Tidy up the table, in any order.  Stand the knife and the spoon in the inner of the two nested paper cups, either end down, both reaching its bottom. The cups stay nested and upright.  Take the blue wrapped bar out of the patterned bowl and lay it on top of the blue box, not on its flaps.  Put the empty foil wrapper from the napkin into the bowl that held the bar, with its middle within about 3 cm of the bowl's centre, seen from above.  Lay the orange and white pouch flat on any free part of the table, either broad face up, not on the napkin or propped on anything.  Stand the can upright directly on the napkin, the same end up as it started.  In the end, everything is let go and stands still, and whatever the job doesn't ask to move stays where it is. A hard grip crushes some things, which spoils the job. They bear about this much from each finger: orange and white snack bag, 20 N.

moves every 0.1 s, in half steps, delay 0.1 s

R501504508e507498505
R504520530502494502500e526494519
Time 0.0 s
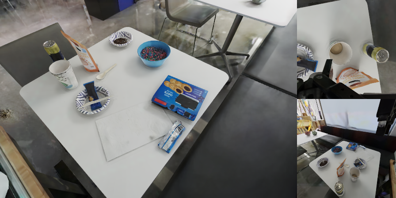C555 R398531358476597508441479578088e364471244

R506546564502488502500e556488544
R506580602502480502500e582486577
R504622632500472498500e598488615
R496660656497466492500e597496656
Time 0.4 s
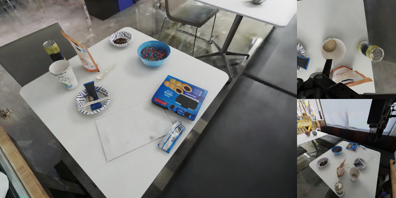C555 R397538366475596509438477575088e370471249

R484692669494462487500e579510688
R472708669493460479500e547528708
R463712660492458471500e511544710
R456702642494458466500e481556694
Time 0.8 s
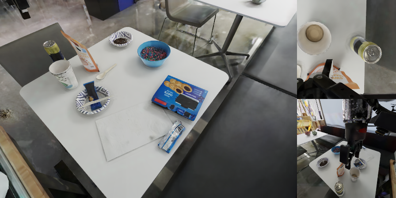C555 R393566387480598504425482563088e379471270

R460676622498458464500e456562668
R468642601500462466500e442558636
R483592575501472472500e451546592
R504542550502482482500e470530554
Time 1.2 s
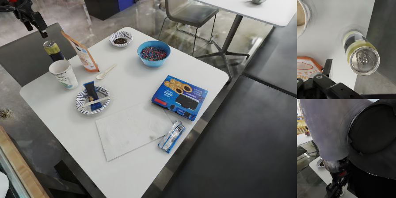C555 R384594402494600499413495549088e376478292

R518506532503490490500
R523486521501494494500
R520482514502496496500
R513484511
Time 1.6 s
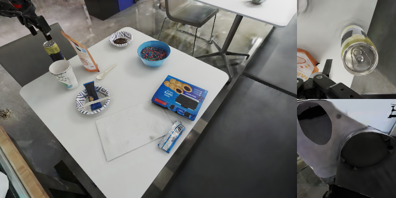C555 R384598406499600500411499545088e373481298

R509488507
R506492503
R504494502
hold
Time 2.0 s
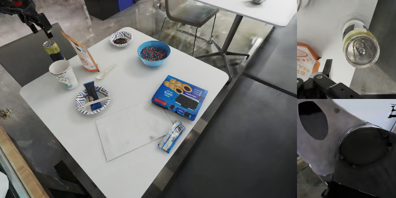C555 R385597407500600501410500544088e373481298

hold
hold
hold
hold
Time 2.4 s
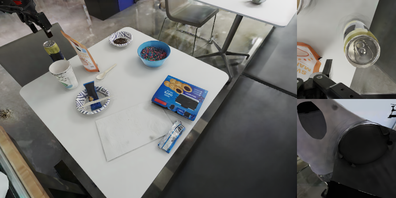C555 R385596407500600500410500543088e373481298

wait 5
R500516498
R500532498
R500562498
R498584498
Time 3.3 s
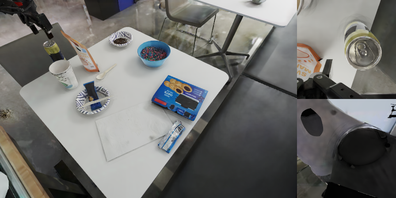C555 R385598406501600498410501543088e372482299

R498590502
R494588501
R490572501505502505500
R488558501507502507500
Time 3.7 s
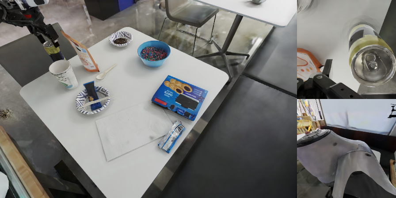C555 R387610406503600497410504542088e371485305

R486536502507502507500
R486520500507502507500
R486508500507502507500
R486504500507502507500
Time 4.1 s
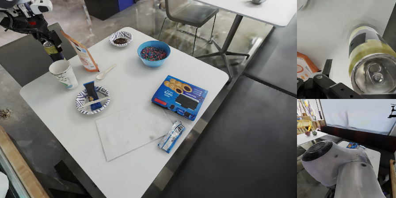C555 R387616406504600497409505542088e370488308

R486502500507502507460
R486502498507502507460
R489502495505502507460
R495500493503502506460
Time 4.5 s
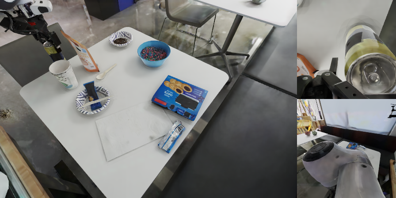C555 R385616407502600499409503542071e370488308

R499496492502502504460
R499492494502500502460
R498492496500500502460
R498492496500500500460
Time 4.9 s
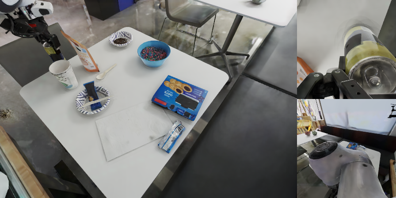C555 R385617407500600500410500543058e371487307

R498492500
R498492502
R498494504
R500494504
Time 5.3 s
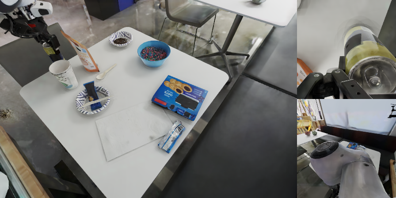C555 R385617406500600500410500543058e371487307

R500496502
hold
hold
hold
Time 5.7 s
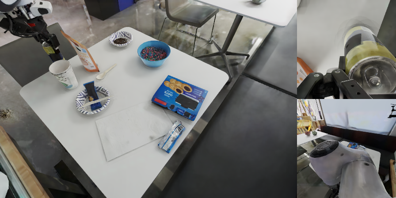C555 R385616406500600500410500543058e371486306

hold
R502478500
R502454500
R515414488
R529380476
R554360459
R568354444498504498490
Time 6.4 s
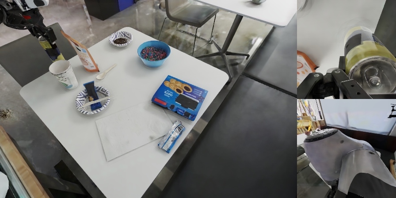C555 R386606406499600500409499542058e373483301

R575358433
R576366425
R579378418498504498490
R585386415
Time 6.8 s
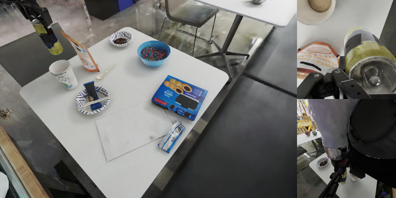C555 R396584398499600500410499544058e378476287

R596406408
R605422401500502496490
R612456394
R618482389
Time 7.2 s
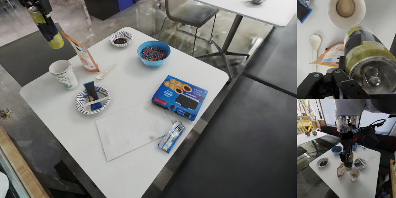C555 R410569386499600500412499547058e383472273

R616514390500500498490
R616536392
R615550398
R614556406
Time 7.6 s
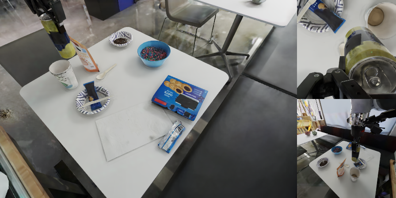C555 R428570370499600499413499548058e387470263

R614560410504498496490
R614558412
R614560412
R616560412504498496490
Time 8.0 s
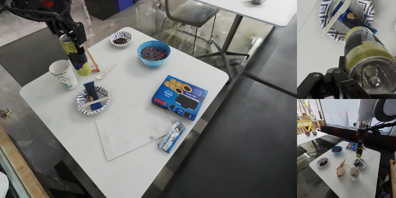C555 R444579355498600498413499549058e389471258

R617564414
R619566415501500494490
R621574417501500494490
R623580419499500494490
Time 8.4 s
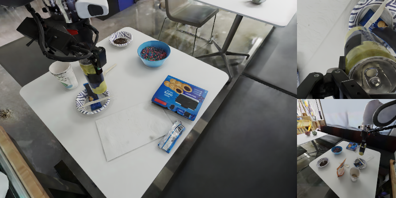C555 R459588340497600500413498550058e391471257

R624584423499500494490
R624588425499500494490
R613590436497500492490
R600592446495500493490
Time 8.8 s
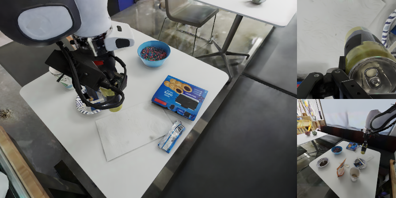C555 R473599327496600502414496551058e394472265

R577580469495498491490
R561568487495498491490
R548552500495498491490
R539542509495498493490
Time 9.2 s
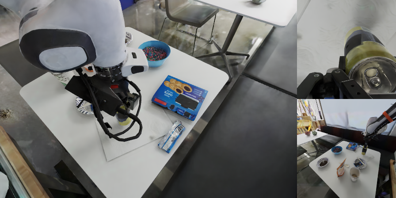C555 R479611321497600501414497551058e396475277

R537526510497498492490
R537514508499498494490
R537506506499498494490
R537500504499500494490
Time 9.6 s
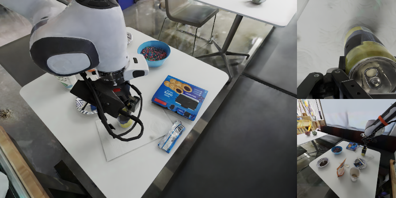C555 R480615321497600500414498551058e397477283

R535498504499500494490
R533500504499500494490
R527502505499498494530
R518504502500498496530
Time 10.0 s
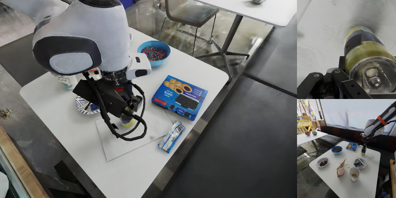C555 R482615322499600500414499551058e397477284

R510504501500500498530
R502504500500500500522
R498506496500500500513
R493506495498500500505
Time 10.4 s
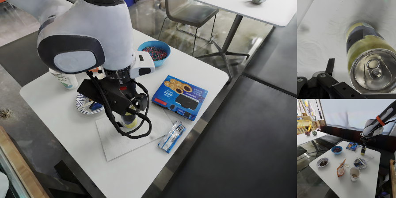C555 R485614322500600500414500551085e398478285

R494504497
R494502497
R494502499
R496500498
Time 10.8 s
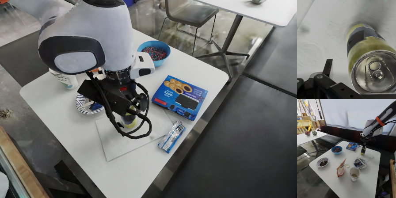C555 R485615322500600499414500551087e398478286

R496500498
R496500498
R496500498
R496500498
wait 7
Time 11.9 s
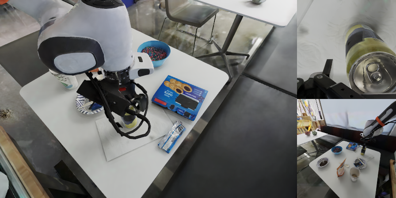C555 R484615322500600499414500551087e398478286

hold
hold
hold
hold
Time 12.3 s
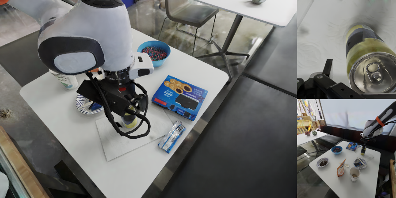C555 R484615322500600499414501551087e398478285

hold
R498476498
R498456500
R496414500
R492382503
R481378522501500508500
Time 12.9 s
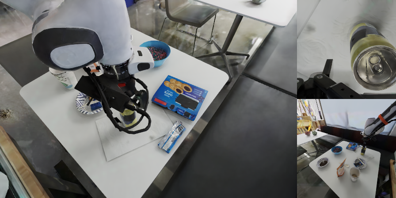C555 R486609321503600497414504550087e396476281

R475384543501500510500
R465432579497500510500
R460478605491500509500
R459520626485498508500
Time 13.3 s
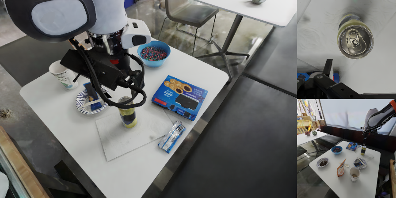C555 R482595328500600500414500550087e394473270

R456544640483500508500
R463558645481500508500
R467562647481500506500
R469564647481500508484
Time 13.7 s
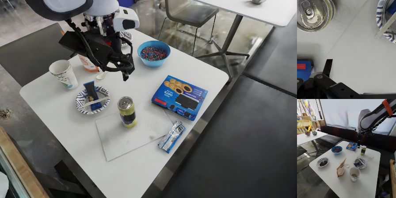C555 R473598346497600496413499549087e392476282

R469562649483500508484
R468562651483500510469
R466564651485500510479
R462566654485500512465
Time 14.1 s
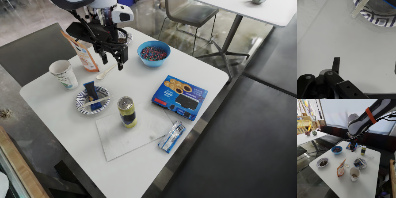C555 R467604366496599490413501549068e391484299

R460570656485500512471
R462570652485500512478
R463570647486500514488
R468574635486500514500
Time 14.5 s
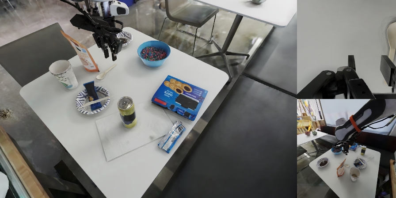C555 R460609385495599484412503548036e391495313

R468578625488500514500
R474588604489500513500
R476596589492500515500
R481602565494500515500
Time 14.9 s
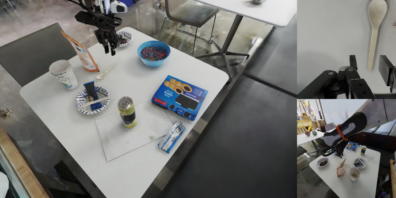C555 R456616401494598479412504547034e393508324

R485604546496502515500
R487582530497502512500
R484560520497502512500
R482538518500502514500
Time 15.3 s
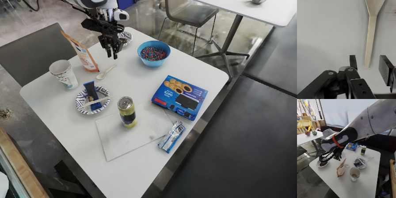C555 R457626405493597477412505547034e396518329

R480528516500502514500
R480524515500502514500
R479526513500502514500
R485526512501500510500
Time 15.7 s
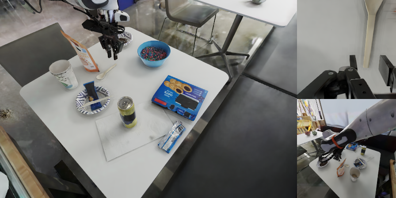C555 R456627406491597476412504548034e396520329

R491518513501498506500
R495508511
R497496510
R499492506
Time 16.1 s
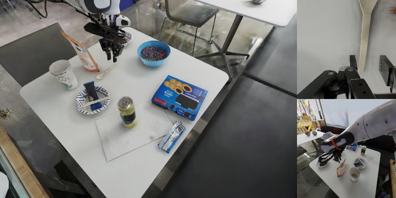C555 R454631407488596476413501549034e398524330

R500490502
R502494498
R501498494
R501498494
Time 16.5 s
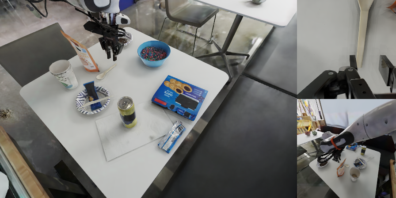C555 R454630408488597477412501548034e398524330

R499498494
R499498494
R497498494
R497498494
R497498494
R497498494
R497498494
R498498496
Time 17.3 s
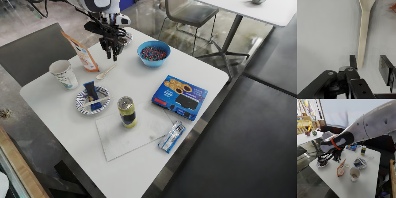C555 R454631408488596477412500547034e398524330

R498496498
R498496498
hold
hold
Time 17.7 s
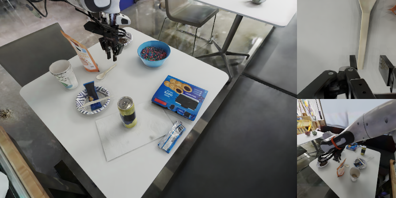C555 R454630407487596477412500548034e398524330

hold
R504502502
R504502502
R506502501
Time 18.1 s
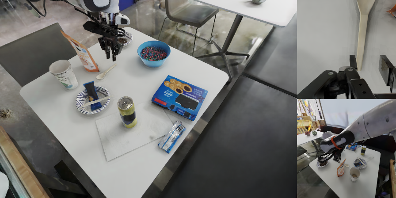C555 R454630407487596476412500548034e398523330

R506508501500502500500
R506514501498506500500
R504518502498506500500
R504522502496508502500
R504528504494510503500
R505528505494512503500
R505530507494512503500
R504530514495512505500
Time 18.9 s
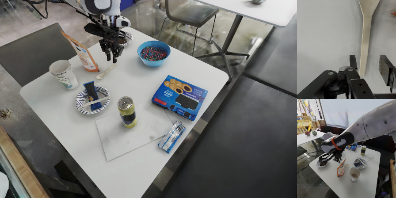C555 R454632405487596475413501549034e399524330

R502528516496512504500
R502528518496510504500
R500528518498508504500
R498526518498508504500
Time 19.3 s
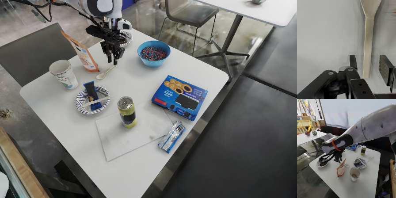C555 R455635405485595473414501551034e400527331

R498528516500506504500
R498528516500506504500
R498524518500506502500
R498524520500506502500
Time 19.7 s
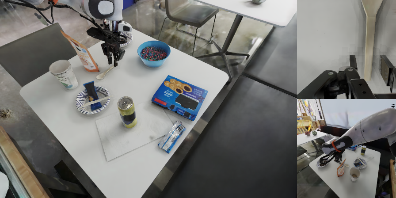C555 R454637405485595473414501552034e400529331

R500524520500506502500
R500526520502506502500
R500528520502506502500
R500528520502506502500
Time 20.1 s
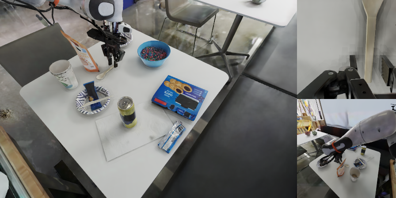C555 R454639405485595472414502551034e400530332

R503528522502506502500
R503528524502506502500
R505530524504508502500
R503530524504508502500
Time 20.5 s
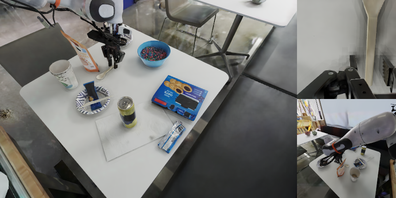C555 R454640404485595472414502551034e400531332

R503532524504508502500
R500500500500500500500
hold
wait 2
R500500500500500500465
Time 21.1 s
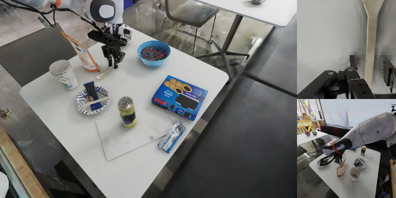C555 R454640404485595472414501552034e400531332

R500500500500500500465
R500500500500500500468
R500502498500500500477
R500502498500500500487
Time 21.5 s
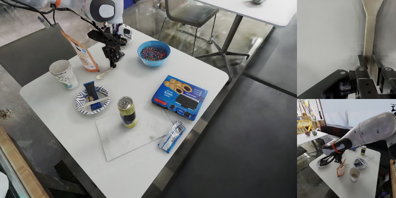C555 R454640404485595472414501552011e400531332

R500502500500500500491
R500502500500500500491
R500502500500500500491
hold
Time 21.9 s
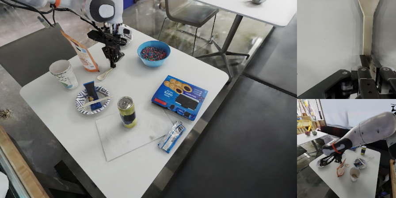C555 R454640404485595472414502551009e400531332

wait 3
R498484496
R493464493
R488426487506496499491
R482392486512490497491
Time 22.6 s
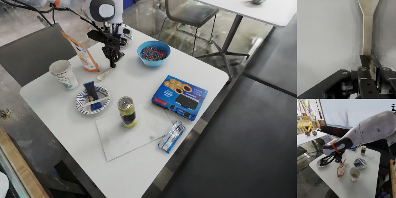C555 R454639404485595472414501551009e400528331

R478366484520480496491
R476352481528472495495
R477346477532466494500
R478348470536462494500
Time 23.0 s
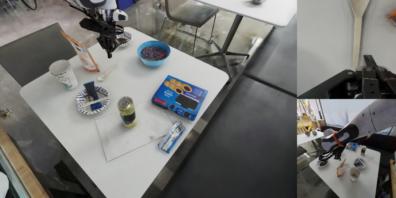C555 R453622406490598481410499543000e396514326

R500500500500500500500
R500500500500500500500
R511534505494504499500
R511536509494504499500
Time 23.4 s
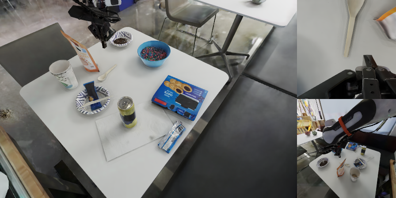C555 R450610405492599489406496535000e392501319

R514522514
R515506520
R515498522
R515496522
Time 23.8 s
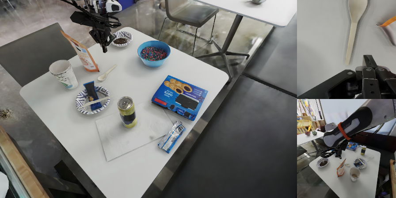C555 R450614403492599487406497535000e392503321

R514498518
R512498515
R507500509
R502498504
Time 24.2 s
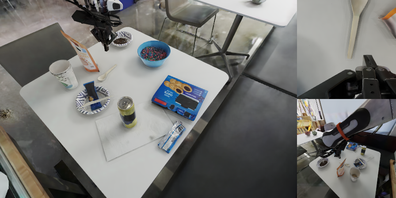C555 R452614406493599487407498536000e392505322

hold
R496496498
R496496496
R496498496
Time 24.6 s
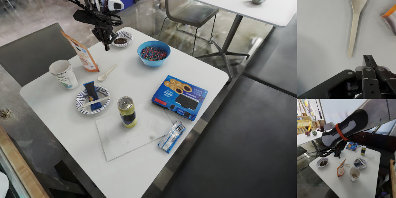C555 R452614406493599487407498537000e392506323

R498498496
R498498496
R502518496496504500514
R505538493492508503510
R511564495488512503520
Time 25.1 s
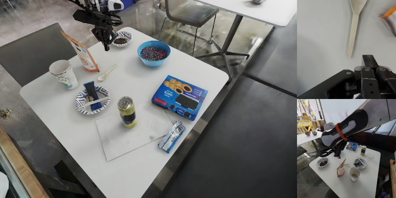C555 R452615406492599486407497538011e393508323

R518586498484516502512
R520594502484516502519
R519596508484516502511
R514584512490510501508
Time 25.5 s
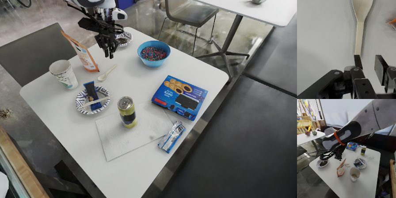C555 R453625403489597480410499544027e395514327

R510570515496506500500
R506552515
R504536516
R504528516
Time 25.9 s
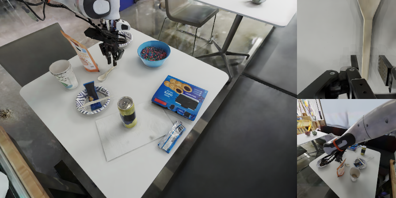C555 R454635403488596476411501546031e397522330

R504526516
R504520516
R506516513
R506512515
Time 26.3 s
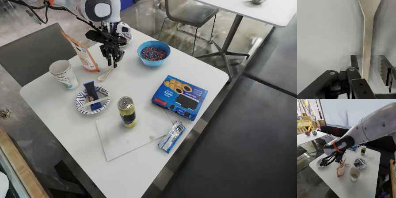C555 R454638403488596475411501546031e398524331

R506508513
R504508514
R504508514
R503508512
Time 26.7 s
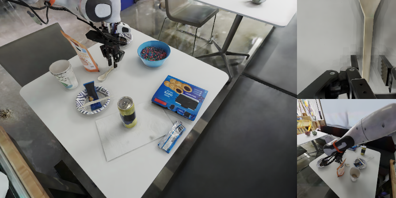C555 R454638404488596476411500546031e398525331

R505506507
R504504504
hold
hold
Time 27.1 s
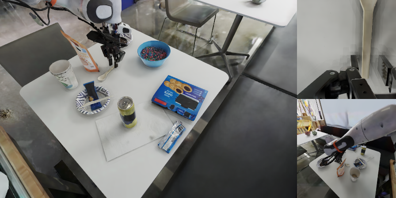C555 R455639405487597477412499547031e399525331

hold
hold
hold
hold
hold
R500502496
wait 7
R497522494
R497524492
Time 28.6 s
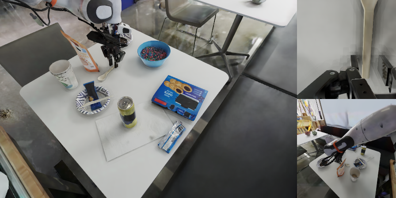C555 R455639405488597477412500547031e399526331

R495526493
R497514492
R497516492
R497518492
R497518492
R497520492
R497520492
R497520492
R497520492500502500468
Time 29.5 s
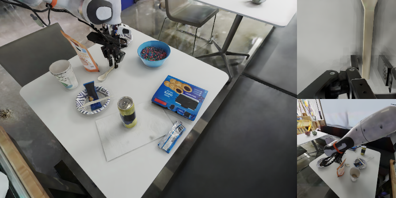C555 R455640405488597477412500547031e399526331

R497520492500502500468
R497520490498502500471
R499520488498502502481
R498520486498502502490
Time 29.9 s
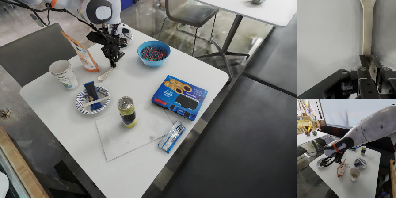C555 R454640406488597478412500547009e399526331

R498520486498502502491
R499520488498502502491
R499520488498502502491
R499520488
R499520488
R498520486
R498520486
R498520486
R499518488
R499518488
R499516488
R500500500500500500491
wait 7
R500480500
R500458500
R498418496504496500491
R493380491508494499491
R485366478516486500491
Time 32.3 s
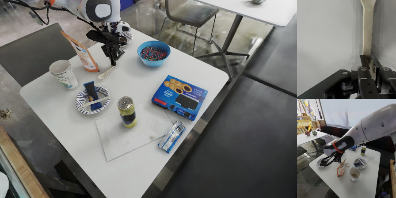C555 R455637407490597479411501546009e398523330

R475368461522478501491
R467376445526472501491
R462386432530468500491
R455382423532464500491
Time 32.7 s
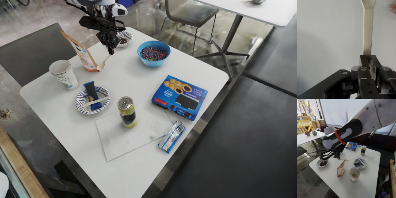C555 R455619408495599489407499538009e394509323

R448376416534462500491
R439370411538460499491
R433368407540458501491
R420376405542456501491
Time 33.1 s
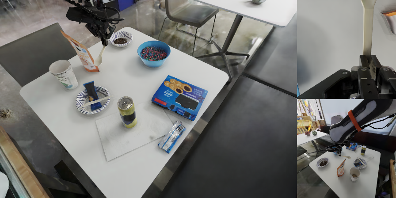C555 R452602403499600506402497521009e390490308

R414384403544454501491
R402398405546452499491
R392410406548450498491
R385430415549450504491
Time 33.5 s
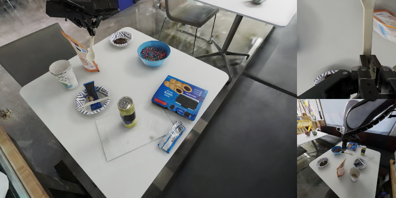C555 R444585395498597526400498500009e387476286

R382446423548452510491
R386460435546454517491
R395470444547456519491
R400478455545456521491
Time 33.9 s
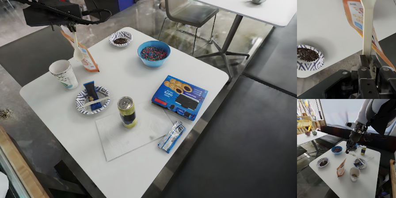C555 R429576387487589544403498476009e387471265

R403484461545458523491
R402488471545458523491
R396490476545456525491
R393492484545456525491
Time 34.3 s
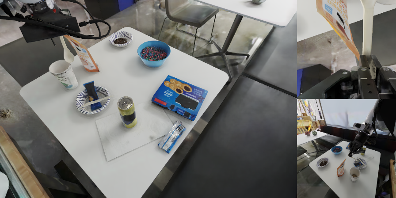C555 R417575384470577556410497457009e389471255

R394494490545458525491
R409496495539464522491
R425496497532470518491
R451494498524482513491
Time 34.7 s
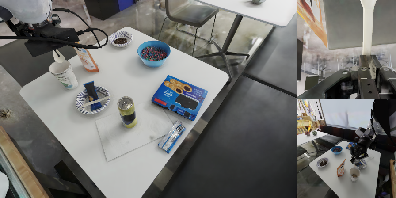C555 R404575382452563560421497439009e393471253

R472494499517490510491
R484496500513494507491
R488496499509496507491
R488496499509498507491
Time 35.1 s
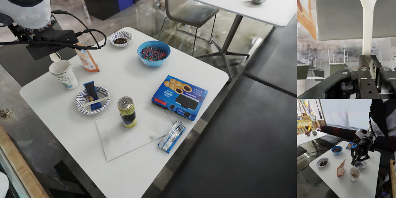C555 R401575382447559561424499435009e394472253

R490498499507498507491
R492498499507498505491
R496500496
hold
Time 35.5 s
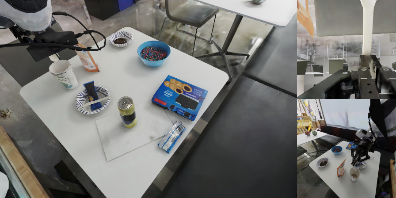C555 R400574382445556562425499434009e395472253

hold
hold
hold
hold
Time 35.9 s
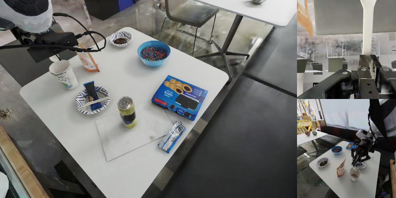C555 R399575382444555562425499434009e395472254

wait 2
R502520502
R504540504
R506576501
R510606499
R514626496
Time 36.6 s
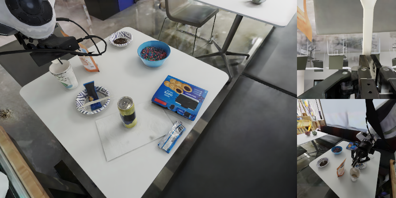C555 R399578382444553564425499434009e394472258

R516636496493500495491
R518622498493498493491
R516606502493498493491
R517586506495498493491
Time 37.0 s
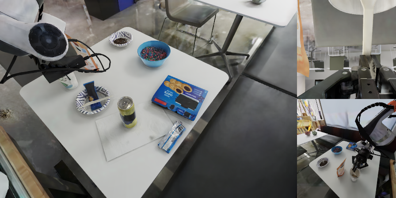C555 R399594380444552564424499435009e388472274

R519572508495498495491
R519550508
R517534506
R515518506
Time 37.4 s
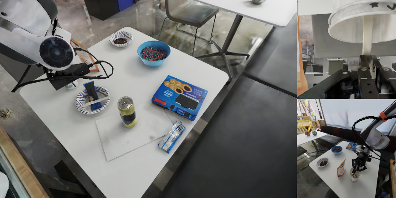C555 R400603380444554563425499434009e383475286

R511510507
R509506507
R509506505
R506508503498500500517
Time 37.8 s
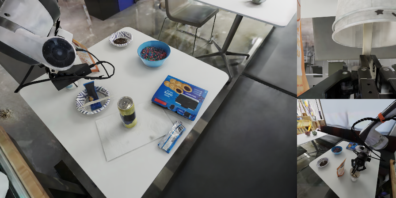C555 R401604380445555563425500434009e382476288

R502508502498500500517
R500506502498500500516
R498504502500500500508
hold
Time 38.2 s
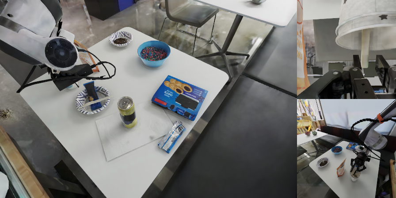C555 R402605381445555562425499434026e382477289

hold
hold
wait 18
R507478489
R516460480
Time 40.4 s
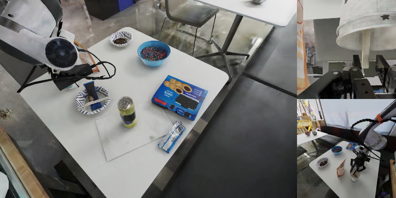C555 R402605381445555563425500434026e382476289

R530428466
R540404451
R537404455491518507500
R528412464486534514500
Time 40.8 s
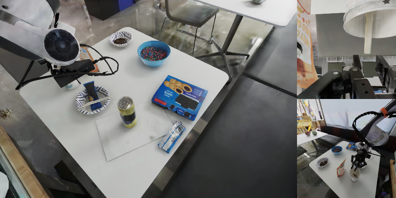C555 R407597378445556562425500434026e386474279

R513430474479552523500
R504448481473562527500
R503456488469568528500
R507460493469572528500
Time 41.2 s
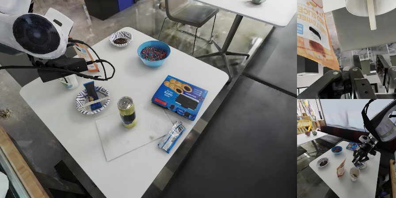C555 R412587376457557570411487456026e394472258

R514458498469574528500
R518460502469576530500
R523464503469576530500
R523468505469576528500
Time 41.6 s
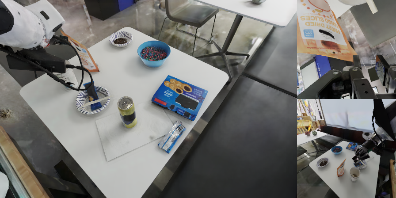C555 R414581377474563573405470492026e394472247

R521476506469572526500
R521482504469568524500
R521488504470564520500
R523494503472562517500
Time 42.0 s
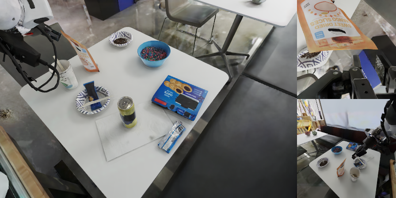C555 R417575379490570571414458529026e389471246

R521502506472558517500
R519508508474556517500
R517512510474554517500
R515512510474554519500
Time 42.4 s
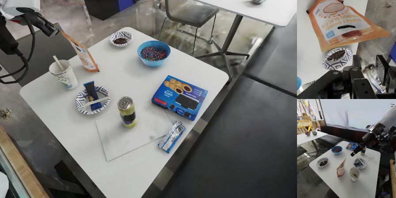C555 R419572379502577563430456556026e379470247

R514510512472556521500
R512504519473560523500
R513502525471566526500
R514502531469572528500
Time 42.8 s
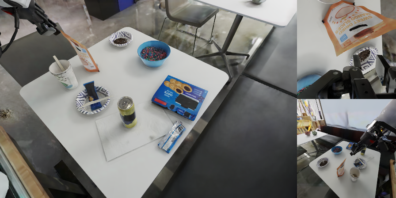C555 R421572379510585552453458578026e370470252

R512504533469576530500
R512506537469578530500
R511508541469578530500
R511510543467578530500
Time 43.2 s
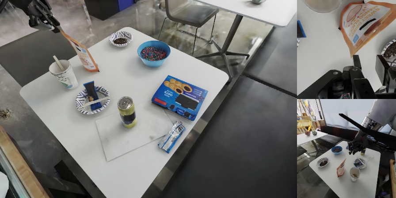C555 R422571380514593534490467594026e367470258

R510512547467578530514
R508514551467578530514
R507516556469578530520
R503518558469576530511
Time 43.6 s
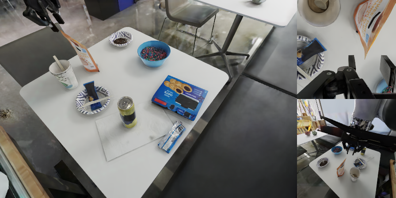C555 R423572383510598514530483594038e374471267

R488530584486558518510
R475540608501540506500
R464546603506522497500
R458548590509512495500
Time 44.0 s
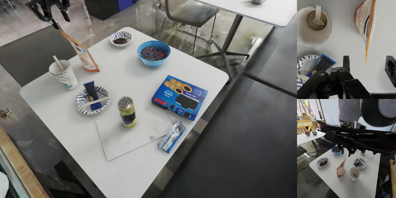C555 R422575391504600507555492583049e384473277

R469534564507508495500
R483522544504506498500
R494510531
R497506527
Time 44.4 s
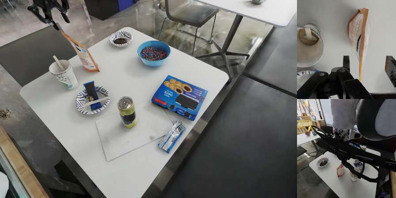C555 R417579398506599509558489581049e388474281

R497506525
R497508523
R496508519
R496508515
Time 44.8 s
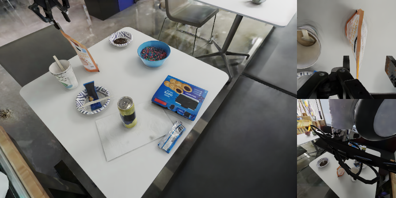C555 R417579400507599509559489580049e389475283

R499504508
R500500504
hold
hold
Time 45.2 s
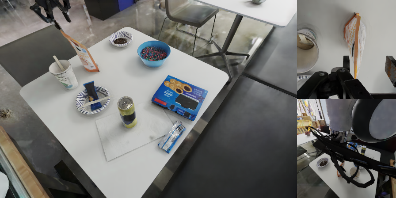C555 R417580401506599509559489580049e390476284

R500498496
R500498496
R500498496
R500498496
R502498496
R502498496
R502498496
R502498496
R502498496
R502498496
R502500496
R502500496
R501502494
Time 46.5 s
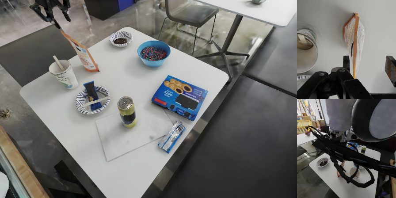C555 R417580401506599509559489580049e390475284

R499502494
R499502494
R498502496
hold
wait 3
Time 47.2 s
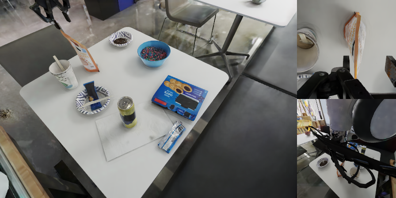C555 R417580401507599509559489580049e389475284

hold
R508518497502498500495
R513538492502498500495
R519558488502496500490
R521572487500494500494
R516572496500494500487
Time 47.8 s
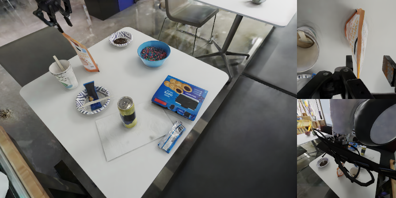C555 R419584399507599509559488580040e390475284

R511568507500494500491
R506562513502496502485
R502558518502496502492
R502542518502498502494
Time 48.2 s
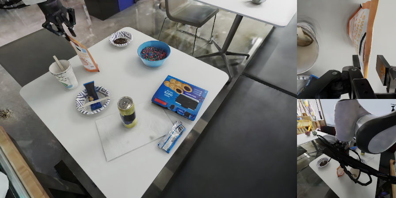C555 R421593397508599509557488581024e392477286

R500528516
R500516516
R500510516
R500508514
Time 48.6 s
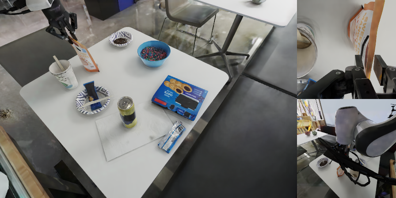C555 R421596397507599509556488582021e394478287

R500508514
R500508514500502502482
R501508512500502502482
R501504510500502502485
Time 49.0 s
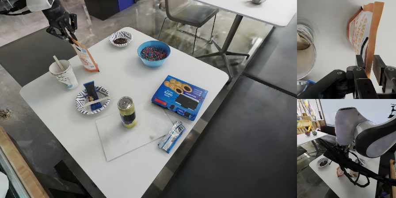C555 R421597398507599510557488582013e394478288

R501500510500500500495
R501500506
hold
hold
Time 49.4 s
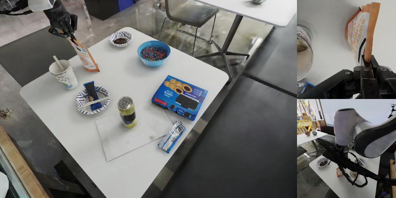C555 R421597399507599510557488581004e395478288

hold
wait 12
R498500502500488500496
R495500507500474500514
R492498515500452500500
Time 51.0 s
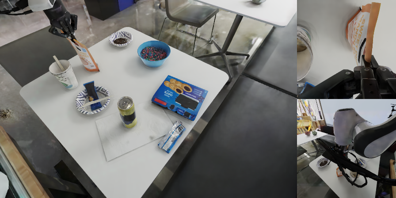C555 R421597399507599510555488582003e395479289

R490498521500434502500
R486498534500414502492
R483496540502402504485
R481494545501394506489
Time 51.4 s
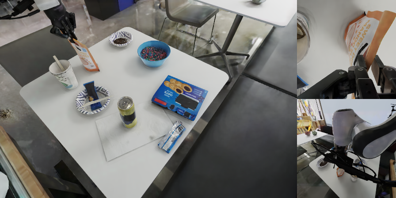C555 R419598402506599510520489597008e397480290

R481496545501390508495
R479496547501388510500
R478496549501388510500
R478496549501388512500
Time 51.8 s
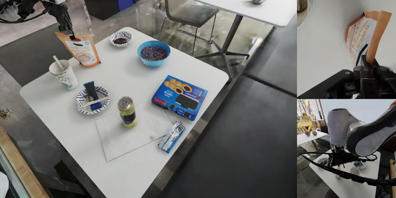C555 R418598406501600510473491596004e400482293

R476494549501388512496
R477494547503398510514
R481494545503406510500
R486492538503424508500
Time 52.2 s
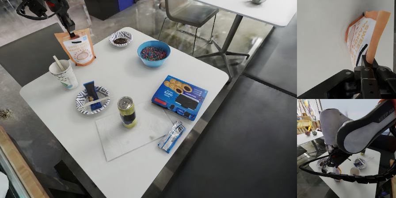C555 R415598411494600506428492569005e405486297

R492490533505436505496
R497490527505458505487
R500490520505474505486
R502488516504486504493
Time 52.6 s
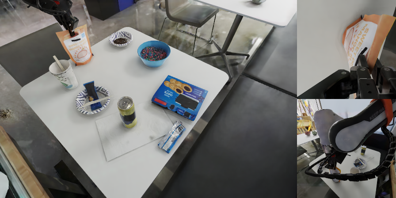C555 R413598414491600503412490547008e408490300

R501488512504490504500
R501488512506492503500
R501488510506492501500
R503488510504494502495
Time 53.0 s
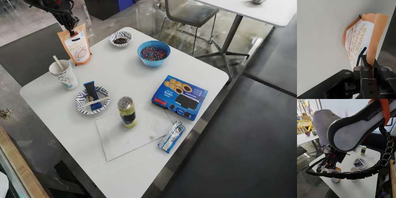C555 R413598415490599503411489544004e409491301

R503490508504498502514
R501494506
hold
R498502500500500500492
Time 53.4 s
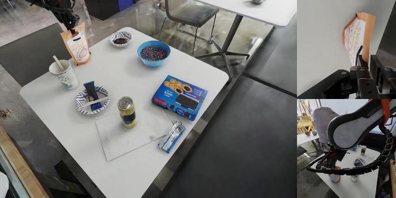C555 R413597416489599505410488542015e410491300

R496504500500500500485
R498504500500500500487
R498504500
hold
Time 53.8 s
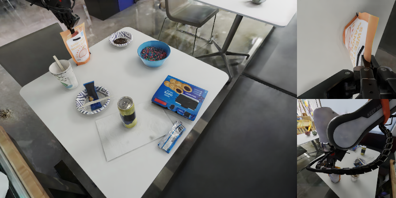C555 R413597416489599505410488542004e410491300

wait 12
R515504492503500508496
R530506484508500515514
R555508471513500529500
R576510459517502538500
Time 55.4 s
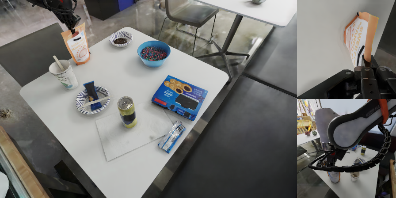C555 R415597416486599506410485541007e411491299

R585508454522502546492
R581506456524502550485
R570508461526500551491
R559512469526500551500
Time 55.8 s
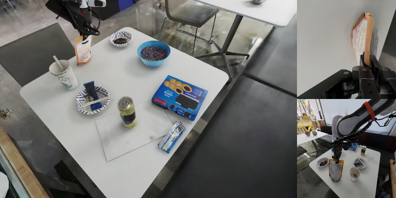C555 R428601409466593515416463540005e421494293

R557530469524500548513
R557542469522498546511
R555558471516498534521
R556560479511498525512
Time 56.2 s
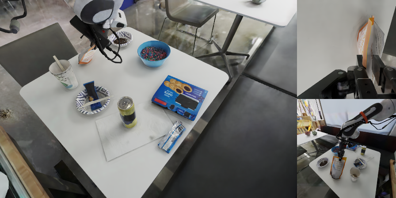C555 R439609403449583524425444536017e433501287

R549562488508498517519
R545562493505498511509
R536556496503498508511
R532552498
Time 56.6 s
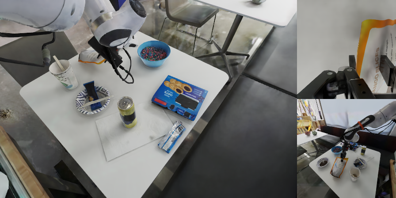C555 R446623399443577527430437534036e441511286

R528546501
R527540503
R532538498
R537540494
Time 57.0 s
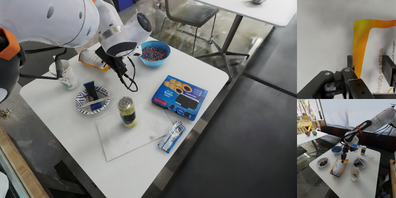C555 R448631398441576528432434533040e444518287

R553528486
R564516478
R570502476
R570488476
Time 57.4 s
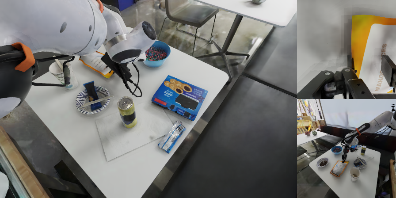C555 R453637396441576528432435534040e446521288

R556486479
R539486485
R523486491
R515486494
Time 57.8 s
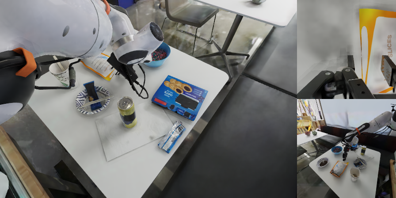C555 R459637394442577528431436534039e446523287

R511486495
R508486497
R504488500
R500492500
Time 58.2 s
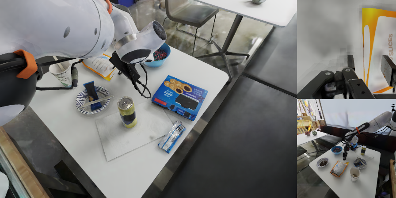C555 R461636393442577527431436533039e447523287

R496494500
R496496500
R496496500
R496496500
R496498500
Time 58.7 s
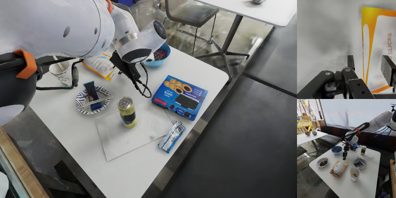C555 R461635393441577527431436533039e447523287

hold
hold
hold
hold
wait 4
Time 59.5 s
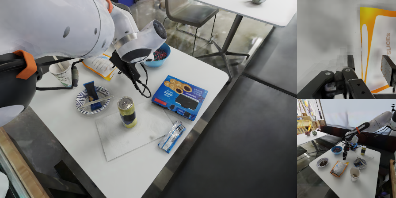C555 R461635394441576527431435533039e447523287

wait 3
R506480497492504499500
R509460495484508498500
R519422490472512499500
R526390485462516499500
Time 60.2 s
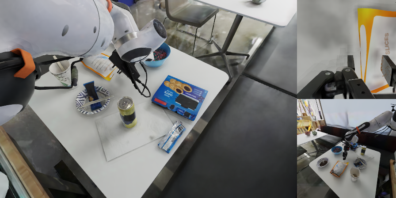C555 R461633393441577526432436536039e446522287

R530384480449522498500
R529394476437526495500
R520428445431528496500
R510458418431528496500
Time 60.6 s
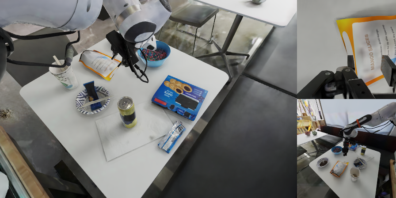C555 R464618389442580514438445556039e442514288

R505478389437528495500
R503484369443526497500
R497488355441528497492
R492488348437528497492
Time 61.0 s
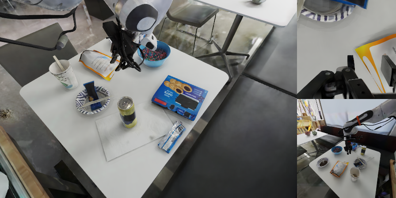C555 R464615374442582496446466577039e438509290

R487498357435530498494
R485508371435530496500
R488526413453522495500
R490540451471512495500
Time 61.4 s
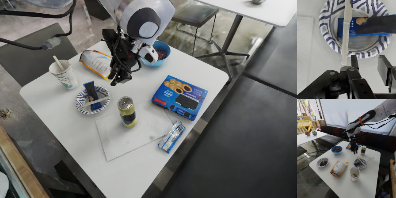C555 R464616353440577480458491590031e436505288

R491528479485506496500
R498516496491502495500
R503508506495502495500
R505506509497502494500
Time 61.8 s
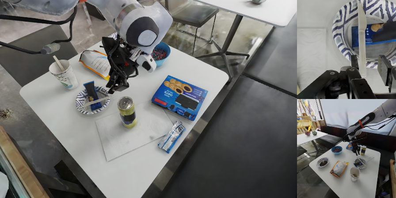C555 R462620348439575475461498592031e435505289

R507506509497502494500
R507506509
R507504509
R505500509
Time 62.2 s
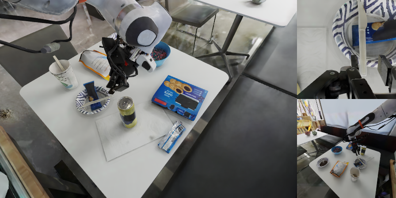C555 R462621348440576475461500592031e435505289

R505498507
R504496504
R504496502
R502496502
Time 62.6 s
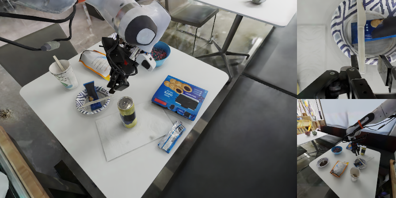C555 R463621349441577474461501592031e434505290

hold
R496498500
R496498500
R496498500
R496498500
R496498500
R496498500
R496498500
R496498500
R496498500
R496498500
R496498500
hold
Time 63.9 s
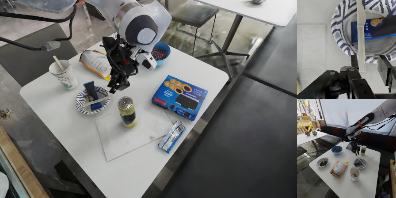C555 R463621349441577475461501592031e435505290

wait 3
R500516500
R502532500
R500544500
R500554500
R502556500
R506552501
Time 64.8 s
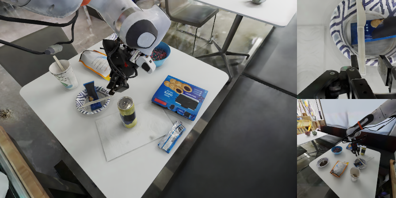C555 R461624348440575474462501592031e435507291

R506546499
R506542499
R506540499
R504540498
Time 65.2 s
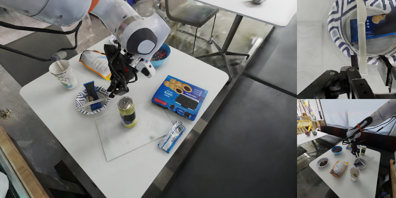C555 R461628348439575475462500593031e437509291

R504536498
R506530497
R506524497
R508520497
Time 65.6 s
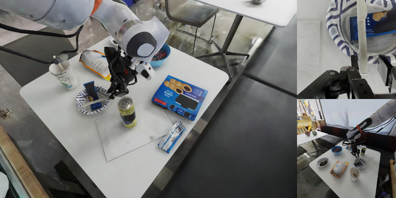C555 R460630348439575475463500593031e437510292

R508518497
R508518497
R506516497
R504512496
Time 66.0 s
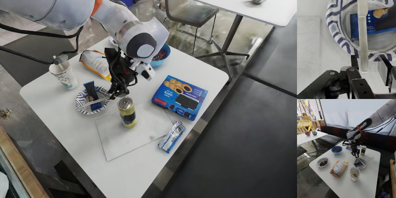C555 R461632349440576475462500593031e437510292

R502506498500500498468
R502502498500500500468
R504500498500500500471
R502500498500500500481
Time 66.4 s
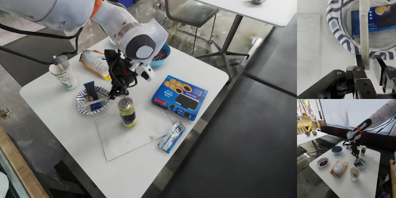C555 R461633348440576475462500592015e437510292

R502498498500500500489
R502498500500500500490
R502498500500500500490
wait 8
R502476500
R502454500
R491422505504496496490
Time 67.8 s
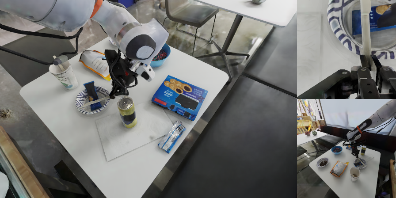C555 R462632348441577476462500592009e437509292

R479392511507490493490
R454388520514480484490
R432396524519472478490
R414410526525464469490
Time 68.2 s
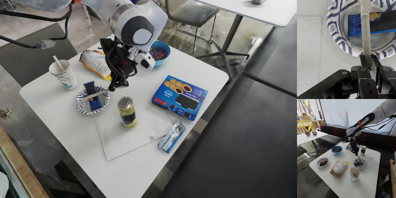C555 R462621352446581477457497590009e431502290

R407422527528460462490
R404424523530458460490
R406422519529458458490
R407418517529458458490
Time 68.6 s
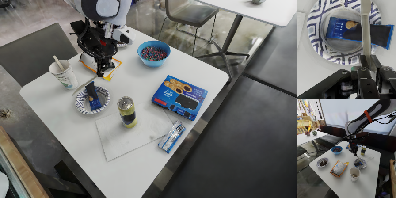C555 R451609361464591481440493579009e416487287

R409414517531460458490
R410412519531460458490
R410410521531460458490
R408410521536462464490
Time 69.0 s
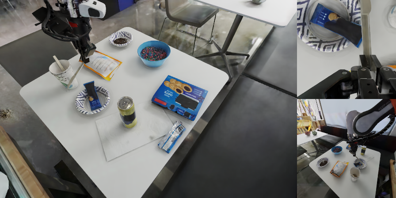C555 R439597368487599491423496563009e397476280

R408412523541462469490
R408412525544462477490
R411414527546462480490
R413420528548462484490
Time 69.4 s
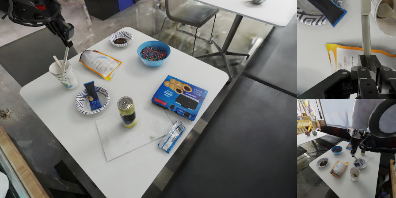C555 R427583375502600510411498545009e378471270

R415428528549462486490
R424446523549462486490
R434460520549462486490
R449478512545466487490
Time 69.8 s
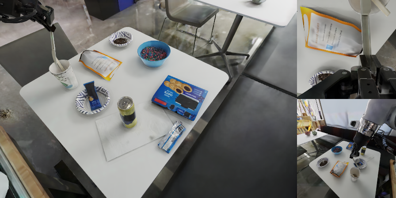C555 R414572383505594534403497524009e367470259

R461492507539470489490
R474502501529478492490
R484506498524482495490
R492506497516490498490
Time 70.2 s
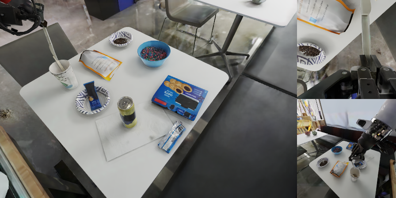C555 R408570385504585552400500508009e366470254

R496504496510496499490
R498504496
R498504496
R498504496
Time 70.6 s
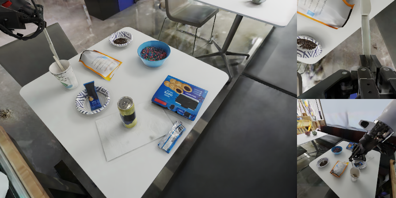C555 R407571385503583555400501504009e368470252

R498502496
R500502496
hold
hold
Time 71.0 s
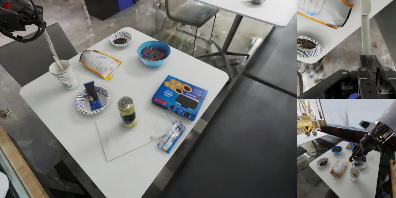C555 R407571385503583556400501504009e368470252

hold
hold
hold
R497516492
R494532485
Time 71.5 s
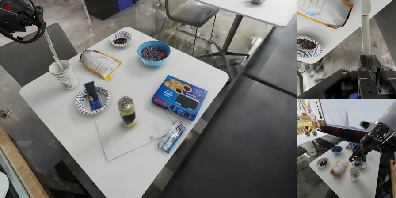C555 R407571385503582557400500505009e368470252

R493562479
R495586476
R498598482
R501602490
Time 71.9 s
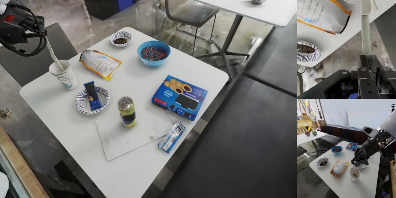C555 R406578381503582558400500505009e371470253

R504594500
R505584505
R508568515
R509556523
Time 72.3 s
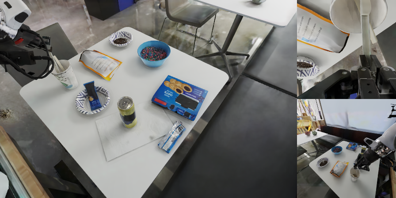C555 R405592376502582557400499505009e376470261

R511546527
R513540529
R513534529
R511530529
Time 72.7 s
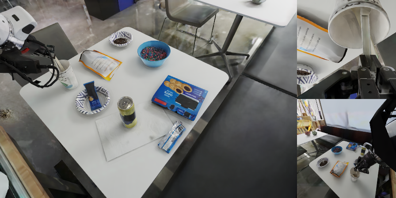C555 R405599376502583556400499505009e378471269

R511520527
R511512527
R511504527
R511500525
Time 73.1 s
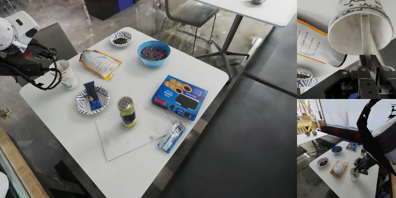C555 R405602376502583556400500504009e378471273

R511500525
R511500523
R510502519500500500516
R510504513500500500516
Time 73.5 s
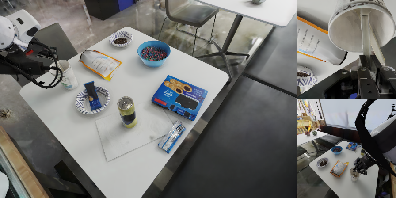C555 R405601378503582557400500504009e378471274

R507504507500500500516
R504502504500500500507
hold
hold
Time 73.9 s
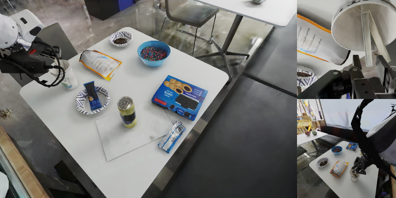C555 R406602379503583556400500505026e379472276

R498496498
R496496498
R496496498
R496496498
R496496498
R496496498
R496496498
R496496498
R498496498
R498498496
R500498496
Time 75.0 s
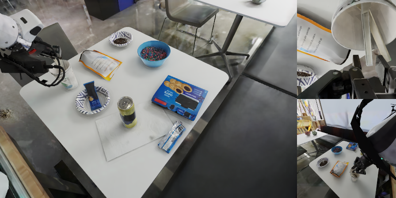C555 R406602379503582556400500505026e379472276

R500500496
R499502494
R497502494
R497502494
hold
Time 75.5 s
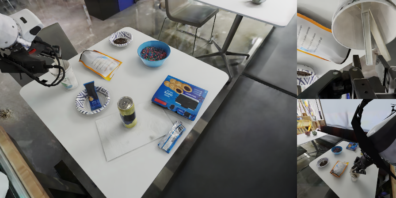C555 R406602379503582557400500505026e379472275

hold
hold
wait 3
R501482494
R501464488
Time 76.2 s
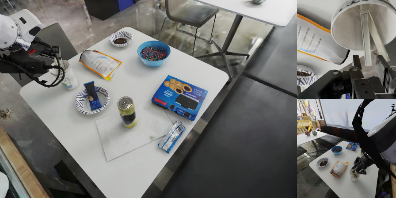C555 R406602379503582556400501504026e379472274

R498444480
R491430475
R488426469
R488428465502504504500
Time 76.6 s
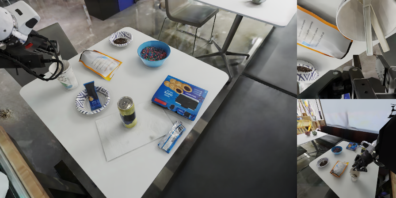C555 R407595378503583556400502502026e378470267

R499448462496502502500
R513468460492498501500
R537496453480490498500
R554516449471484497500
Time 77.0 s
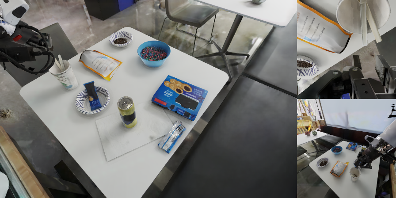C555 R407588373502584554400502500026e374470255

R572544447463480496500
R585562450461476495500
R590574457459474495519
R595582467457472495519
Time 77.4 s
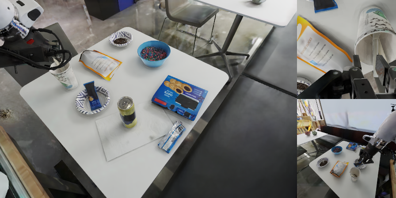C555 R417594362500593537401505487027e373470254

R598586476455470497536
R600588480455468497527
R595584487457470497518
R588582492459472497510
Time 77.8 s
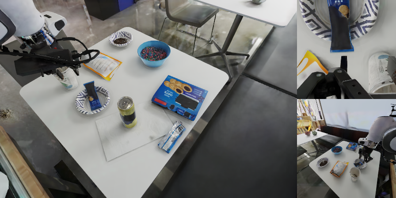C555 R429605352500599515405505470059e379470264

R565578506472482499500
R544574517484492502500
R527554525494498503500
R519534528
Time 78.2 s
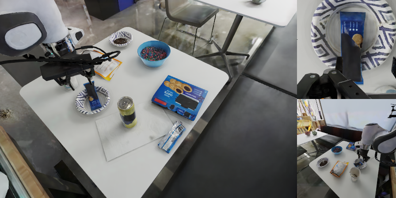C555 R436616348500600500409500459065e389472274

R520516530
R520506532
R520504530
R517506524
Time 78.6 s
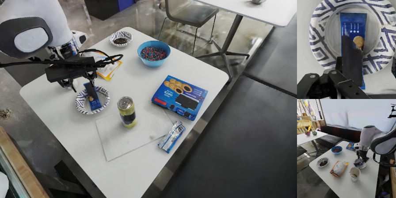C555 R437618349499600499409499459065e391474277

R510508517
R503508510
R497504506
R496500502
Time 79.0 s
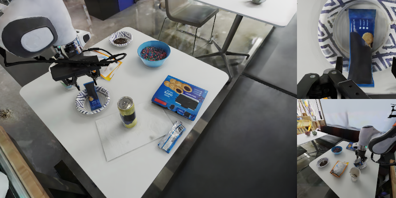C555 R439619352500600500409500460065e393474279

R496496500
R498496498
R500496496
R500496496
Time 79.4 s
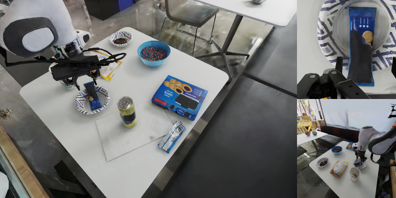C555 R439620352500600500409500459065e393475280

R498496496
R498496496
R498496498
R498496498
R498496498
R498496496
R498496496
R496498496
R495500495
R495500495
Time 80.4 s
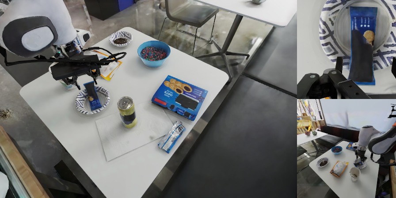C555 R439619352500600500409500459065e393475279

R496502496
hold
hold
hold
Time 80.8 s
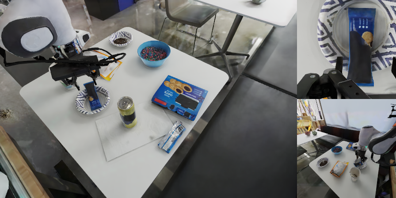C555 R439619352500600500409500460065e393475279

hold
R502520498
R503542494
R507568491500502500493
R511590491500504500493
R513590494500504500494
R514582498
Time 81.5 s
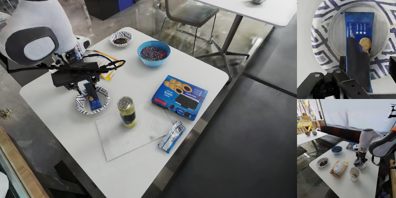C555 R438625350500600500408500461057e395476282

R514568502
R513556507
R513550509
R515548510
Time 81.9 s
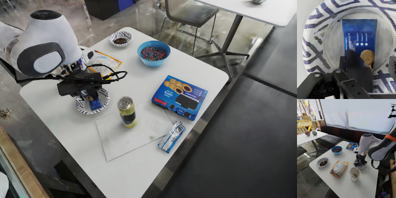C555 R438634348499600500408499462057e399479287

R516538512
R513532511
R514524512
R514520512
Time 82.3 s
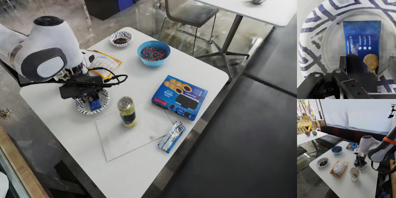C555 R438637348499600500408499462057e401481289

R514516512
R516516512
R514516512500498498460
R509512509500498498460
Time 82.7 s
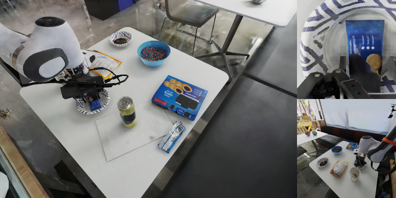C555 R439638349500600500408500461056e401481290

R505508505500500500460
R502502502500500500460
R500500500500500500461
R500500500500500500461
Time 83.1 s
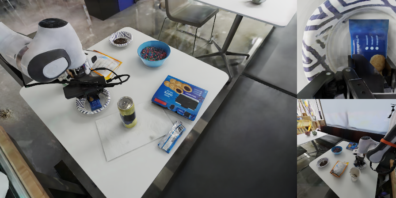C555 R440639350500600500408500461038e402482292

R500500500500500500461
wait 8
R500480500
R500458500
R500418500
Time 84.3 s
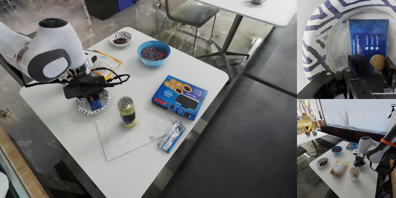C555 R440639350500600500408500461038e402482291

R497378494
R503362490496512502490
R509358487496526504490
R528392483495552507490
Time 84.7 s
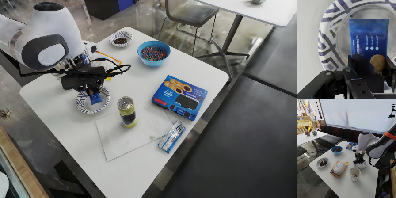C555 R443627352501600500407501463038e398478286

R544430483493572511490
R571462486493586513490
R592480491492592515490
R613488499492592517490
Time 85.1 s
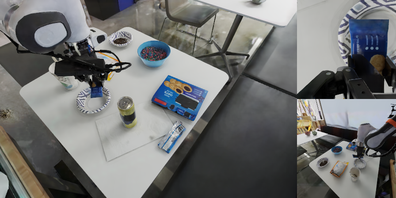C555 R452616350500600498400499496038e396476281

R625492503492588517490
R630494509494588517490
R626494513494590517490
R625494515494596519490
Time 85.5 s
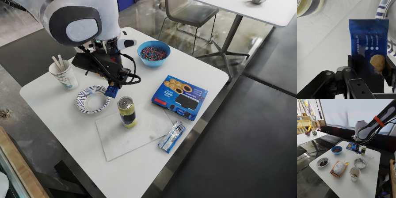C555 R472615349494600496409496541038e404480286

R625492517494598519490
R627492519494600519490
R627492521494598519490
R626496523496598519490
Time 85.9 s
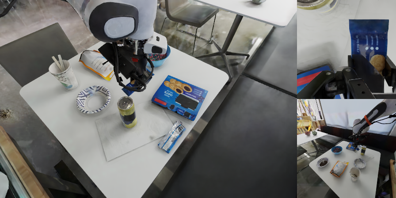C555 R493614348489599497440495580038e414488292

R622498524496598519490
R618500524498596518490
R614502525498596518490
R608506525498592518490
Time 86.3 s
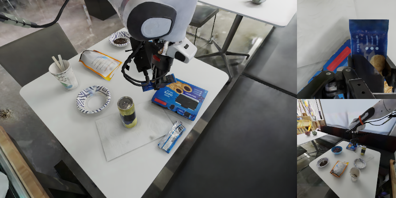C555 R512614349484599501485497599038e424500297

R604508524500590518490
R589516524500582516490
R577524523502574516490
R553540522504550514490
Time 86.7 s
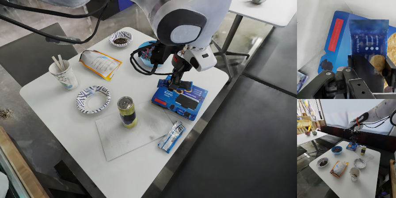C555 R527617349482598506530500595038e434513300

R535550520505528511490
R516544518507514509490
R504532518507508509490
R500520516509504507490
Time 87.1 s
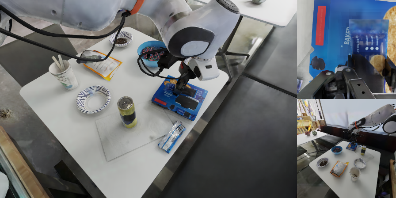C555 R532626350481598507544503590038e439523301

R502510516509504507490
R502498514511504507490
R502492514511504507490
R499492512511504507490
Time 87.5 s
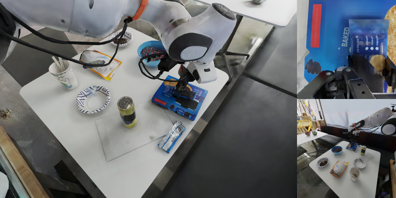C555 R533630351481598506544503590038e440527301

R499492510511504507490
R497492510511504507490
R497492510511504507490
R497492508509502507521
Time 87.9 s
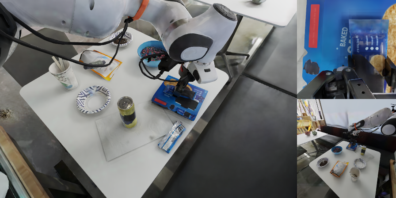C555 R533630351481598508545502589038e440527301

R496492504507500505521
R496492504504498504521
R496494504502498502515
R494496503502498502506
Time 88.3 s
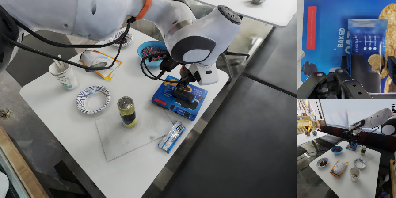C555 R533629352479597511547500588056e441528300

R496498500
hold
hold
hold
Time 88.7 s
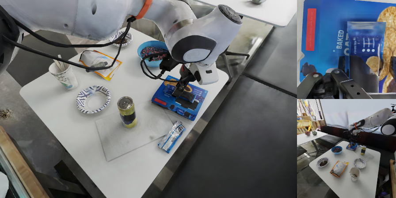C555 R533629352478597511546500589059e441528300

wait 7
R498480500
R498462500
R498422498
R498386496
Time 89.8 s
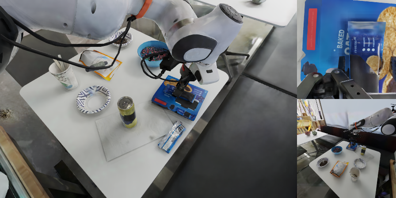C555 R533627352478597512546500589059e441526300

R496392482500482496500
R496412468497462490500
R491448439496440486500
R482478414496426484500
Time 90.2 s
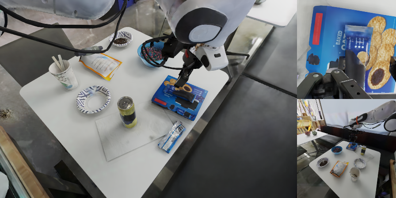C555 R533613352478597513536496593059e439520298

R473492390496418482500
R469494377498416480500
R464492369498414480506
R458488368500414480506
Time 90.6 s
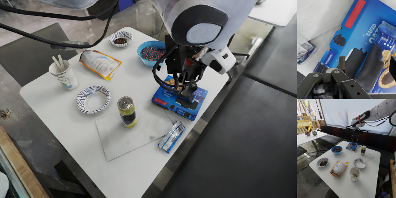C555 R532611340482598506497494600060e436511295

R456488370500410480509
R457490374502408480500
R458496384502408480505
R459500394502408480500
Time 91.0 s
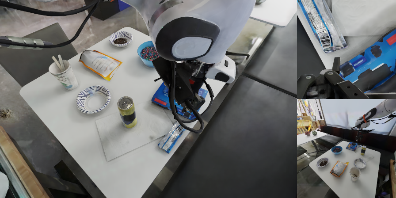C555 R529611323488599501454494588071e430499289

R463506412502414480500
R467510427502420480500
R474524451502444484500
R482536466501466488500
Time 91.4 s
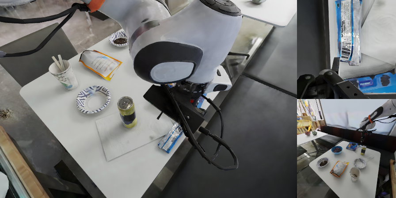C555 R525613310496600500422496563072e426492284

R487528479499482492500
R497518488497490492500
R503504494497494492500
R507498495497496492500
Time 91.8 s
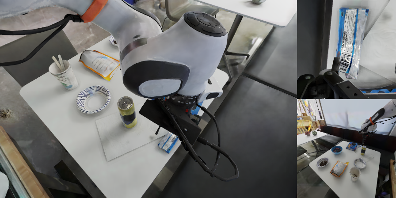C555 R522618308497600501417497555072e425491282

R507498495497496492500
R507498493497496492500
R503498494497496494500
R500496496
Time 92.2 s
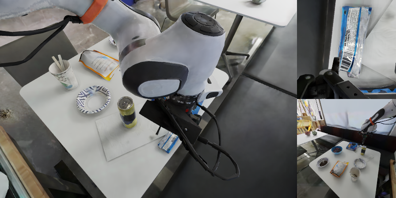C555 R523618307499600500416499554072e425491282

R498496498
R498494498
R498496500
hold
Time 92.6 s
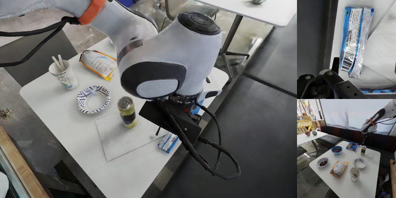C555 R523618307500600499415501553072e424490282

hold
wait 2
R504520498500504500500
R505538493500508500500
R509564491500514500500
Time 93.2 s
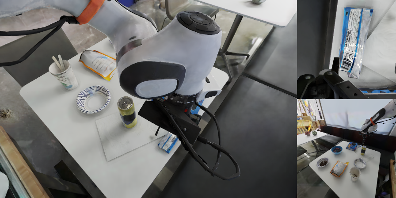C555 R523618307500600499415501553072e424490282

R515586488500518500500
R515590492502518502500
R516586498502516502500
R517574504504512502500
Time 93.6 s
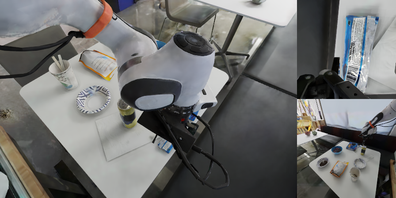C555 R523627304500600498418501557072e427493283

R519560510504510500500
R520552512504508500500
R522550514504506500500
R522538514504506500500
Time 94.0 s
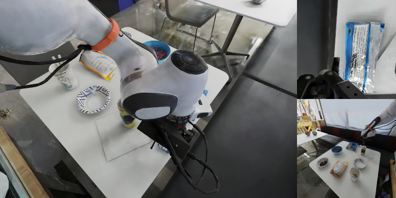C555 R522634303500600498419501559072e430497285

R522528512504506500500
R522520512504506500500
R522514512504506500500
R522512512504506500500
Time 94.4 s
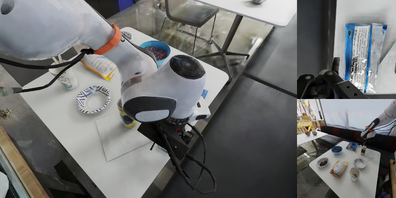C555 R522637303500600498419501559072e432499285

R522514512504506502500
R517514510502504502460
R513512505502502502460
R504508504500500502460
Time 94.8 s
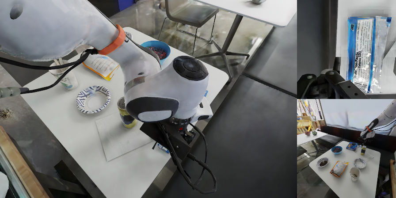C555 R524638304501600499421501561064e433500286

R500502500500500502460
R496496500500498502460
R494494501500498502460
R494494499500498502464
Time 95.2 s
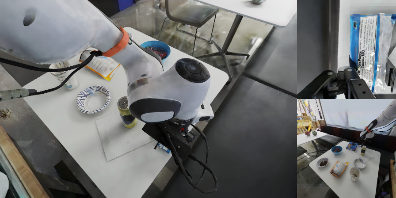C555 R525639305500600500421501562035e434502286

R494494499500498502464
R494494499500500500464
R496494498
R496494498
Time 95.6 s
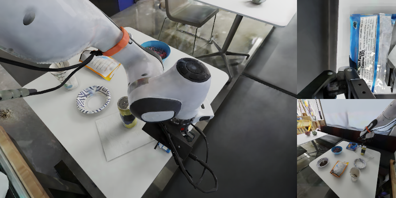C555 R525639305500600500421500561035e434502286

R496494498
R496494498
R496496498
R496498496
R494500497
R494500497
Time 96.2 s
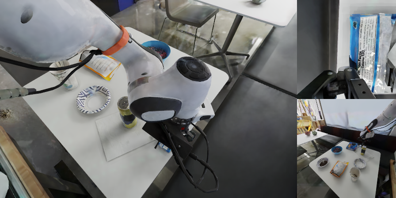C555 R525639305500600500421500562035e434501286

R496500496
hold
hold
hold
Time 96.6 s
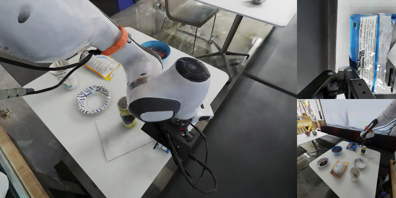C555 R525639305500600500421500562035e433501286

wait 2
R497484494
R494466487
R492438483
R488416481
R476388487498494502490
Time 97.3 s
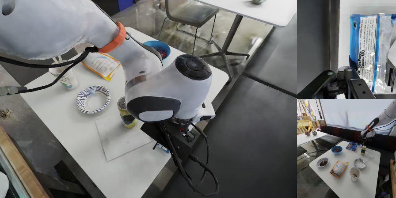C555 R525634303501600501422500562035e431498285

R465366490498492502490
R439360497500480502490
R417360500502470502490
R396370502502464502490
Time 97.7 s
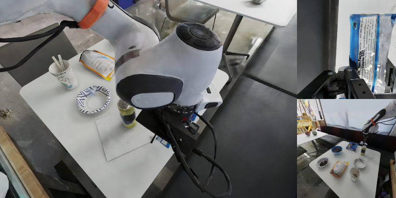C555 R522617304501600503419499559035e422488280

R382380504504460500490
R370394511504458500490
R363404518504456500490
R358422527504456498490
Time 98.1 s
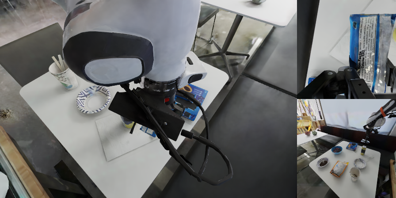C555 R507599307500600507410497543035e407477271

R355434537506454497490
R355454547506454497490
R355470553506454497490
R360490559504456496490
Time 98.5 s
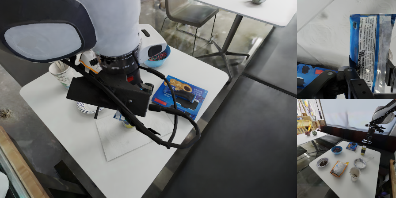C555 R486590314498599512403495522035e392471262

R367504564504456496490
R377524569505456493490
R390538575507456491490
R403558580509458493490
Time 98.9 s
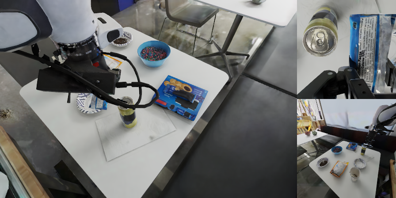C555 R465592324495599514400495500035e383470256

R411572585511458495490
R426588585511460495490
R440602586509460495490
R454616584507462495490
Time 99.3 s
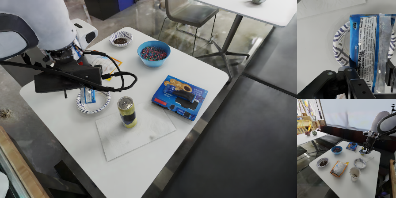C555 R449601336493598518402497478035e383470258

R462624583505462495490
R480622567504472496490
R494616553500480496490
R513594541500488496490
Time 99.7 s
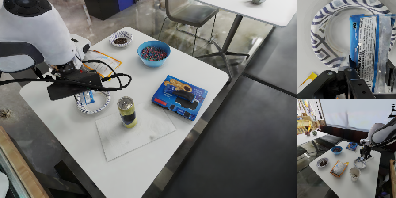C555 R439617344490597521407498462035e389472271

R522574536500494496490
R526558531
R526550529
R523534527
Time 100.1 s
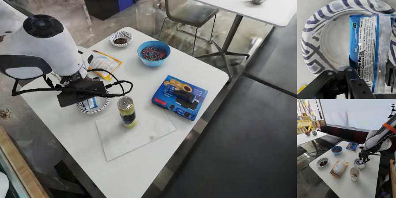C555 R439627345489597520409498459035e393475282

R521524526
R521514526
R521510526
R521508524
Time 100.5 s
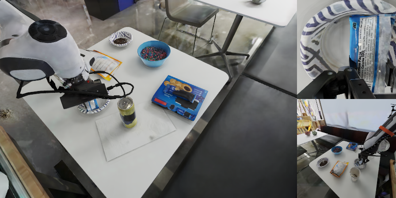C555 R439630346489597520409498459035e395477285

R521508522
R516510518502500498527
R512510513500500498527
R507508507500500498527
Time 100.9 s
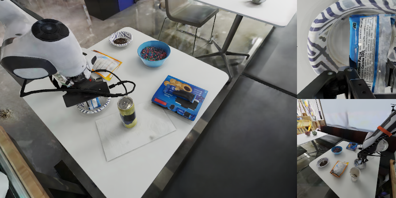C555 R441630348490597521409500459039e395478286

R502502502500500498519
R500498500500500500510
R498496498
R498494498
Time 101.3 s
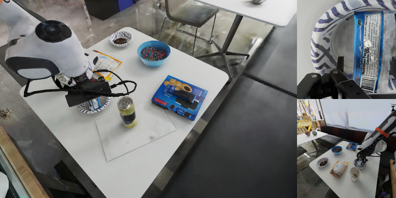C555 R442632349491598520409500459062e396479288

R498494498
R498494498
R498494498
R498494498
R498494498
R498494498
R498496498
R496496496
R496498496
R495500495
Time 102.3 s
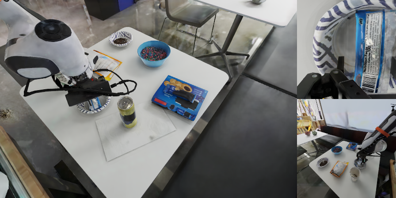C555 R442631349491597521409501459061e396478287

R495500495
R495500495
R497500494
R498500496
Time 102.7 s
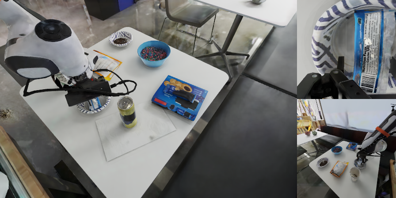C555 R441631349491597521409500459061e396478287

hold
hold
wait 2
R502480500
R500460500
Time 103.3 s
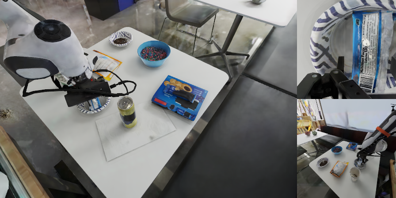C555 R441631349491597521409500459061e396478286

R500422500
R496390500
R490364499498500498500
R483350494498502496500
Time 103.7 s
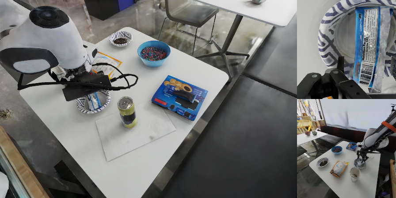C555 R443622349490598519409499458061e393475279

R478350486491502493500
R476356481487502491500
R478382481485502492500
R484408484487502491500
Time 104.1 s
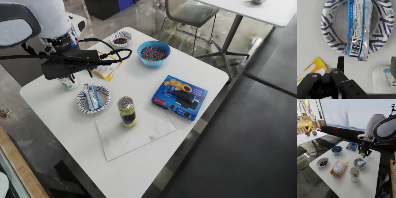C555 R441600347492599515409499457061e384470262

R491446493491502493500
R498474502493502495500
R505494505496502496500
R507502507496502496500
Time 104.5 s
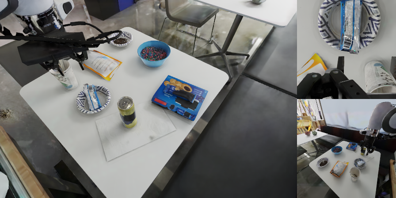C555 R438591345494599512409499458061e379470253

R507504509
R507504509
R505504511
R507504509
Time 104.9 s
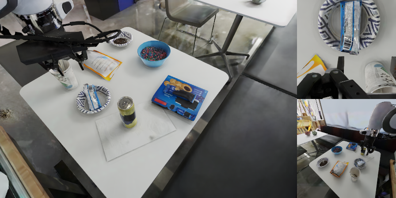C555 R438591345495599511409500458061e379470253

R509502509
R509502509
R507500507
R504500504
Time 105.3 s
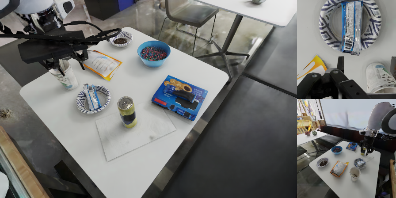C555 R439591346495599510409500459061e380470254

hold
hold
hold
hold
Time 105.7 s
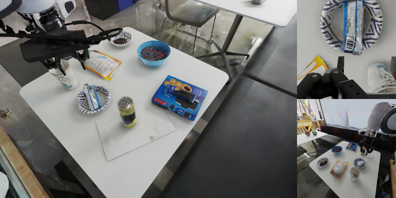C555 R439591346495599510409500459061e380470255

hold
hold
hold
hold
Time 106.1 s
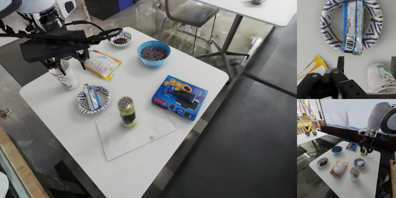C555 R439591346495599510409500459061e380470255

hold
hold
hold
hold
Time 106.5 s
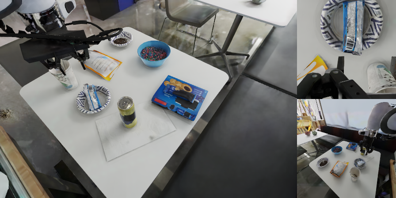C555 R439591346495599510409500459061e380470255

hold
hold
hold
hold
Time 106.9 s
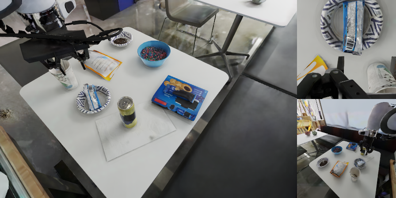C555 R439591346495599510409500459061e380470255

done
